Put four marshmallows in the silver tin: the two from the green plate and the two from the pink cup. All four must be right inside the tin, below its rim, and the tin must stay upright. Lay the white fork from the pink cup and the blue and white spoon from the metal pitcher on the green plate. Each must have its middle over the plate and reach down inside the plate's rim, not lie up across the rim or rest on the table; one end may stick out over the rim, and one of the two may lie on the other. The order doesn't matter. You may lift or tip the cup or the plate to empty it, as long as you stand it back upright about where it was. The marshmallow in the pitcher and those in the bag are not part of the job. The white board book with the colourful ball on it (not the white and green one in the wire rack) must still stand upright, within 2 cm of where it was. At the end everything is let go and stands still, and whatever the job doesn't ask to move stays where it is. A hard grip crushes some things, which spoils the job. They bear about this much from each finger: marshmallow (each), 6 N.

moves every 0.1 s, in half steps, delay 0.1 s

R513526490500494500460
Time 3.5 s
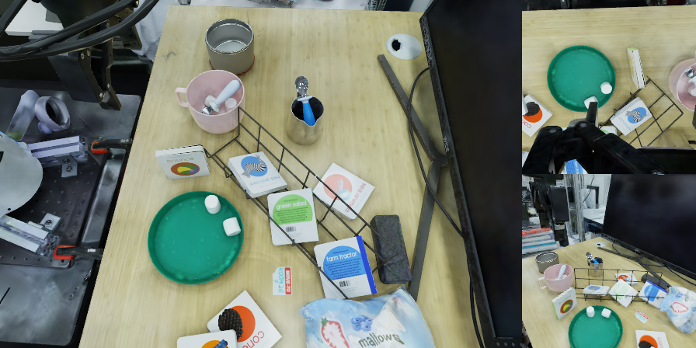C562 R459576326493600502509498600088e345490327

R526554481499488499460
R546598464499478496460
R562632449499470496467
R571656438499466496476
R578666434497462497486
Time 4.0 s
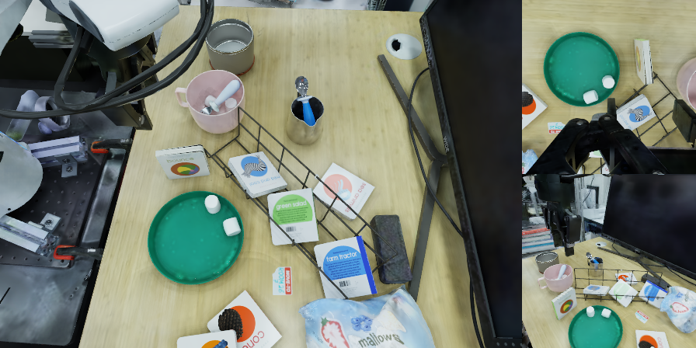C562 R466592321496600502498498600049e356488326

R582670433497460497495
R584670434496460496500
R582666436496460496500
R582660438496460496500
R576632447497466497500
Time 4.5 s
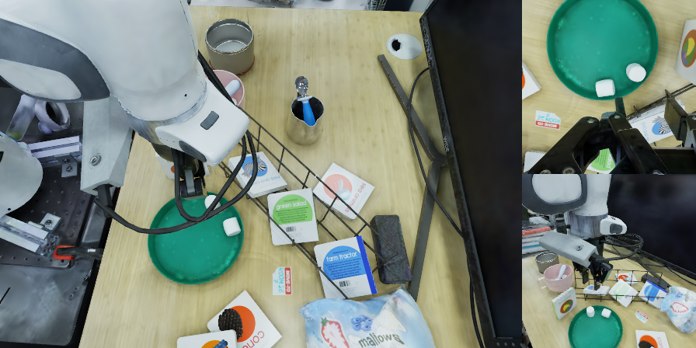C562 R478623309499600500475500597044e383487324

R570608458500472497500
R554566473500482497500
R540532481500490497500
R527508488500494497500
R520494492
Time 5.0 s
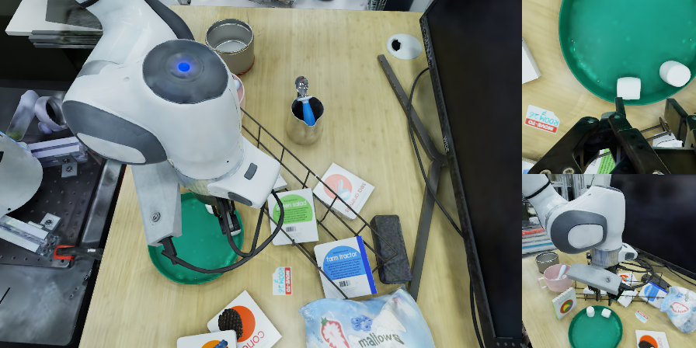C562 R485637305498600499465500594044e401492322

R516492493
R510492493
R506494494
R504498496
hold
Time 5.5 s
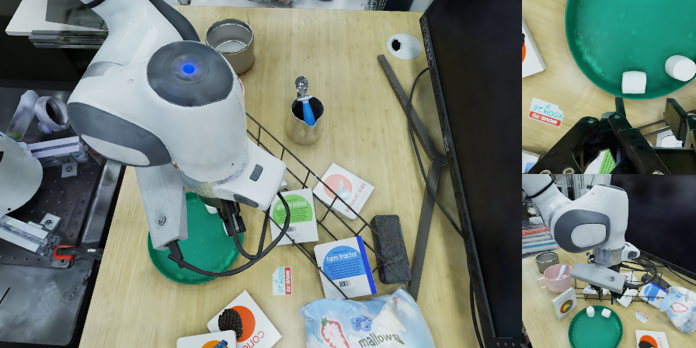C562 R487636304500600499463501593044e402492322

hold
hold
hold
R493530498500508500500
R486562497500514500500
R485588495500514500500
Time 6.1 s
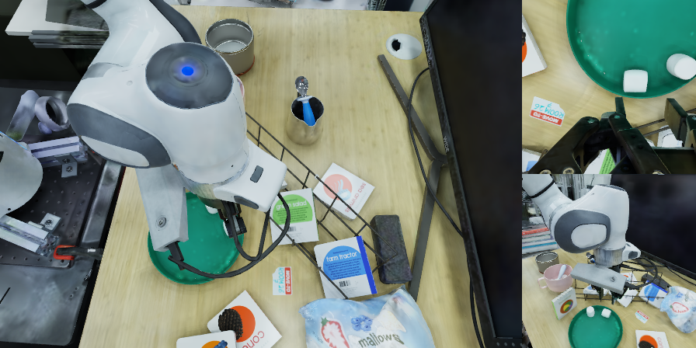C562 R487638304501600500465500594044e404494322

R483602497499512501500
R490594498499508501500
R494578503
R500552506
R503528506
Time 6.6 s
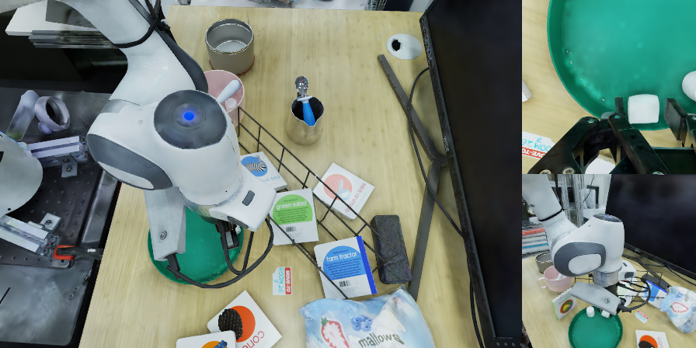C562 R484653303500600499470501595044e413498322

R506512503500500500482
R506504503501500499482
R506502503503500500484
R503504503501500501494
R501480504
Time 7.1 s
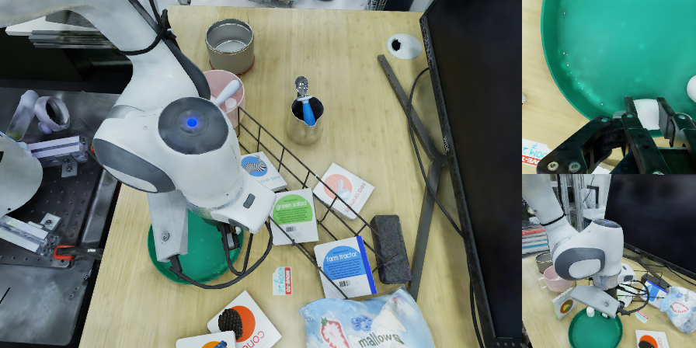C562 R485654303501600499470501595025e415499322

R500458506
R497428517
R492404530
R488394545
R483394558
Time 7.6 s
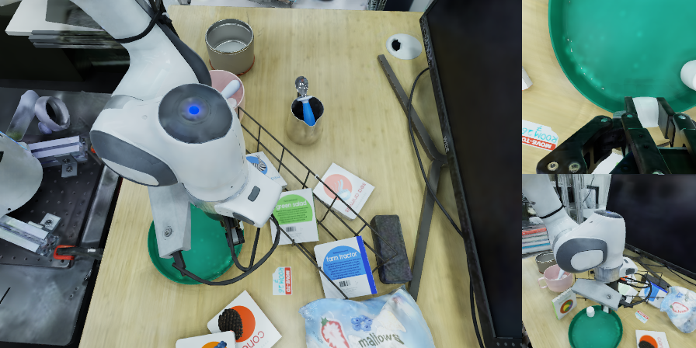C562 R488646305501600500469501595026e410496322

R476424547
R471454530
R469478513
R469492505497504506500
R473496504497504506500
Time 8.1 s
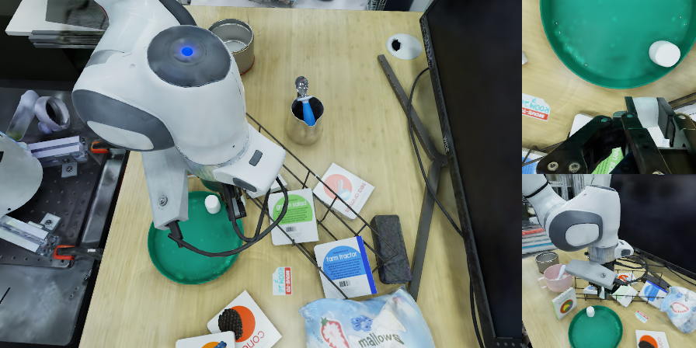C562 R488637311502600500468500595026e402492324

R476494504498504504500
R482492504
R487490504
R493490501
R497494500
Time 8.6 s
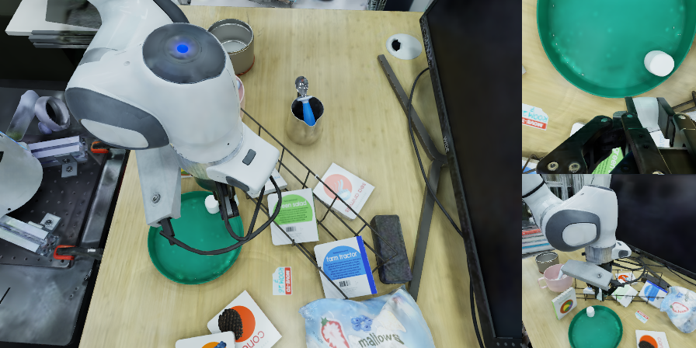C562 R485636311500600500470500595026e400492324

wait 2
R503504500
R503504500
R503504500
R503504500
R503504500
R503504500
R503504500
R501494524
R500482550
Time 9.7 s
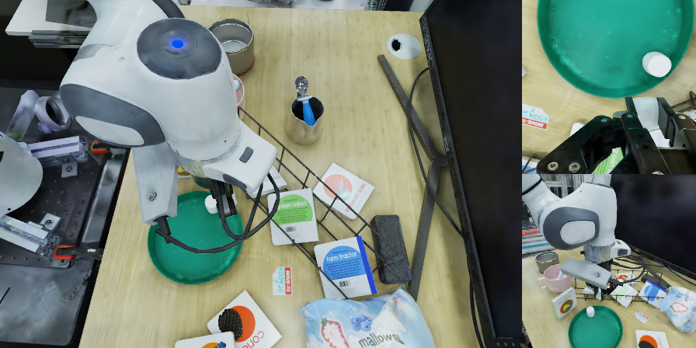C562 R484636311500600500470500595026e398491324

R498464590
R494446622500500497500
R489428645
R483418654500500494500
R480420657500502494500
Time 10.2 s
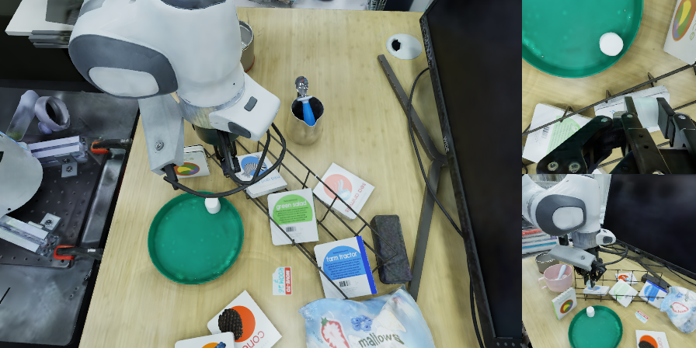C562 R485629333501600500469500595026e394489328

R479424655500502494500
R482442655502502493500
R489458657502502493500
R496480658502502493500
R504496661502502493500
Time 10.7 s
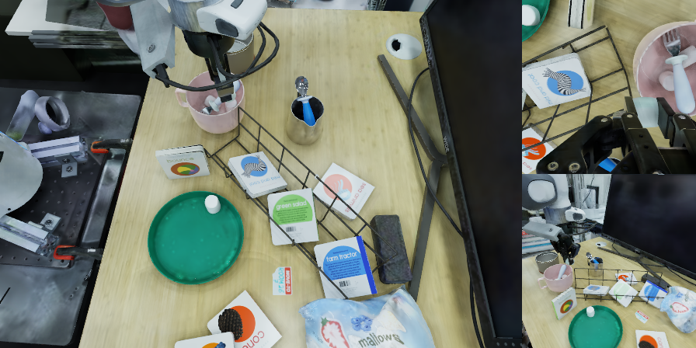C562 R482619364505600501469501595026e387488332

R511512666502502493500
R520526669502502493500
R523538672503502492500
R524548676506502492500
R521556670506502492500
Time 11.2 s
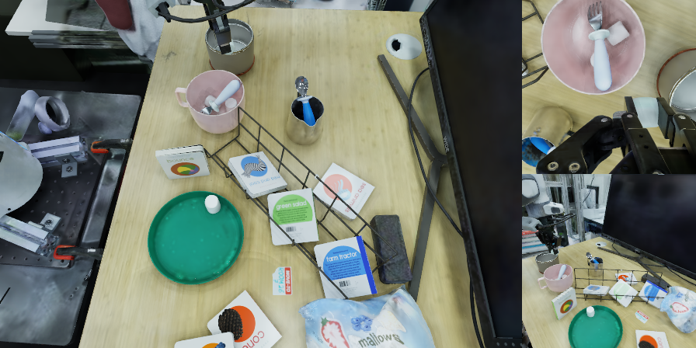C562 R480621395510599501469502595026e393491339

R520560666504502493500
R522576628506502494500
R526590591506502497500
R527596552
R529594528
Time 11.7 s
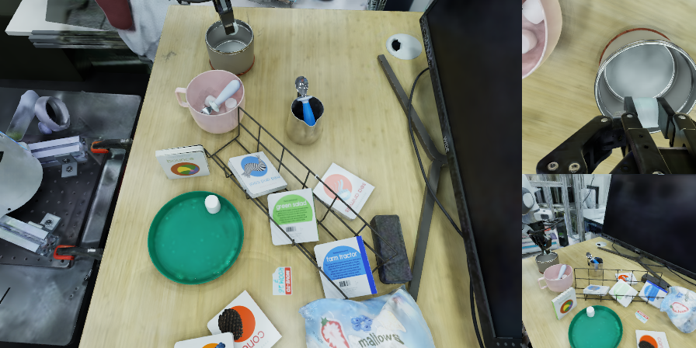C562 R480634416512599502469502595026e405498348

R528574518
R524556516
R521536516
R517522517
R514514514
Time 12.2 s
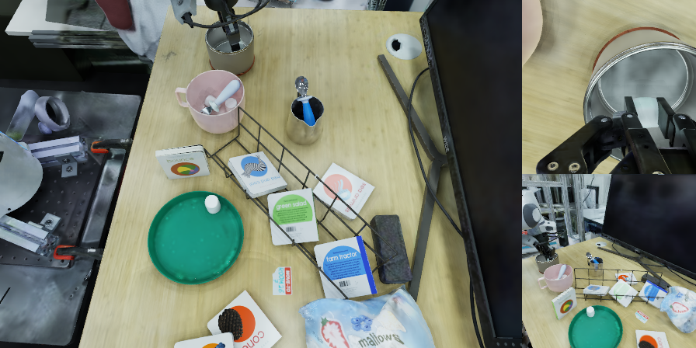C562 R482645416512599502470502595026e413503352

R512510513
R512506513503500497510
R514506512503500497510
R514504512503500497507
R512504510
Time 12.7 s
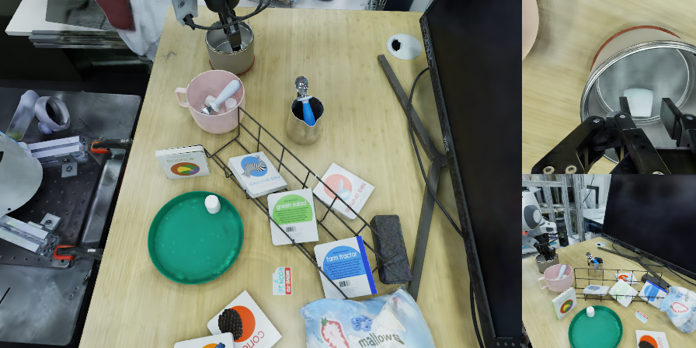C562 R483645416512599502470502595036e414504353

R510504510
R508506509
R507504507
R504504504
hold
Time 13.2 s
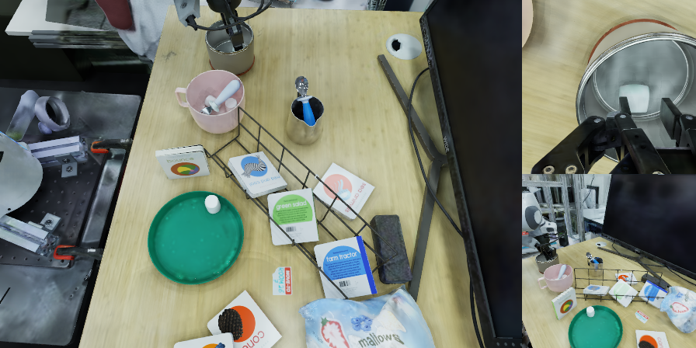C562 R484646418513599503470501595035e414505353

hold
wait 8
R496466498
R494436497
R489400486500500500508
R481372471499500501508
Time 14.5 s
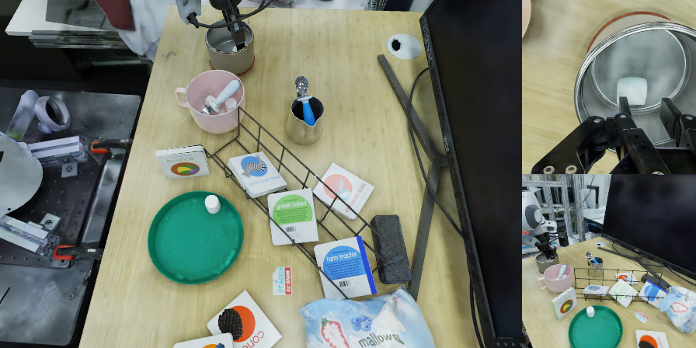C562 R486642419515599504470501595036e412503352

R468394411498500504507
R460428353497496506500
R454464306497494506500
R452486287497492506500
R453484291498484504500
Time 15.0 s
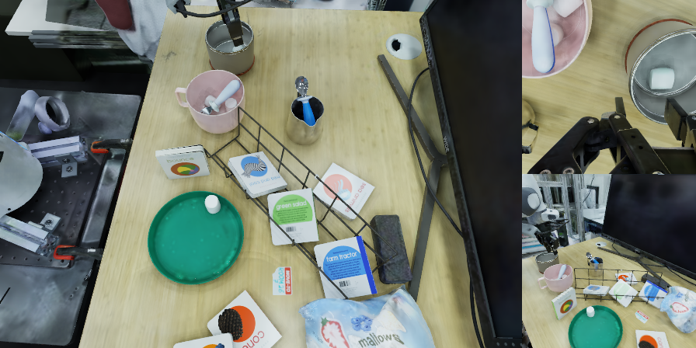C562 R484629398514599503471501596044e400494342

R456478297498476504500
R458464302498464504500
R461452308498452504500
R464448311497442506500
R462448312494434508500
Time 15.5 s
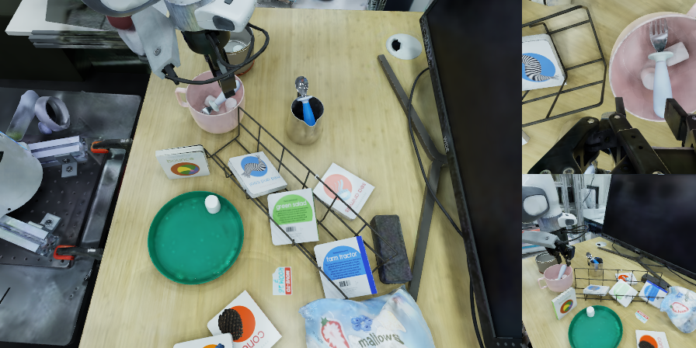C562 R481625360511599503452503588044e388488332

R462476318494428511500
R463506322494424511500
R467548341495426513500
R471578356495430513500
R479586388495440513500
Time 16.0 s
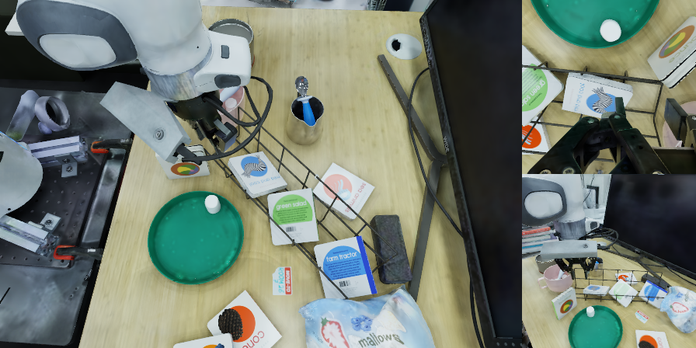C562 R477626327504600501420503560044e384487326

R489586413497450508500
R498562449497466506500
R503536475499480501500
R509514492500488500500
R509502495501492499500
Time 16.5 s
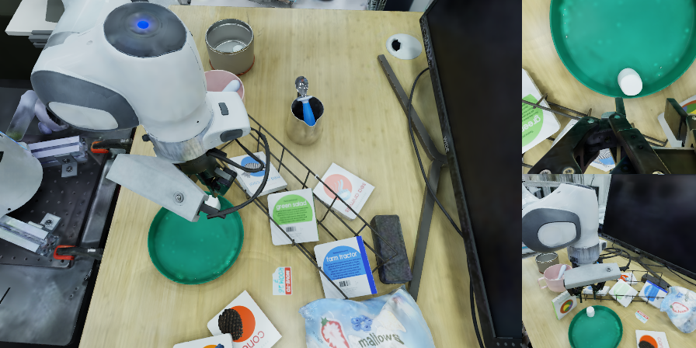C562 R475637316500600499410501544044e393489325

R507498496501492499500
R506500497501492499500
R504500496
hold
hold
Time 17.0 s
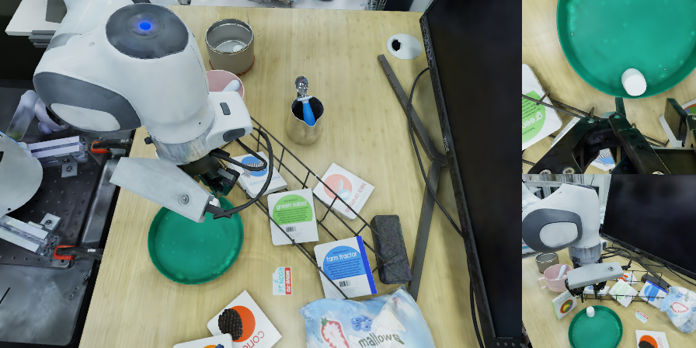C562 R476636315501600499409501541044e393489325

hold
R501502504
R500502503
hold
hold
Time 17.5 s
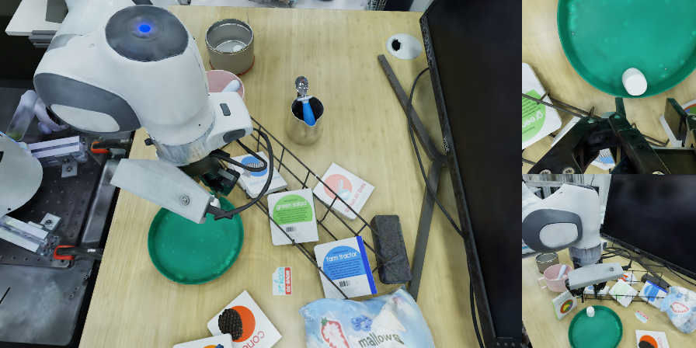C562 R476636316501600500409501541044e394490325

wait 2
R497530491
R495562486
R493586484
R490602487
R492592494
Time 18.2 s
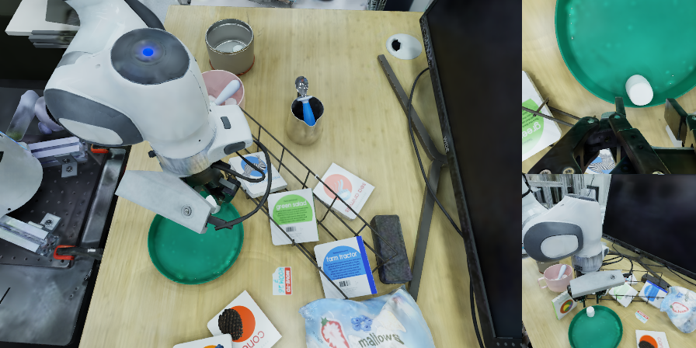C562 R476645314502600500409502542044e401492325

R496576498
R500548500
R506524500
R506508500500500500482
R506500500500500500482
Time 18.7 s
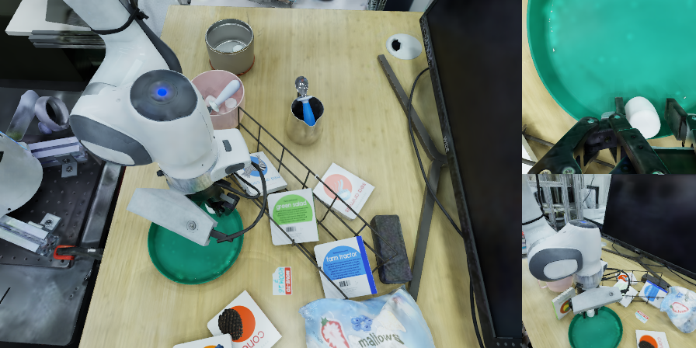C562 R475656314500600499409501541041e411497326

R503496500500500500484
R500498500500500500494
R499474501
R499450501
R498422513
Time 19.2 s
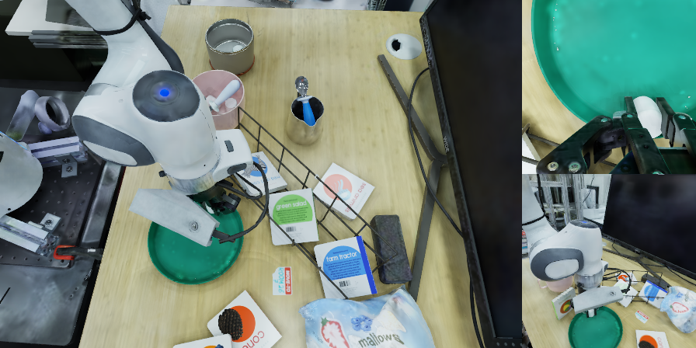C562 R476655314501600499409502541025e409496326

R494398525
R489390544
R486392558
R480422546
R475452529
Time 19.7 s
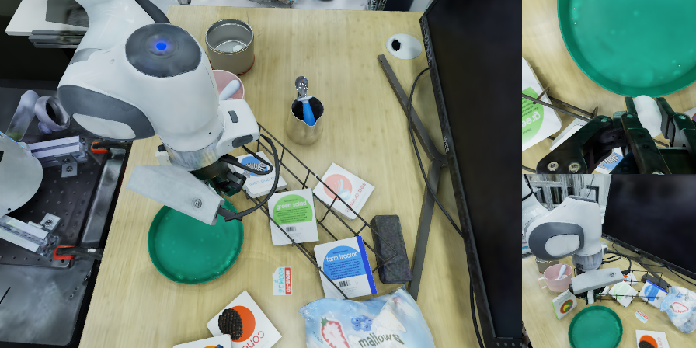C562 R479639320502600500408502540026e399491326

R471478511
R472490502498504504500
R479494501
R489492503
R496492504
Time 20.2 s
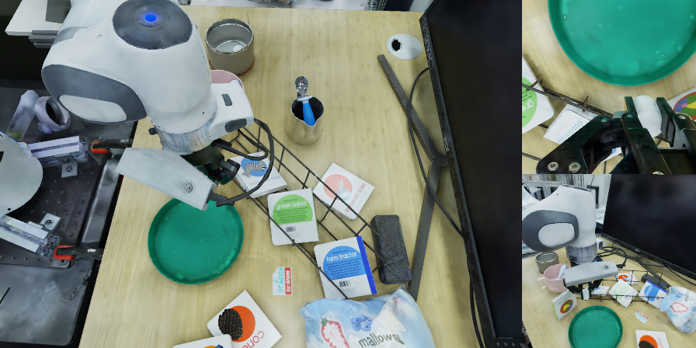C562 R475637321501600500409501541026e394489326

R500494503
hold
hold
hold
hold
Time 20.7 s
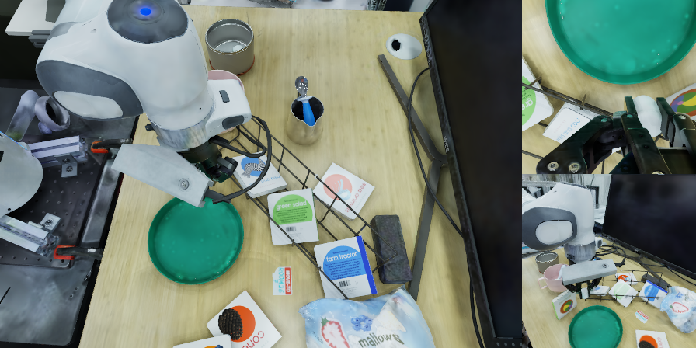C562 R475636321501600500409501541026e391489326

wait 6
R501476510
R501450521497500503500
R504422557499500501500
R508402589
R511416633504500493500
R510438664507500487500
R510464681510502485500
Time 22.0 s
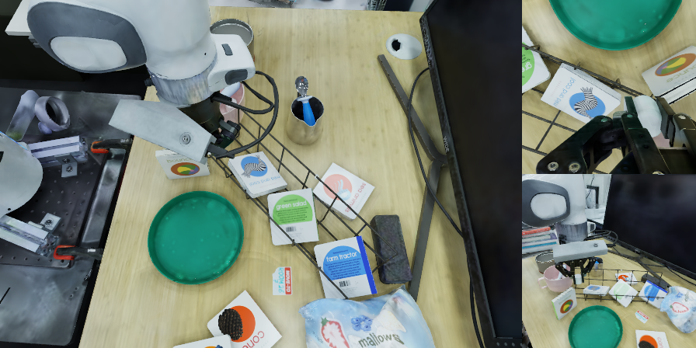C562 R477623337502600500409502540026e384487327

R508482691513502485500
R514494691513502485500
R516500691513504485500
R518512690512504489500
R518524693509504492500
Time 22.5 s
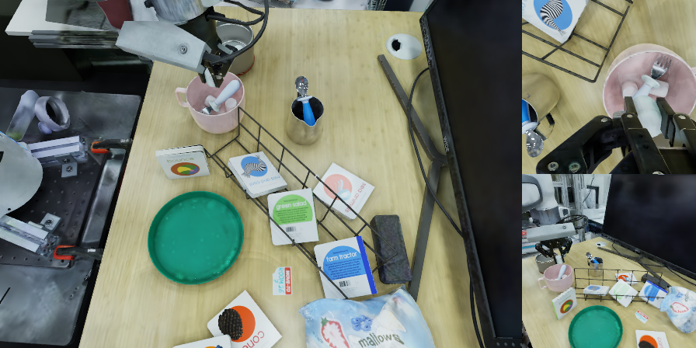C562 R476620372511599505409508540026e383487332

R516538694507504496500
R518548696
R518564673
R522578653503502500500
R524594604
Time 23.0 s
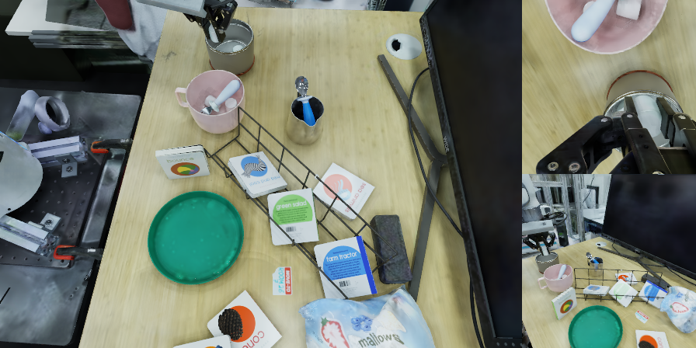C562 R475626404513599507409509541026e394491341

R527606566
R526594536
R523578522
R521552519
R518532519
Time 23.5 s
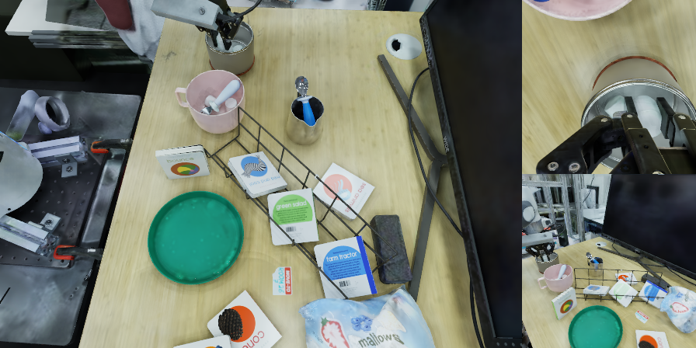C562 R476641410511599506409508541026e406498348

R515518519
R512512519
R512510516504502499510
R511510514504502499510
R511510514504502499507
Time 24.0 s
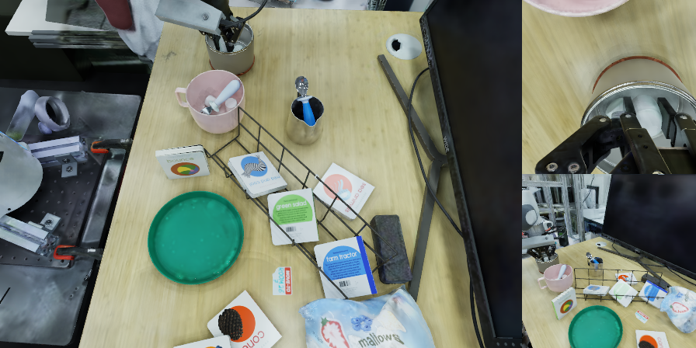C562 R477642411511599506409508541036e408499350

R510510513
R510510513
R508510512
R505508509
R503504506
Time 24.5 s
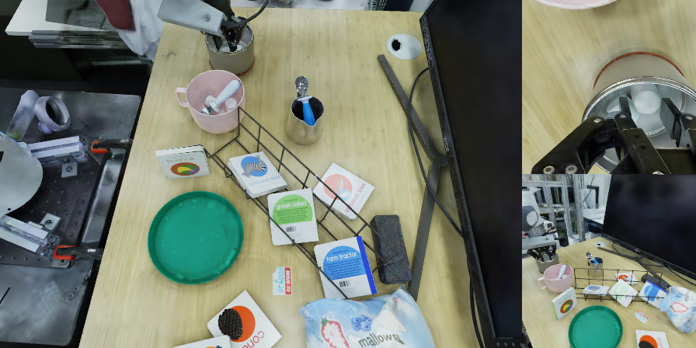C562 R478643412512599508409508542035e409500350

hold
hold
hold
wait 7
R496468498
R494436497
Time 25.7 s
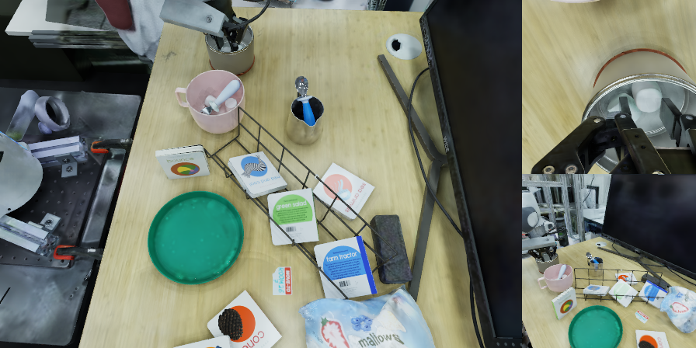C562 R479644413512599508410507542035e408499350

R492402480500506500500
R487378463499512501500
R485402403498534504500
R485438354501554507500
R485474319503570509500
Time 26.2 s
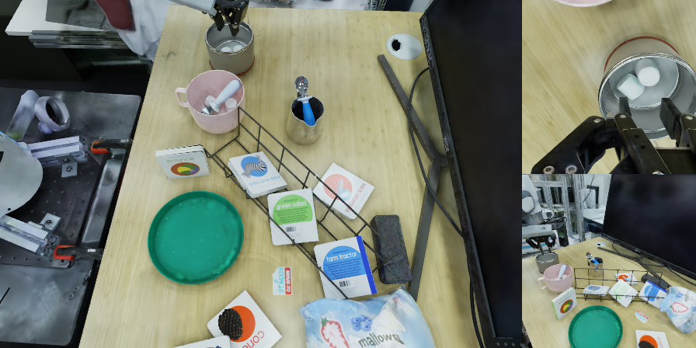C562 R480627407514599509417506556035e400494344

R484494306503578509500
R483500334503576506500
R485498368504570504500
R486496422504546502500
R487494460503526500500
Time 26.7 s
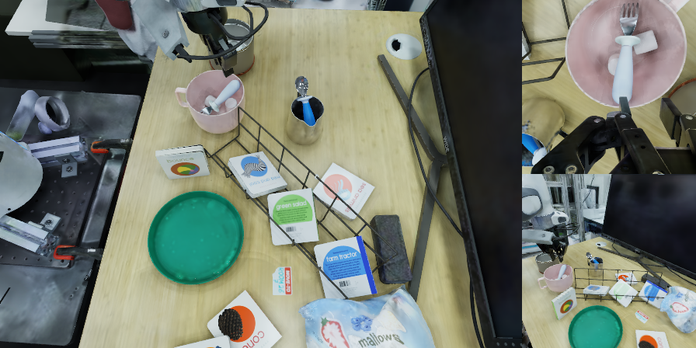C562 R480627378512599505450501587035e392489336

R490496484501512499500
R493496493
R494498494
R494498494
R494498494
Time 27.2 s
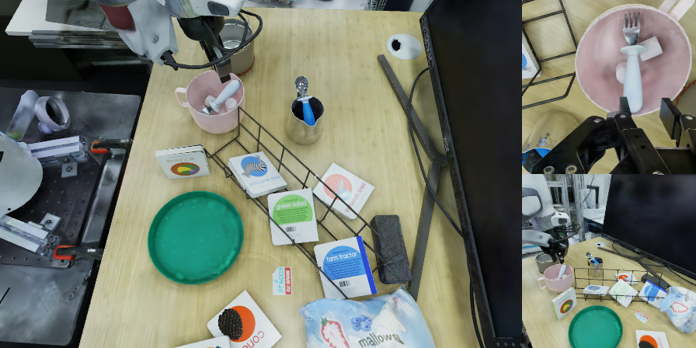C562 R479627377512599506455501589035e390489335

R496498496
R499498496
hold
hold
hold
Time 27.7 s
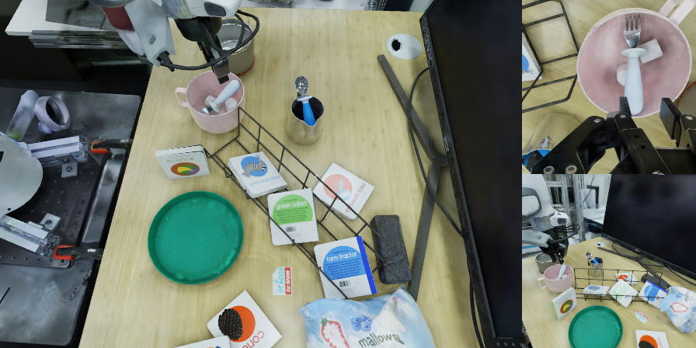C562 R479626376513599506455501590035e389489334

hold
R504530502500494500500
R507560502500490500500
R510584502499490501500
R514598503499490501500
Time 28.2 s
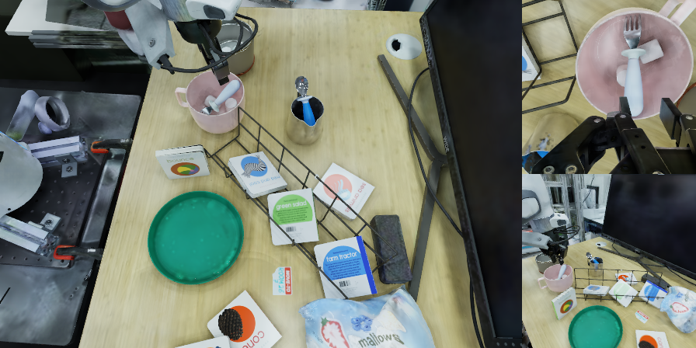C562 R478630376514599506455501589035e392490335

R517592503499492501500
R518582505499492501500
R520556503499494501500
R523536503499494501500
R523520503499494501465
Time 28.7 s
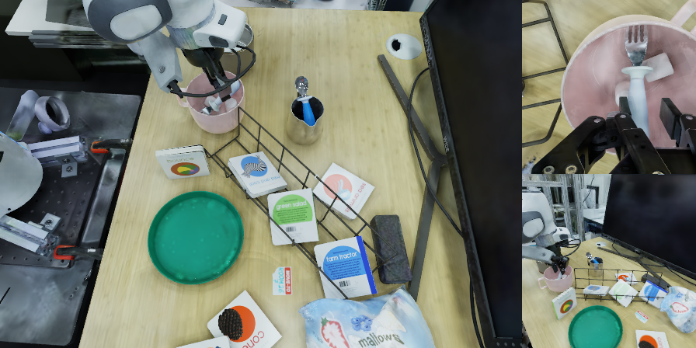C562 R478642377513599507453500588035e401493339

R521514502497494500465
R517512500497494500468
R514514500497494500477
R511504497499496501479
R509494497499496501479
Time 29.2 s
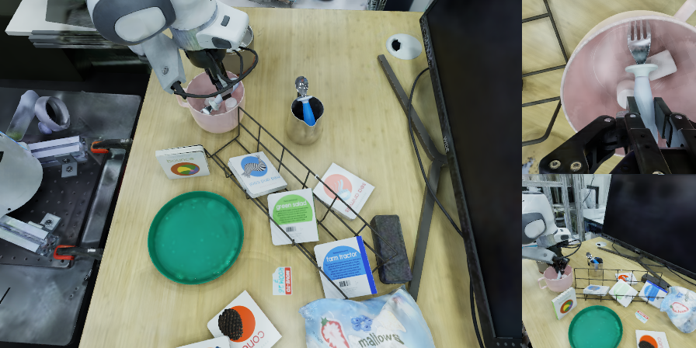C562 R479642377513599507453500588021e402494339

R507484496499496501479
R503474494
R504458496
R504442499
R511416503
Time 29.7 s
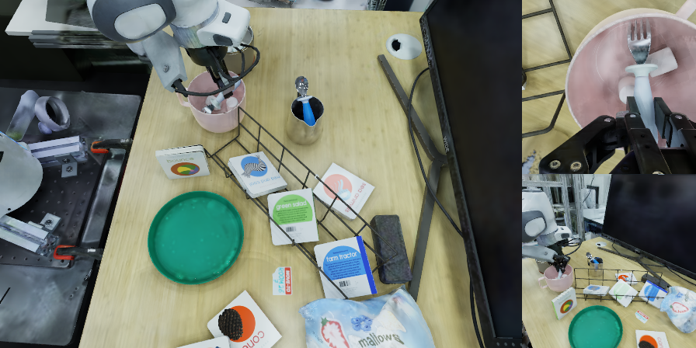C562 R480639377514599507453501588021e399492338

R515394507
R517386509
R515386510
R506420506
R497454503500498506490
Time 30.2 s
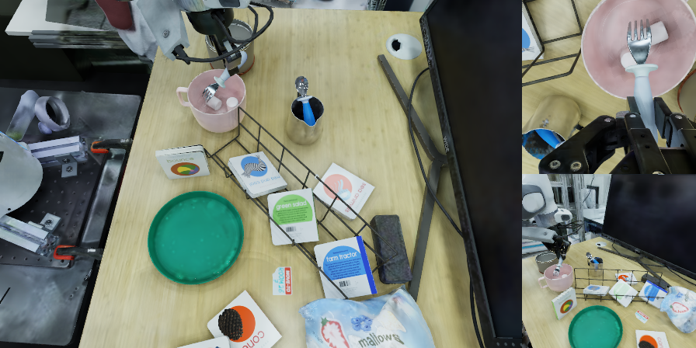C562 R485621379515599506453502588021e391489335

R493484501500498506490
R490498501500496506490
R490500501500496506490
R490500501500496506490
R494500500500498506490
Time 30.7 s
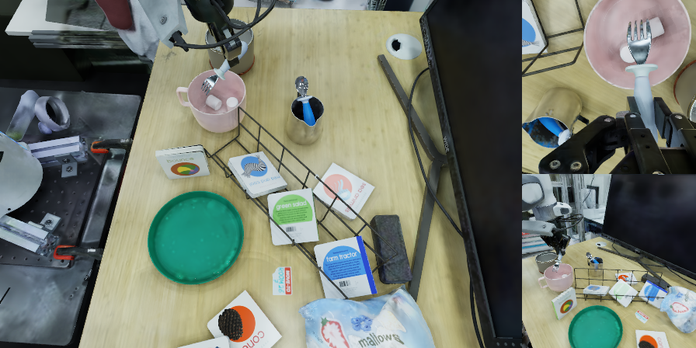C562 R484619379514599506452502588021e388488334

hold
R501496501
R503496503
hold
hold
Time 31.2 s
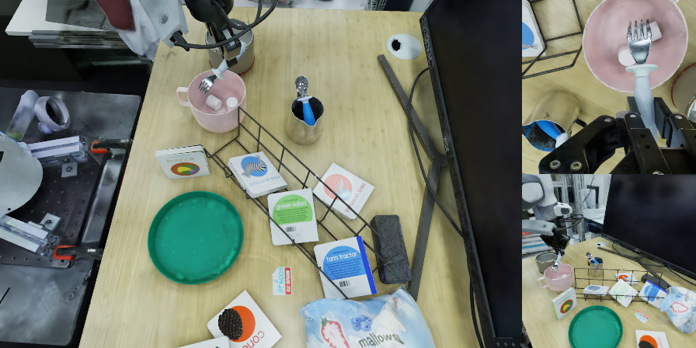C562 R484619379512599506451501587021e388488334

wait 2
R495502472497498503490
R492502442493494507490
R483502395487488515490
R478502358480482522490
R476506332472472532490
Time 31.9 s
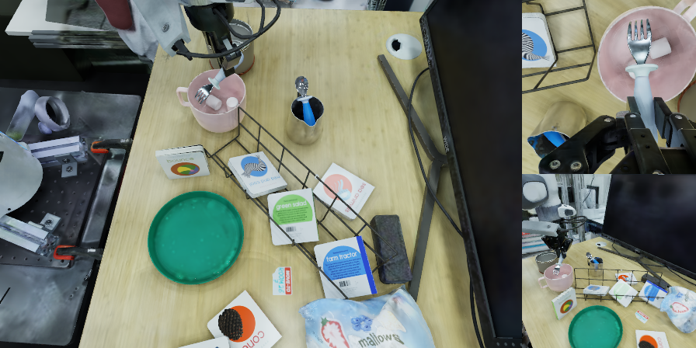C562 R481620368504600502447501585021e388488333

R476510321465466539490
R482524321464464540490
R490540324465466539490
R501568330471472530490
R507586333478478523490
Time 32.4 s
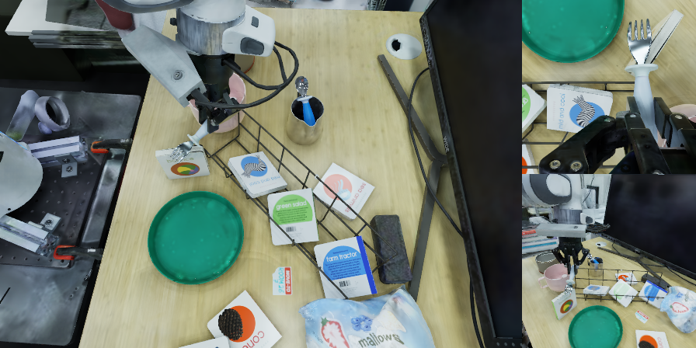C562 R476623334482596481431502572021e393489329

R510598336483484517490
R511602335486486514490
R516600352488488508490
R518598367490488507490
R521594414491490503490
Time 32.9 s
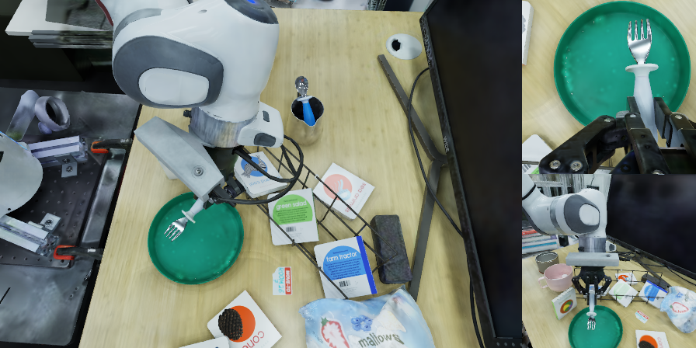C562 R474639305473592472426498567021e407495326

R521590452494492500490
R522574482496492496490
R521556493496494496490
R519538493496494496490
R519528493496496493490
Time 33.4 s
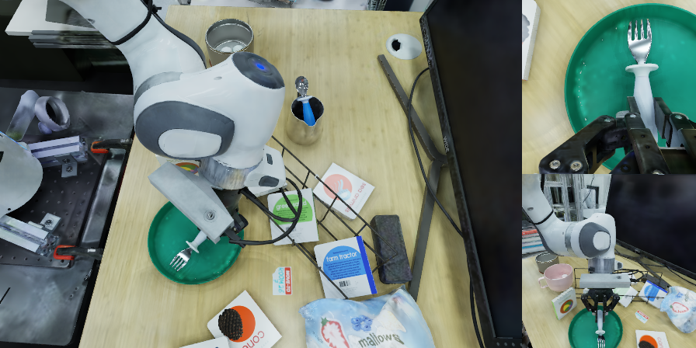C562 R475651300471591471425497566021e417500325

R517520495496496493490
R514518495496498493490
R513518493496498493490
R513518493496498493490
R513516493494498494514
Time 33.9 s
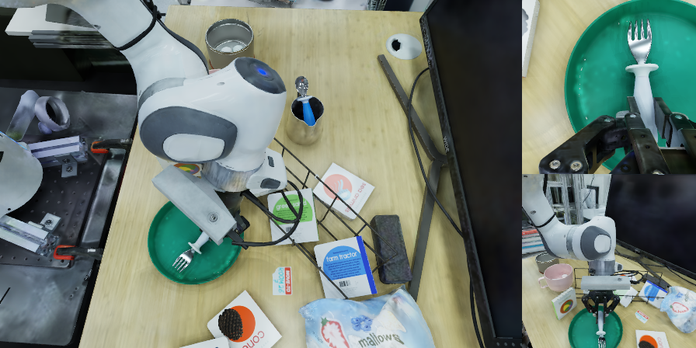C562 R475652300471591471424497565021e418501325

R513516493494498494514
R513514493494498494514
R513514493496498493507
R513512493496498493500
R509512495494500494500
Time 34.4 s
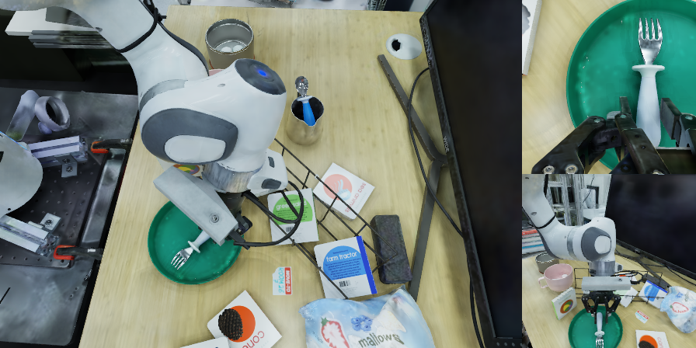C562 R476653299473591470424498564034e419502325

R504508496
R500504500
R500500503
hold
hold
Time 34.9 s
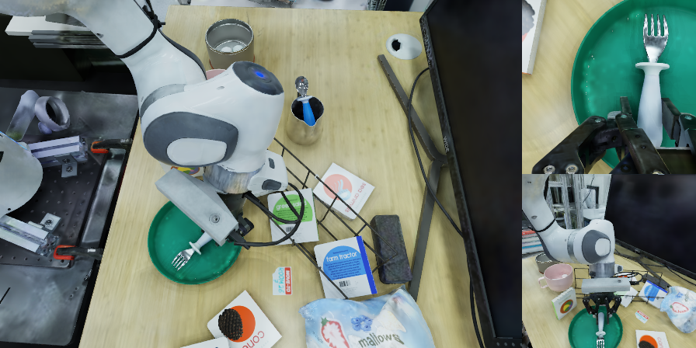C562 R477654299474591468424501565034e420502325

hold
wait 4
R499470501
R499442501
R495406527502512490500
R487376551503522483500
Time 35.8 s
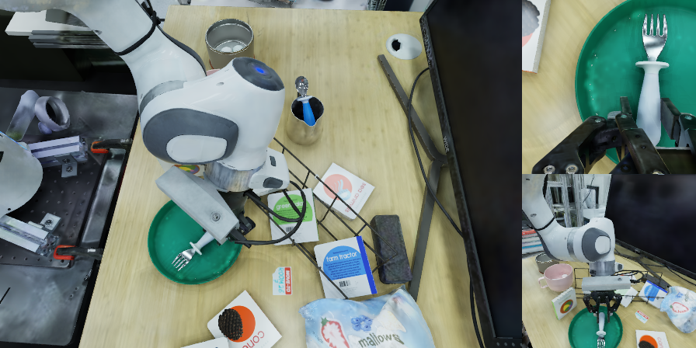C562 R479651299476592468424503565034e415500326

R478362590506538472500
R466358621508550465500
R462376646508558459500
R461394659508562456500
R467426666507562455500
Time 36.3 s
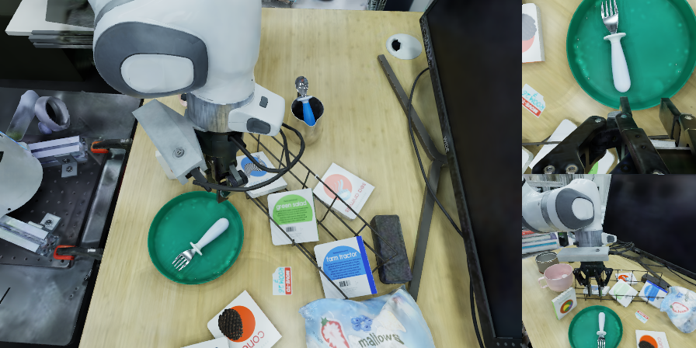C562 R480628319491596475449517584034e396490327

R477452671508562454500
R486474668510560455500
R493486661508558456500
R501494646507556458500
R505496636505554459500
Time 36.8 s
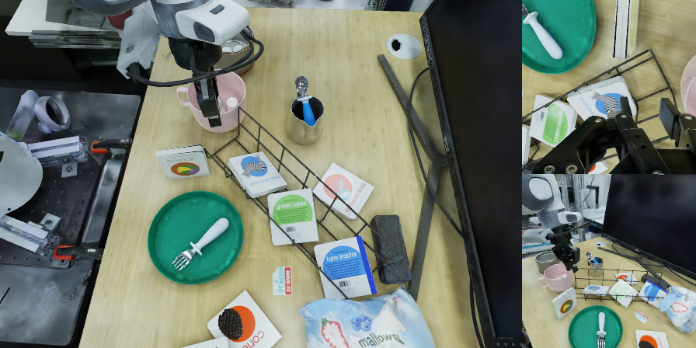C562 R479622351512597478490523597034e384487331

R507502620505554459500
R509508611505552459500
R513518598505552462500
R517522591505552462500
R522528581505554462500
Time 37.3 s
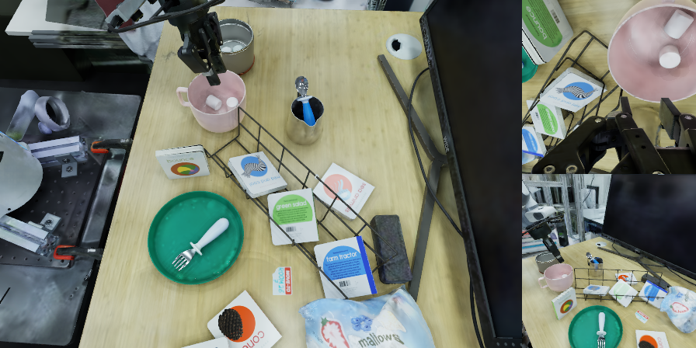C562 R480621372531591474528517595034e385488335

R524530574504556460500
R522532567504558460500
R522534564502558459500
R520526547501540472500
R518518530499524484500
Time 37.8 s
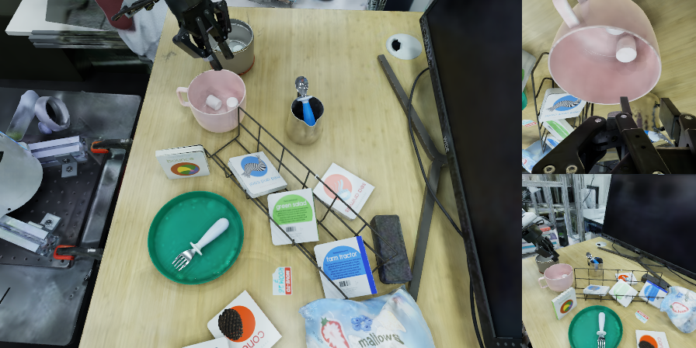C562 R481626384544583466560501580034e393491341

R517510512497512494500
R516502499496508498500
R511500497494506500500
R509500497494504500500
R506502500
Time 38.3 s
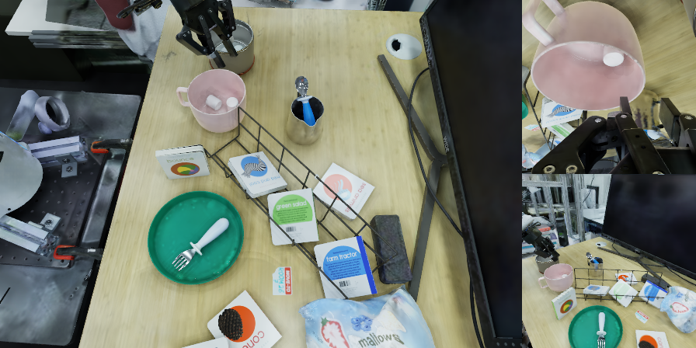C562 R483627385545581463564500577034e397493343

R501504501
R499504501
hold
hold
hold
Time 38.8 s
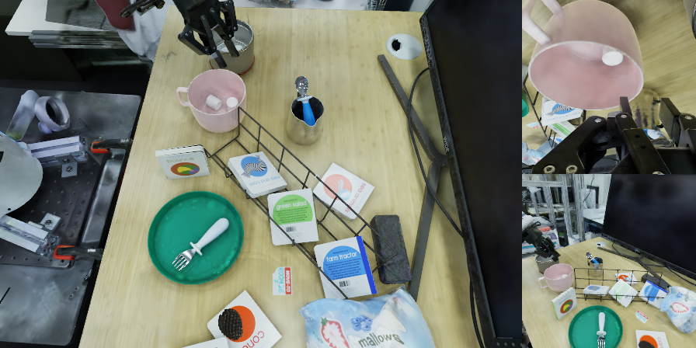C562 R483627386544581462564501577034e398493344

hold
hold
hold
hold
hold
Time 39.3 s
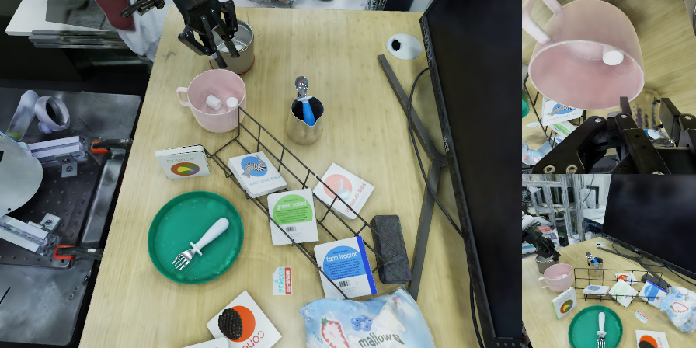C562 R483628385544581462564501577034e400494344

R509520497
R520542492
R524558491
R529570489
R527568494
R526562498
R521544505504496499500
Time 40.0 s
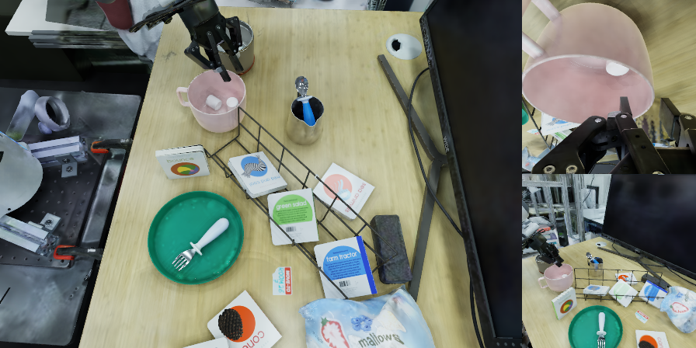C562 R486637382543581460565503576034e405497345

R517528506504496499500
R514516509504496499466
R513510507504496499466
R511508506504496499468
R510508504504496499478
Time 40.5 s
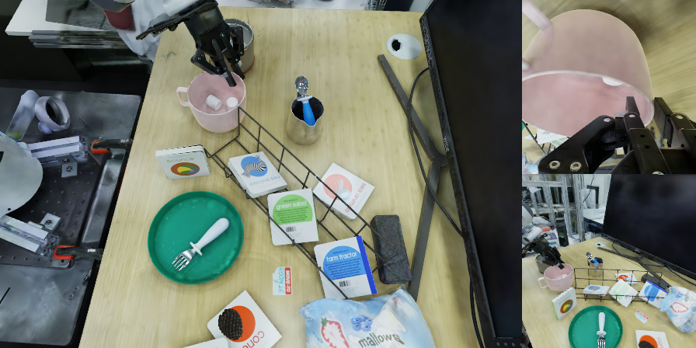C562 R487639383543581460565503576013e409499346

R507508504504496499488
R504508502503498500495
R501480501501498499495
R497452500500500500495
R497436500
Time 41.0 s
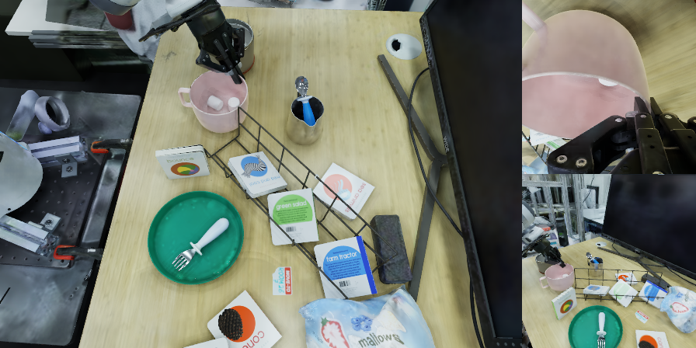C562 R488639383544581462564501577006e408498346

R496420498
R494428497
R490444496
R485462493
R480476491496496504495
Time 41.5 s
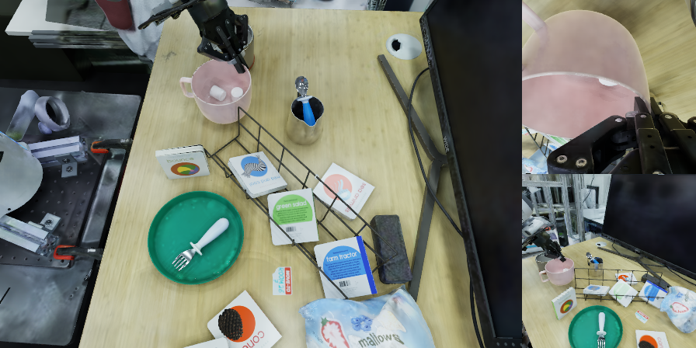C562 R491632384545581463565498576006e405496345

R479480490496498504495
R480478491496498504495
R485478493
R489480494
R493486493
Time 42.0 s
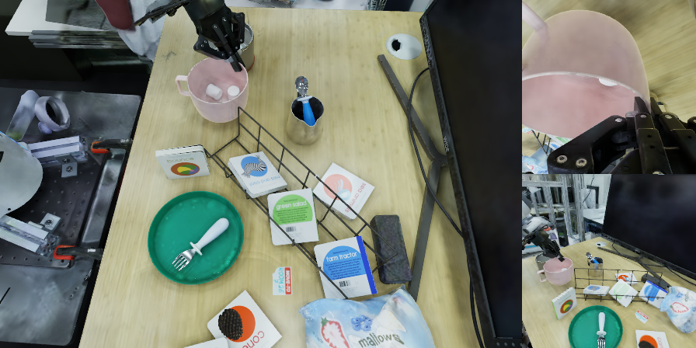C562 R488630384544582463564500577006e403495344

R497494491
R500500494
R503504497
R504504499
R504504502
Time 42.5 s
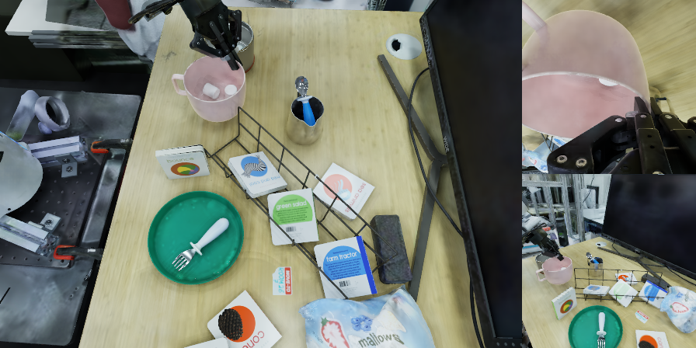C562 R487628383544581462564501577006e401494343

R504504502
R503504503
R504504504
R504504504
R504504504
R504504504
R505482523514508509495
R507460543529516516495
R512430565546526525495
R518406580559530527495
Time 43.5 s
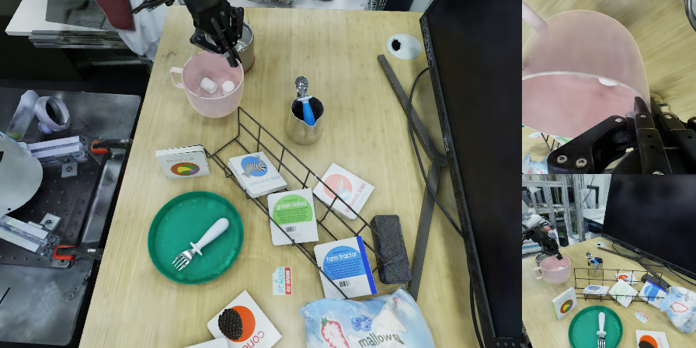C562 R487626387533589467571500571006e400493342

R519398590564532530495
R516402598566532529495
R511422613566534529495
R505444627564536530495
R503472643561538533495
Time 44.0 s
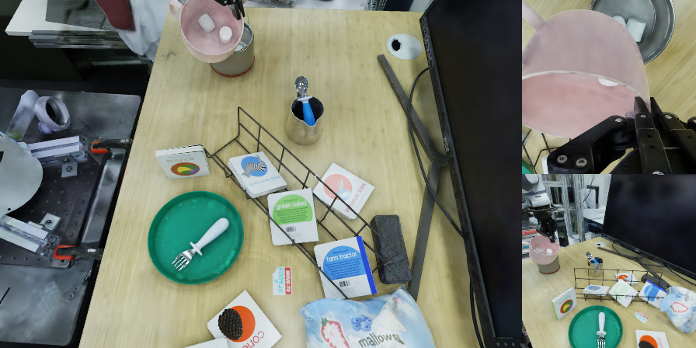C562 R488610407508600504586491550006e399492340

R506494654561538536495
R520534641561538536495
R536566625561538536495
R549576583559534530495
R552574552555528525495
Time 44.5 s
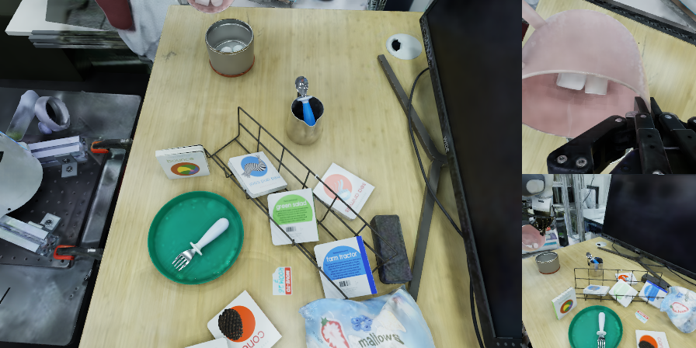C562 R487613433490590543596498527006e409497341

R548550518552520520495
R538528497552514514495
R533510482552510511495
R525504474551506510495
R515504469549504511495
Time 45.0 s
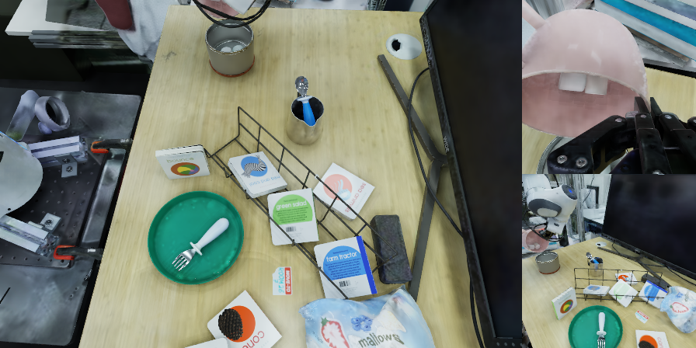C562 R493619433486567572598500520006e423506333

R508506468549502511495
R505510468551502513495
R502512468551502513495
R502514468552502514495
R504514469552502514495
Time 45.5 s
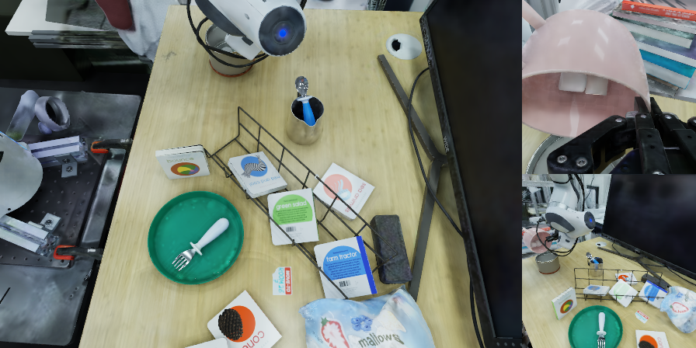C562 R494619427483539590598498520006e431514320

R508514470553502516495
R509516472553502516495
R508516482538500514495
R506516492521500510495
R500514500508500509495
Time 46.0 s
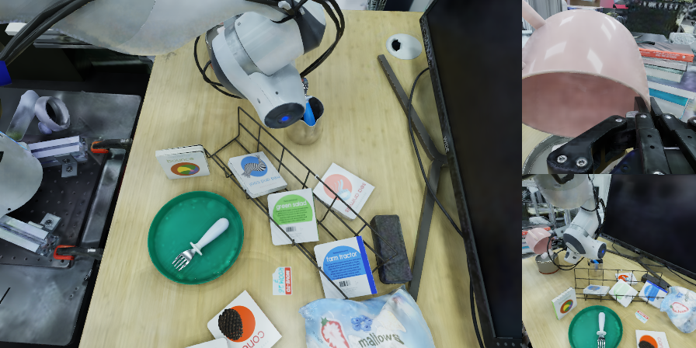C562 R496619421483510598598497518006e438525309

R494510506498498507495
R489508505496496507495
R489510503496496507495
R489514500494498508495
R490514498494498508495
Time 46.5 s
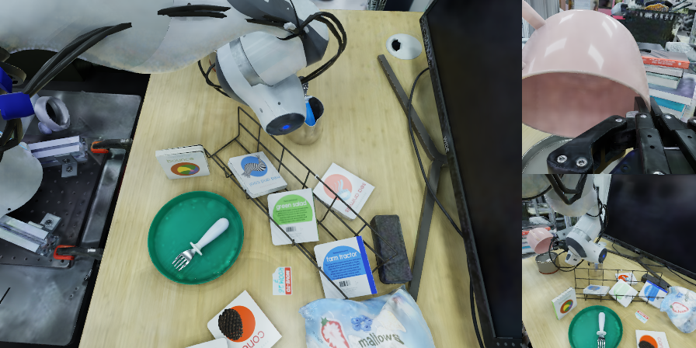C562 R496619422482508598598497518006e440528308

R492514497494498506495
R493512496494498503495
R494508497
R496504496
R497500497
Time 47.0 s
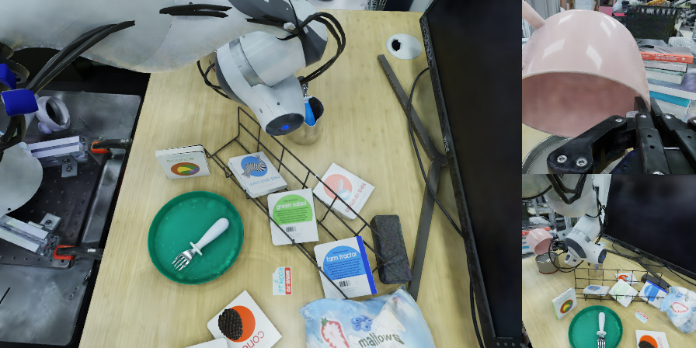C562 R495621422482509598598500518006e440529308

hold
hold
hold
hold
hold
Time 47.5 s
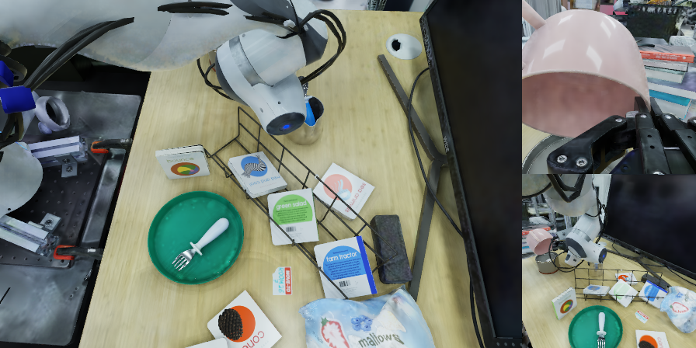C562 R496621422481509598598500519006e440528309

hold
hold
hold
hold
hold
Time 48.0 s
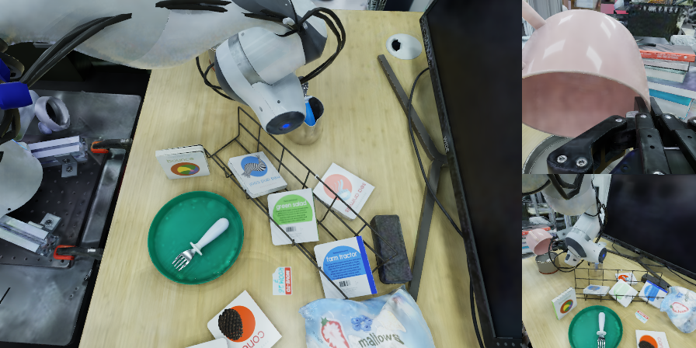C562 R495621422481510598598500519006e439526311

hold
R498488516477500497495
R496478531455500490495
R490462551435496481495
R481446567426492474495
R477442557423488466495
R478446540425484461495
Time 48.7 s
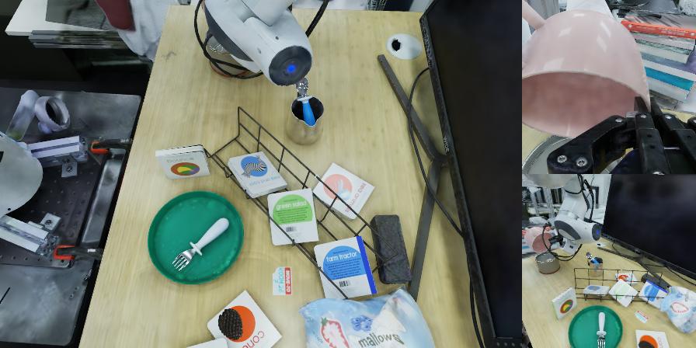C562 R495616431480542588597497523006e430514321

R485464495427484459495
R497480456432484460495
R505494424433484462495
R509502411433484462495
R508506410434484463495
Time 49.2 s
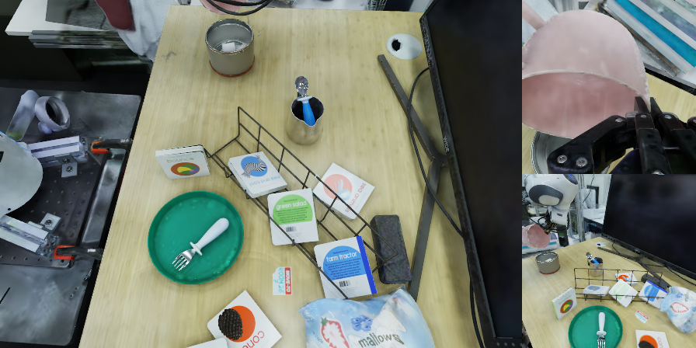C562 R494609427488581557591486540006e413499335

R505504415436484462495
R499508418436482462495
R496512421437480460495
R491522418437480460495
R489532416436480462495
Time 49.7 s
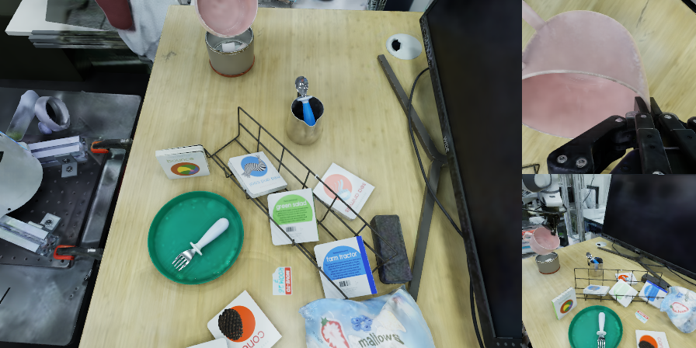C562 R495608411507598516581485557006e402494339

R480552412437478463495
R474568409437476463495
R461592401437476466495
R452612397437476466495
R451618408447478473495
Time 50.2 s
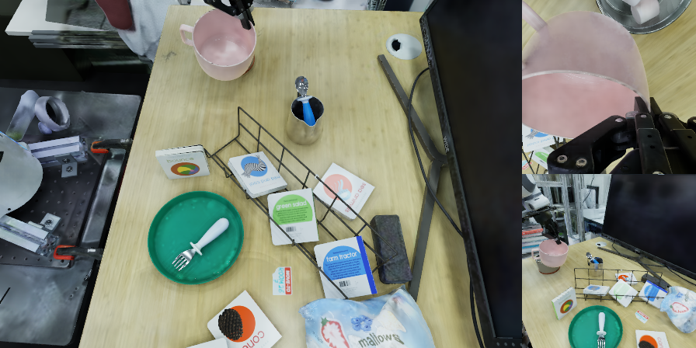C562 R492617392534591477570492571006e398492341

R455620424454482480495
R473610457469486491495
R486600483482490498495
R494580500490492504495
R500564506494494506495
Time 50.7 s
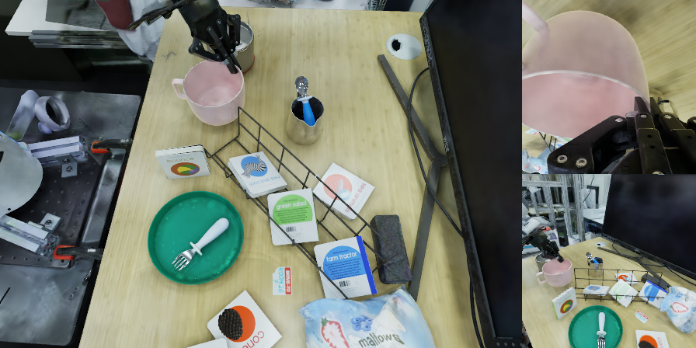C562 R486633382545581463566498575006e402494344

R501550510494494506495
R504542513496494504495
R501538513496494504495
R500538511496494507495
R500536511496492507495
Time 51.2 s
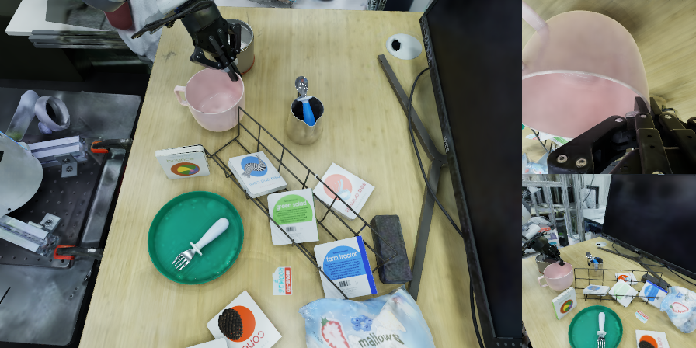C562 R487636381545581463566497575006e405496345

R500536511496492507495
R500536511496492507525
R498536513496492507525
R498534513496494507524
R497536511496494507515
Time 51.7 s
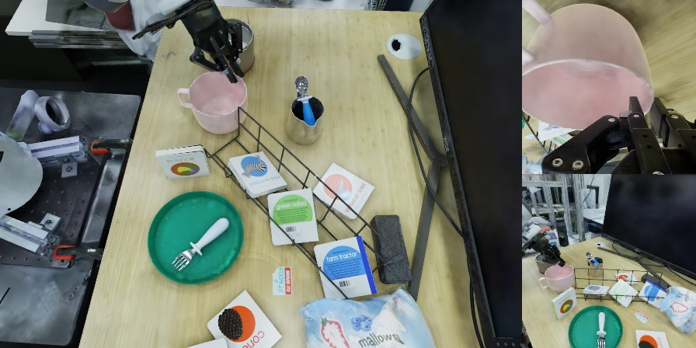C562 R487636381545581463566497575024e405496345

R496536510496494507506
R496538510496494507500
R496534510496494507500
R498526507497496506500
R500514503
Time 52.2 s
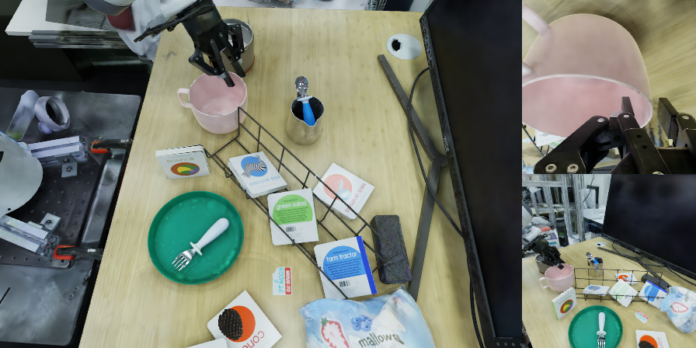C562 R486640383544582462565500576030e407498346

hold
R501494499
R500492497
R499492499
R497492497
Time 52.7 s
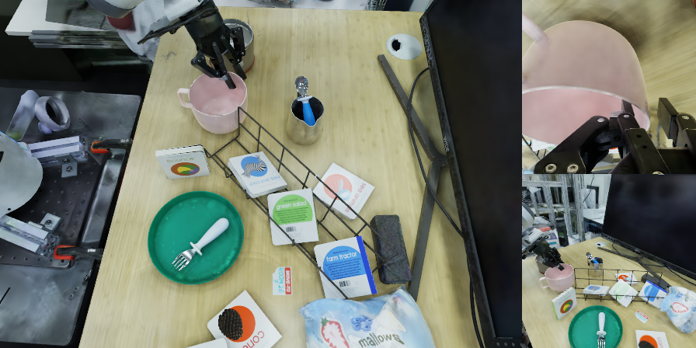C562 R487641383544582462564501577030e409499347

R497494497
R497494497
R497494497
R497494497
R496496496
R494498497
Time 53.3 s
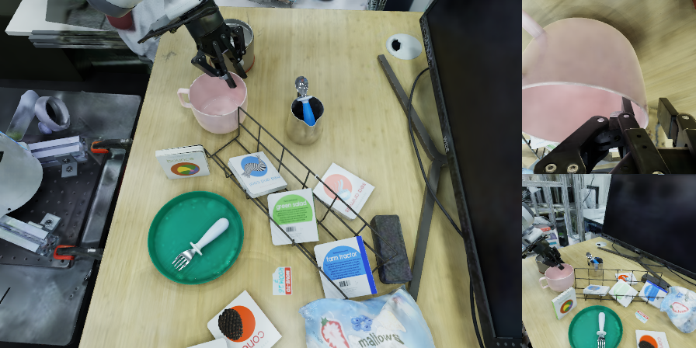C562 R487640383544581462564501577030e409499347

R493500496
R494500497
R494500497
hold
hold
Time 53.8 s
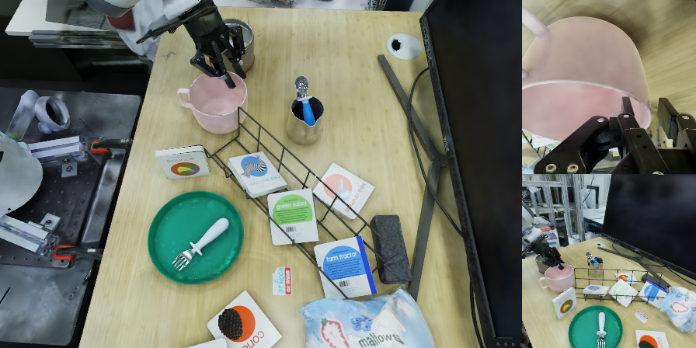C562 R487640383544581462564501577030e408498347

hold
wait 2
R493476507
R488450511
R497418503514508500512
R507396487528518501512
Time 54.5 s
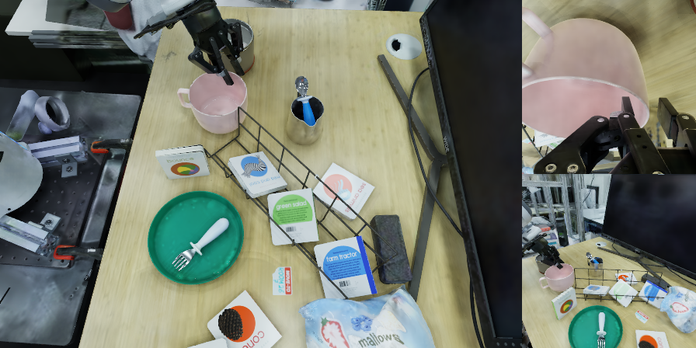C562 R486636384542583463566500576032e405496344

R531398465545528501510
R548408452558534503500
R582438441564538503500
R610464439566540503500
R639488443568542502500
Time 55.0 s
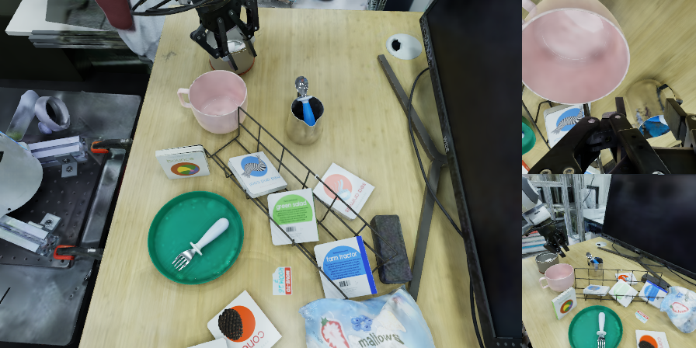C562 R496619376533593484581480555043e396491336

R658504449566542503500
R648520458566540503500
R632534468565540504500
R584550481564538503500
R543556490561538503500
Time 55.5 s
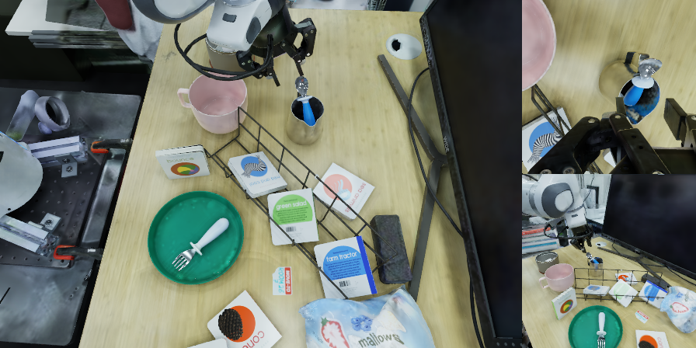C562 R516619365530594516593467518043e404493330

R521546499542526501500
R514530503523514501500
R514516506510508499500
R514508512506504497500
R514504512
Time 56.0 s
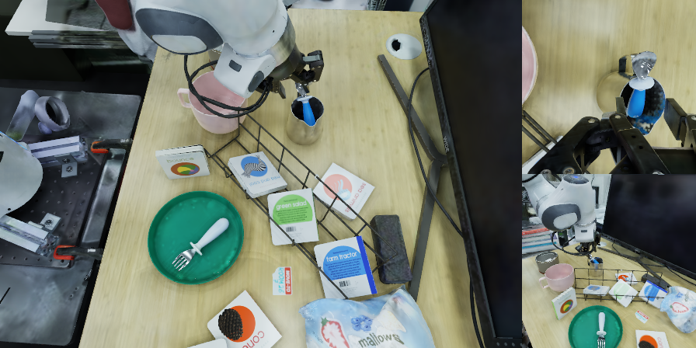C562 R517624364531591528594467503043e410496325

R514506506
R511508500
R510508499
R508506500
R508502503
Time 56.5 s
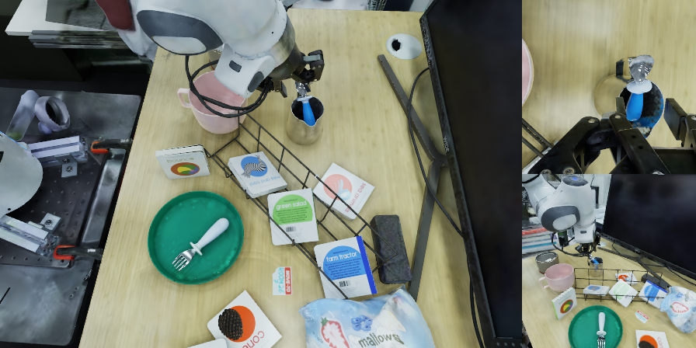C562 R518625364532590529594466501043e411497325

R506498503
R503496503
hold
hold
hold
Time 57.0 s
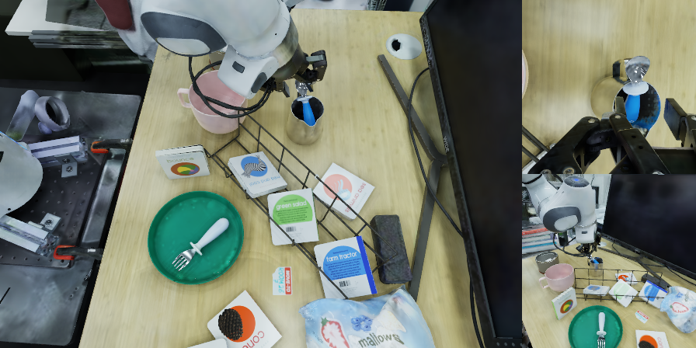C562 R519625365533590529594465501043e413498325

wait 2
R501510527499496501500
R503520552499494501500
R510538562499492501500
R518552560
R524558540
R528558526
R524544513
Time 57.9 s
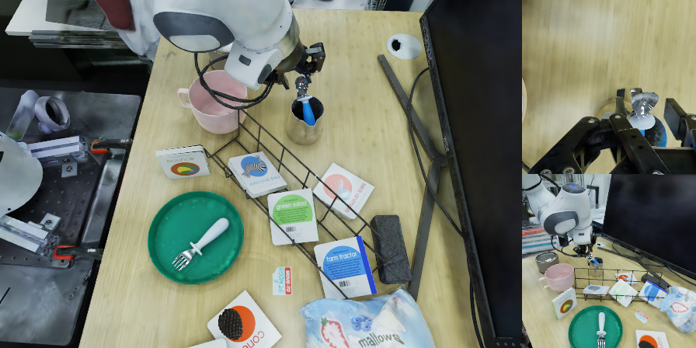C562 R520631375531590531594466506043e418501326

R520528506
R515514505499504499460
R511506503499504499460
R508504503497504500460
R506506503499504501470
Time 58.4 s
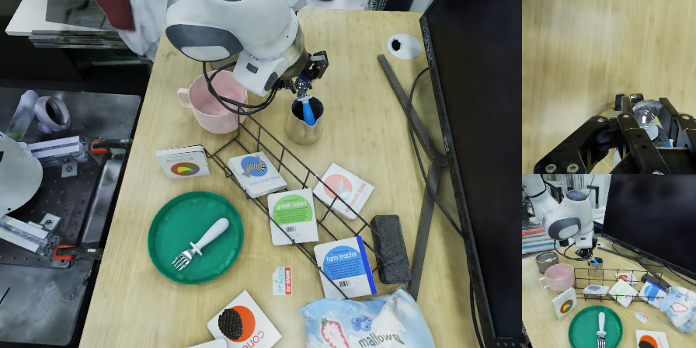C562 R522635376531590531594466506028e422504327

R501500501503502503473
R500494500507502504473
R500488497511500506473
R499482496515500507490
R499478496515500507490
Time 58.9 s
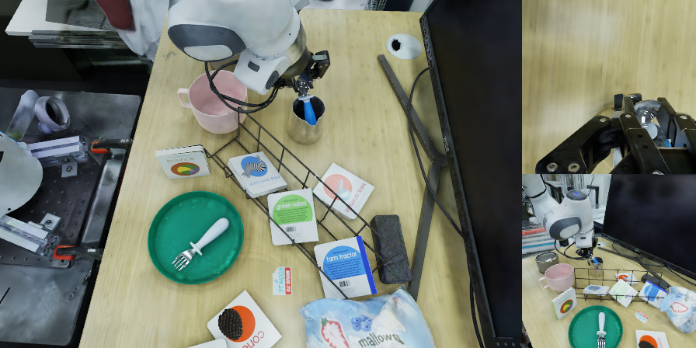C562 R523634376531589532594466503028e422504326

R497478497515496507490
R493468504513496507490
R490458512511494506490
R484432524507494504490
R477408531506494503490
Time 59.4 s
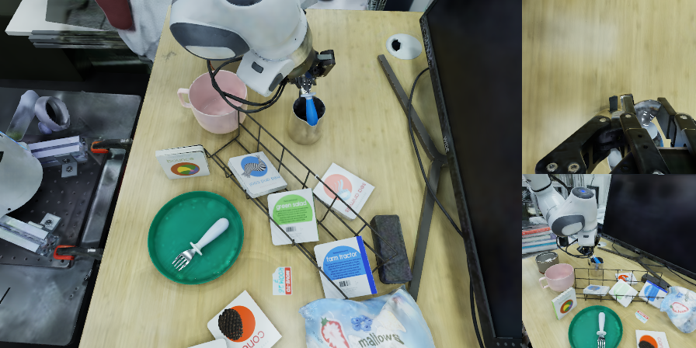C562 R524630376529588537595469499028e420503323

R469392532503494503490
R465384530
R466414516
R469446505
R472476496
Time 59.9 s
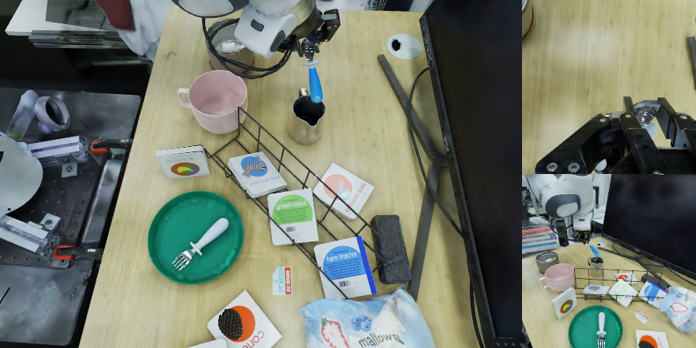C562 R524613383530587539594467501028e413498326

R473494492
R473500492
R473498492
R479494492
R483492494
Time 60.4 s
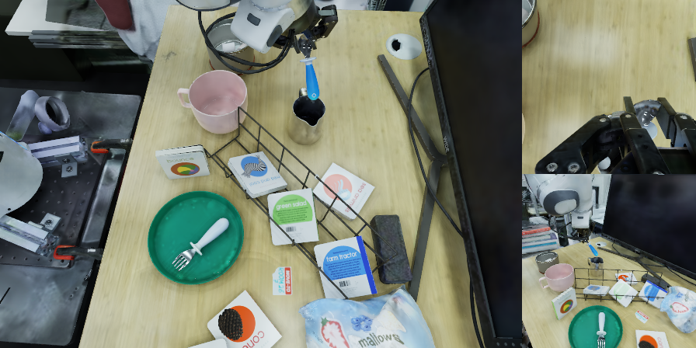C562 R521614382528588539595470500028e410496326

R490492496
R496494498
hold
hold
R503504500
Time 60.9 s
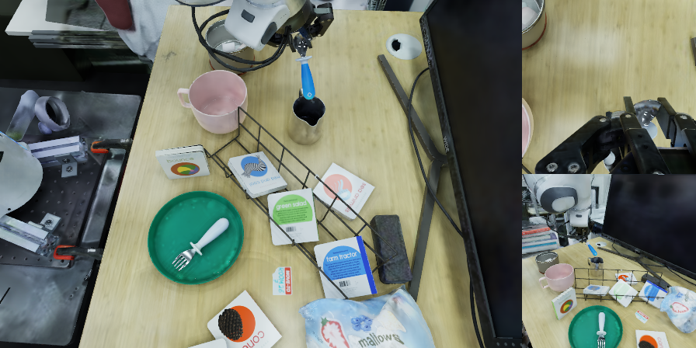C562 R520612382527588539595470501028e408495327

R504504502
R504504502
R503502503
R503502503
R503502503
R503502503
R503502503
R485500481493504504490
R466496458486508508490
R434490419471516516490
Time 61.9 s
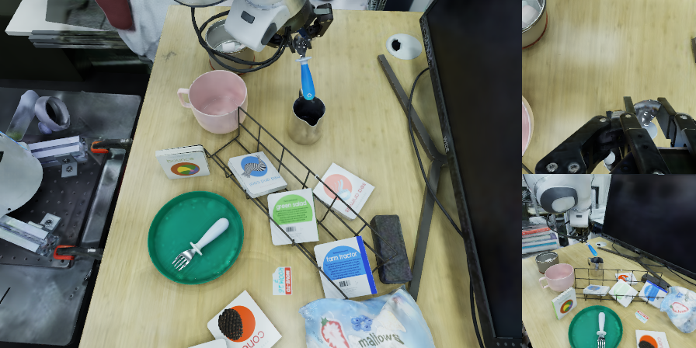C562 R519613381526589538596471502028e406494327

R408480389458522523490
R386482366448528527490
R375486354441534528490
R372510351437536530490
R378534351437538530490
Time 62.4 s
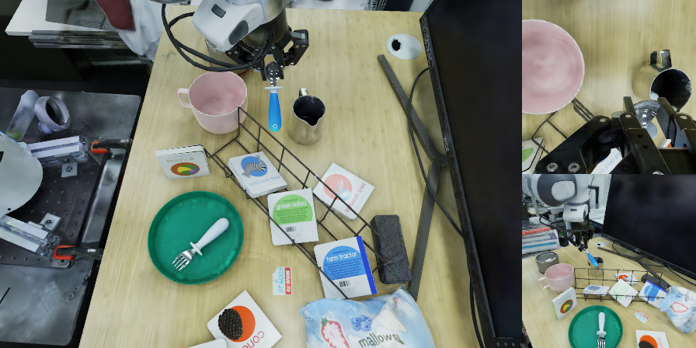C562 R501614358511599509599490495028e396490329

R386554357444534525490
R397568360451530521490
R402574362463522513490
R404576362474516508490
R406576363483510502490
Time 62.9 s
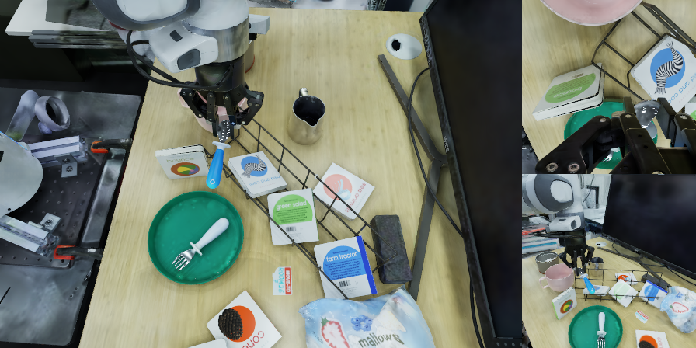C562 R480627333493598480598503481028e392489329

R409576366489506497490
R418574382493504493490
R426572396496502493490
R454570437497502491490
R478572471499502493490
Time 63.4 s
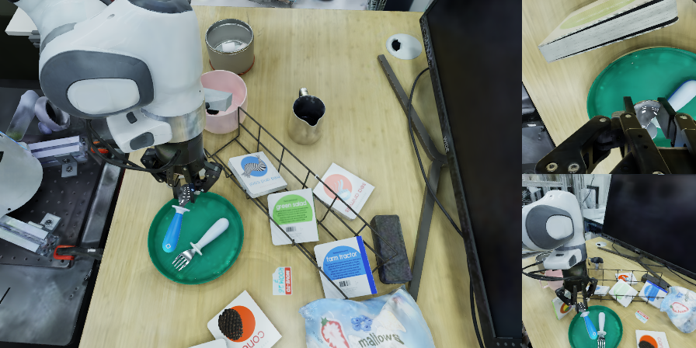C562 R464641309491596475598504479028e394489324

R497560497502502493490
R508550509503502494490
R514536509503500494490
R518524505502500493490
R520516503500500492490
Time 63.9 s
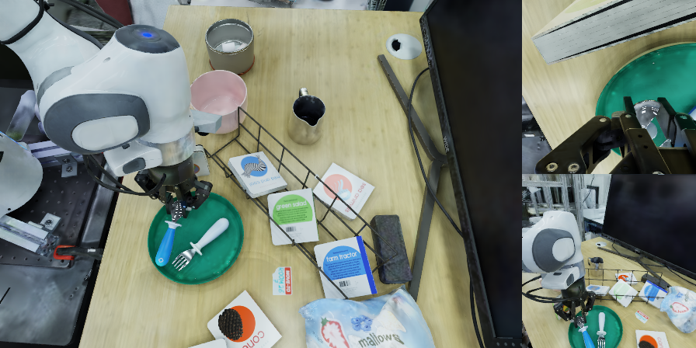C562 R461649309491597476598504479028e400492320

R520512503499502493490
R517512503500502494490
R517510503500502494490
R515510505500500494514
R515508505500500494511
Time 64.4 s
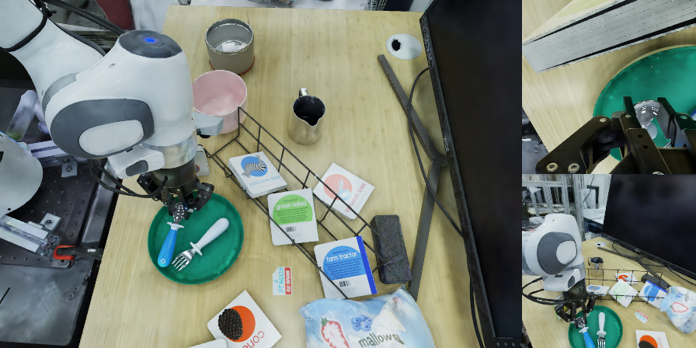C562 R462651308491597476598504478028e401492319

R515506505500500494511
R515506505500500494505
R515506505500500494500
R513506505500500494500
R508504506
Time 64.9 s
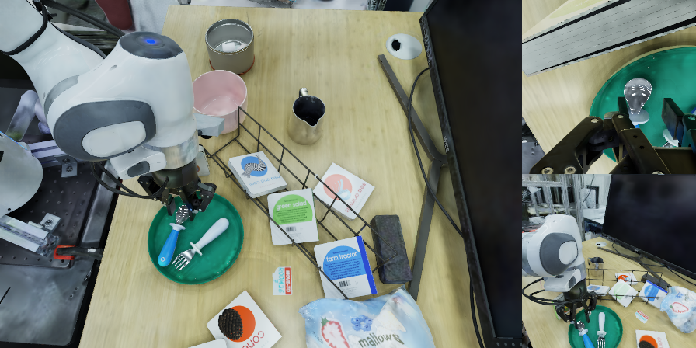C562 R463651308492597475598502478039e402493318

R504502504
hold
hold
hold
hold
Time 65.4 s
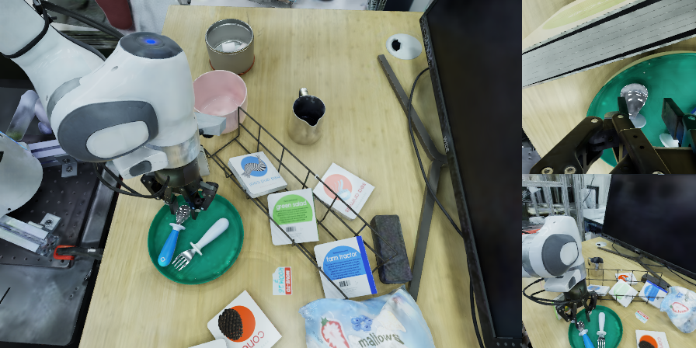C562 R464652309493597476598501478039e401492319

hold
R499474499
R499452499
R499416499
R494384500
R483374497
R475374497494496503500
R468410498496496504500
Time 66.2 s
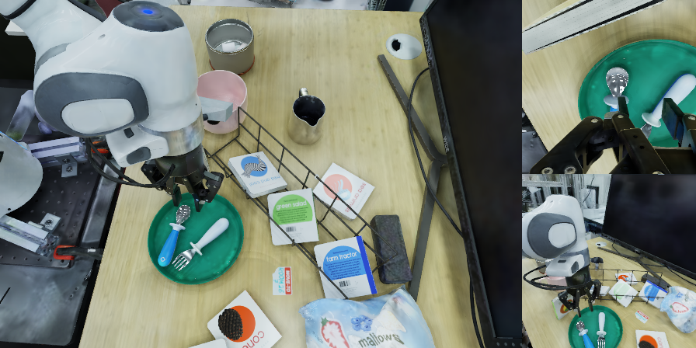C562 R468636309495597477597499476039e392489325

R466446499497496506500
R466476499500496506500
R467492501501496507500
R470498501501498507500
R474496502501498507500
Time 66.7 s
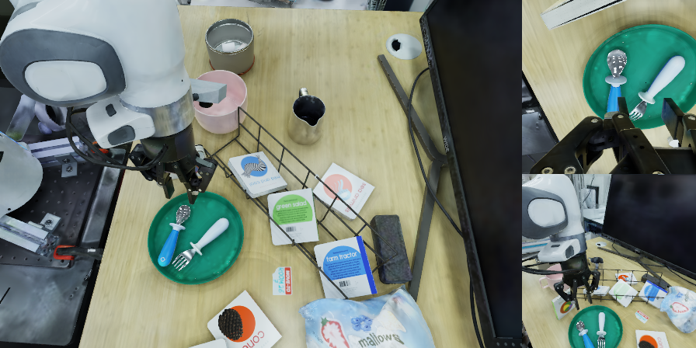C562 R466630309495597476597499477039e382487329

R480494499
R487492498
R493494498
R497496497
hold
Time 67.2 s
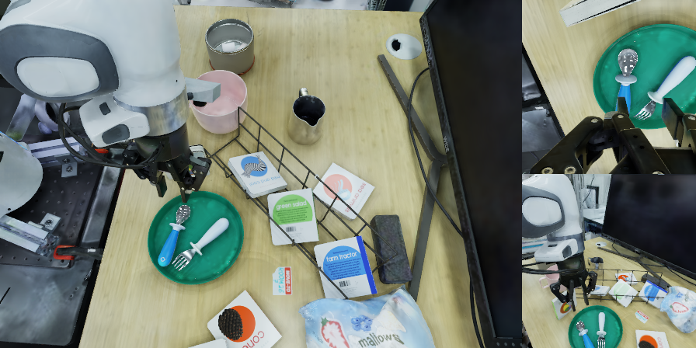C562 R464629309493597476598501478039e380487330

hold
R503502497
R501504499
hold
R501504501
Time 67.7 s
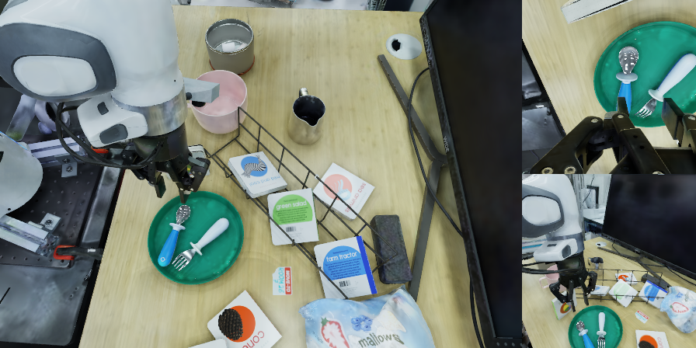C562 R463629309493597475598501478039e380487331

R501504501
R501502501
R501502501
R501502501
R501502501
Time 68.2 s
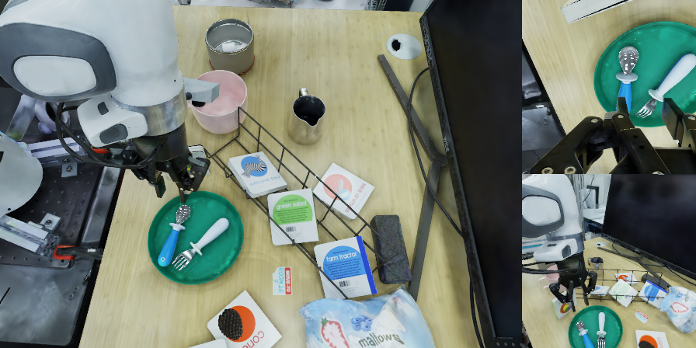C562 R463629309493597475598501478039e380487331

R501502501
R501502501
R501502501
hold
hold
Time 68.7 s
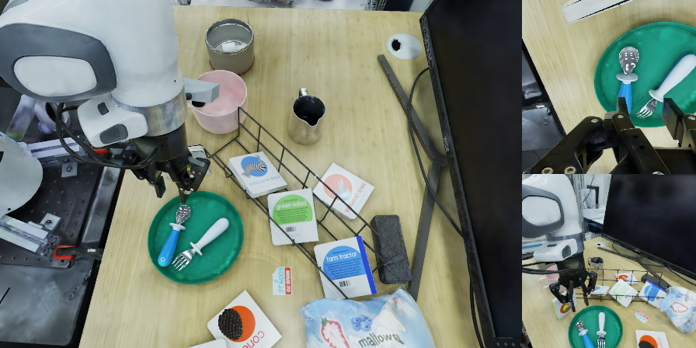C562 R463629309493597476598501478039e380487331

hold
hold
R504500502
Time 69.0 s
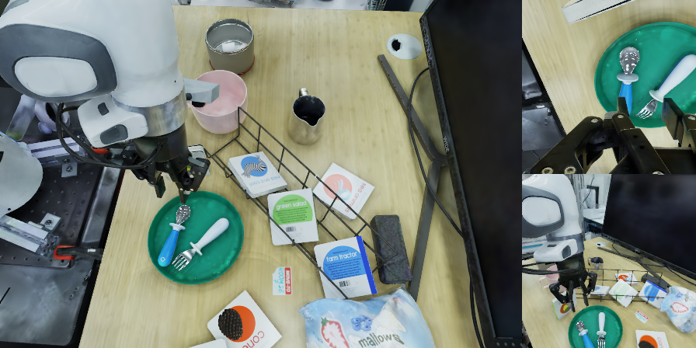C562 R463630309493597476598501478039e380487330

done
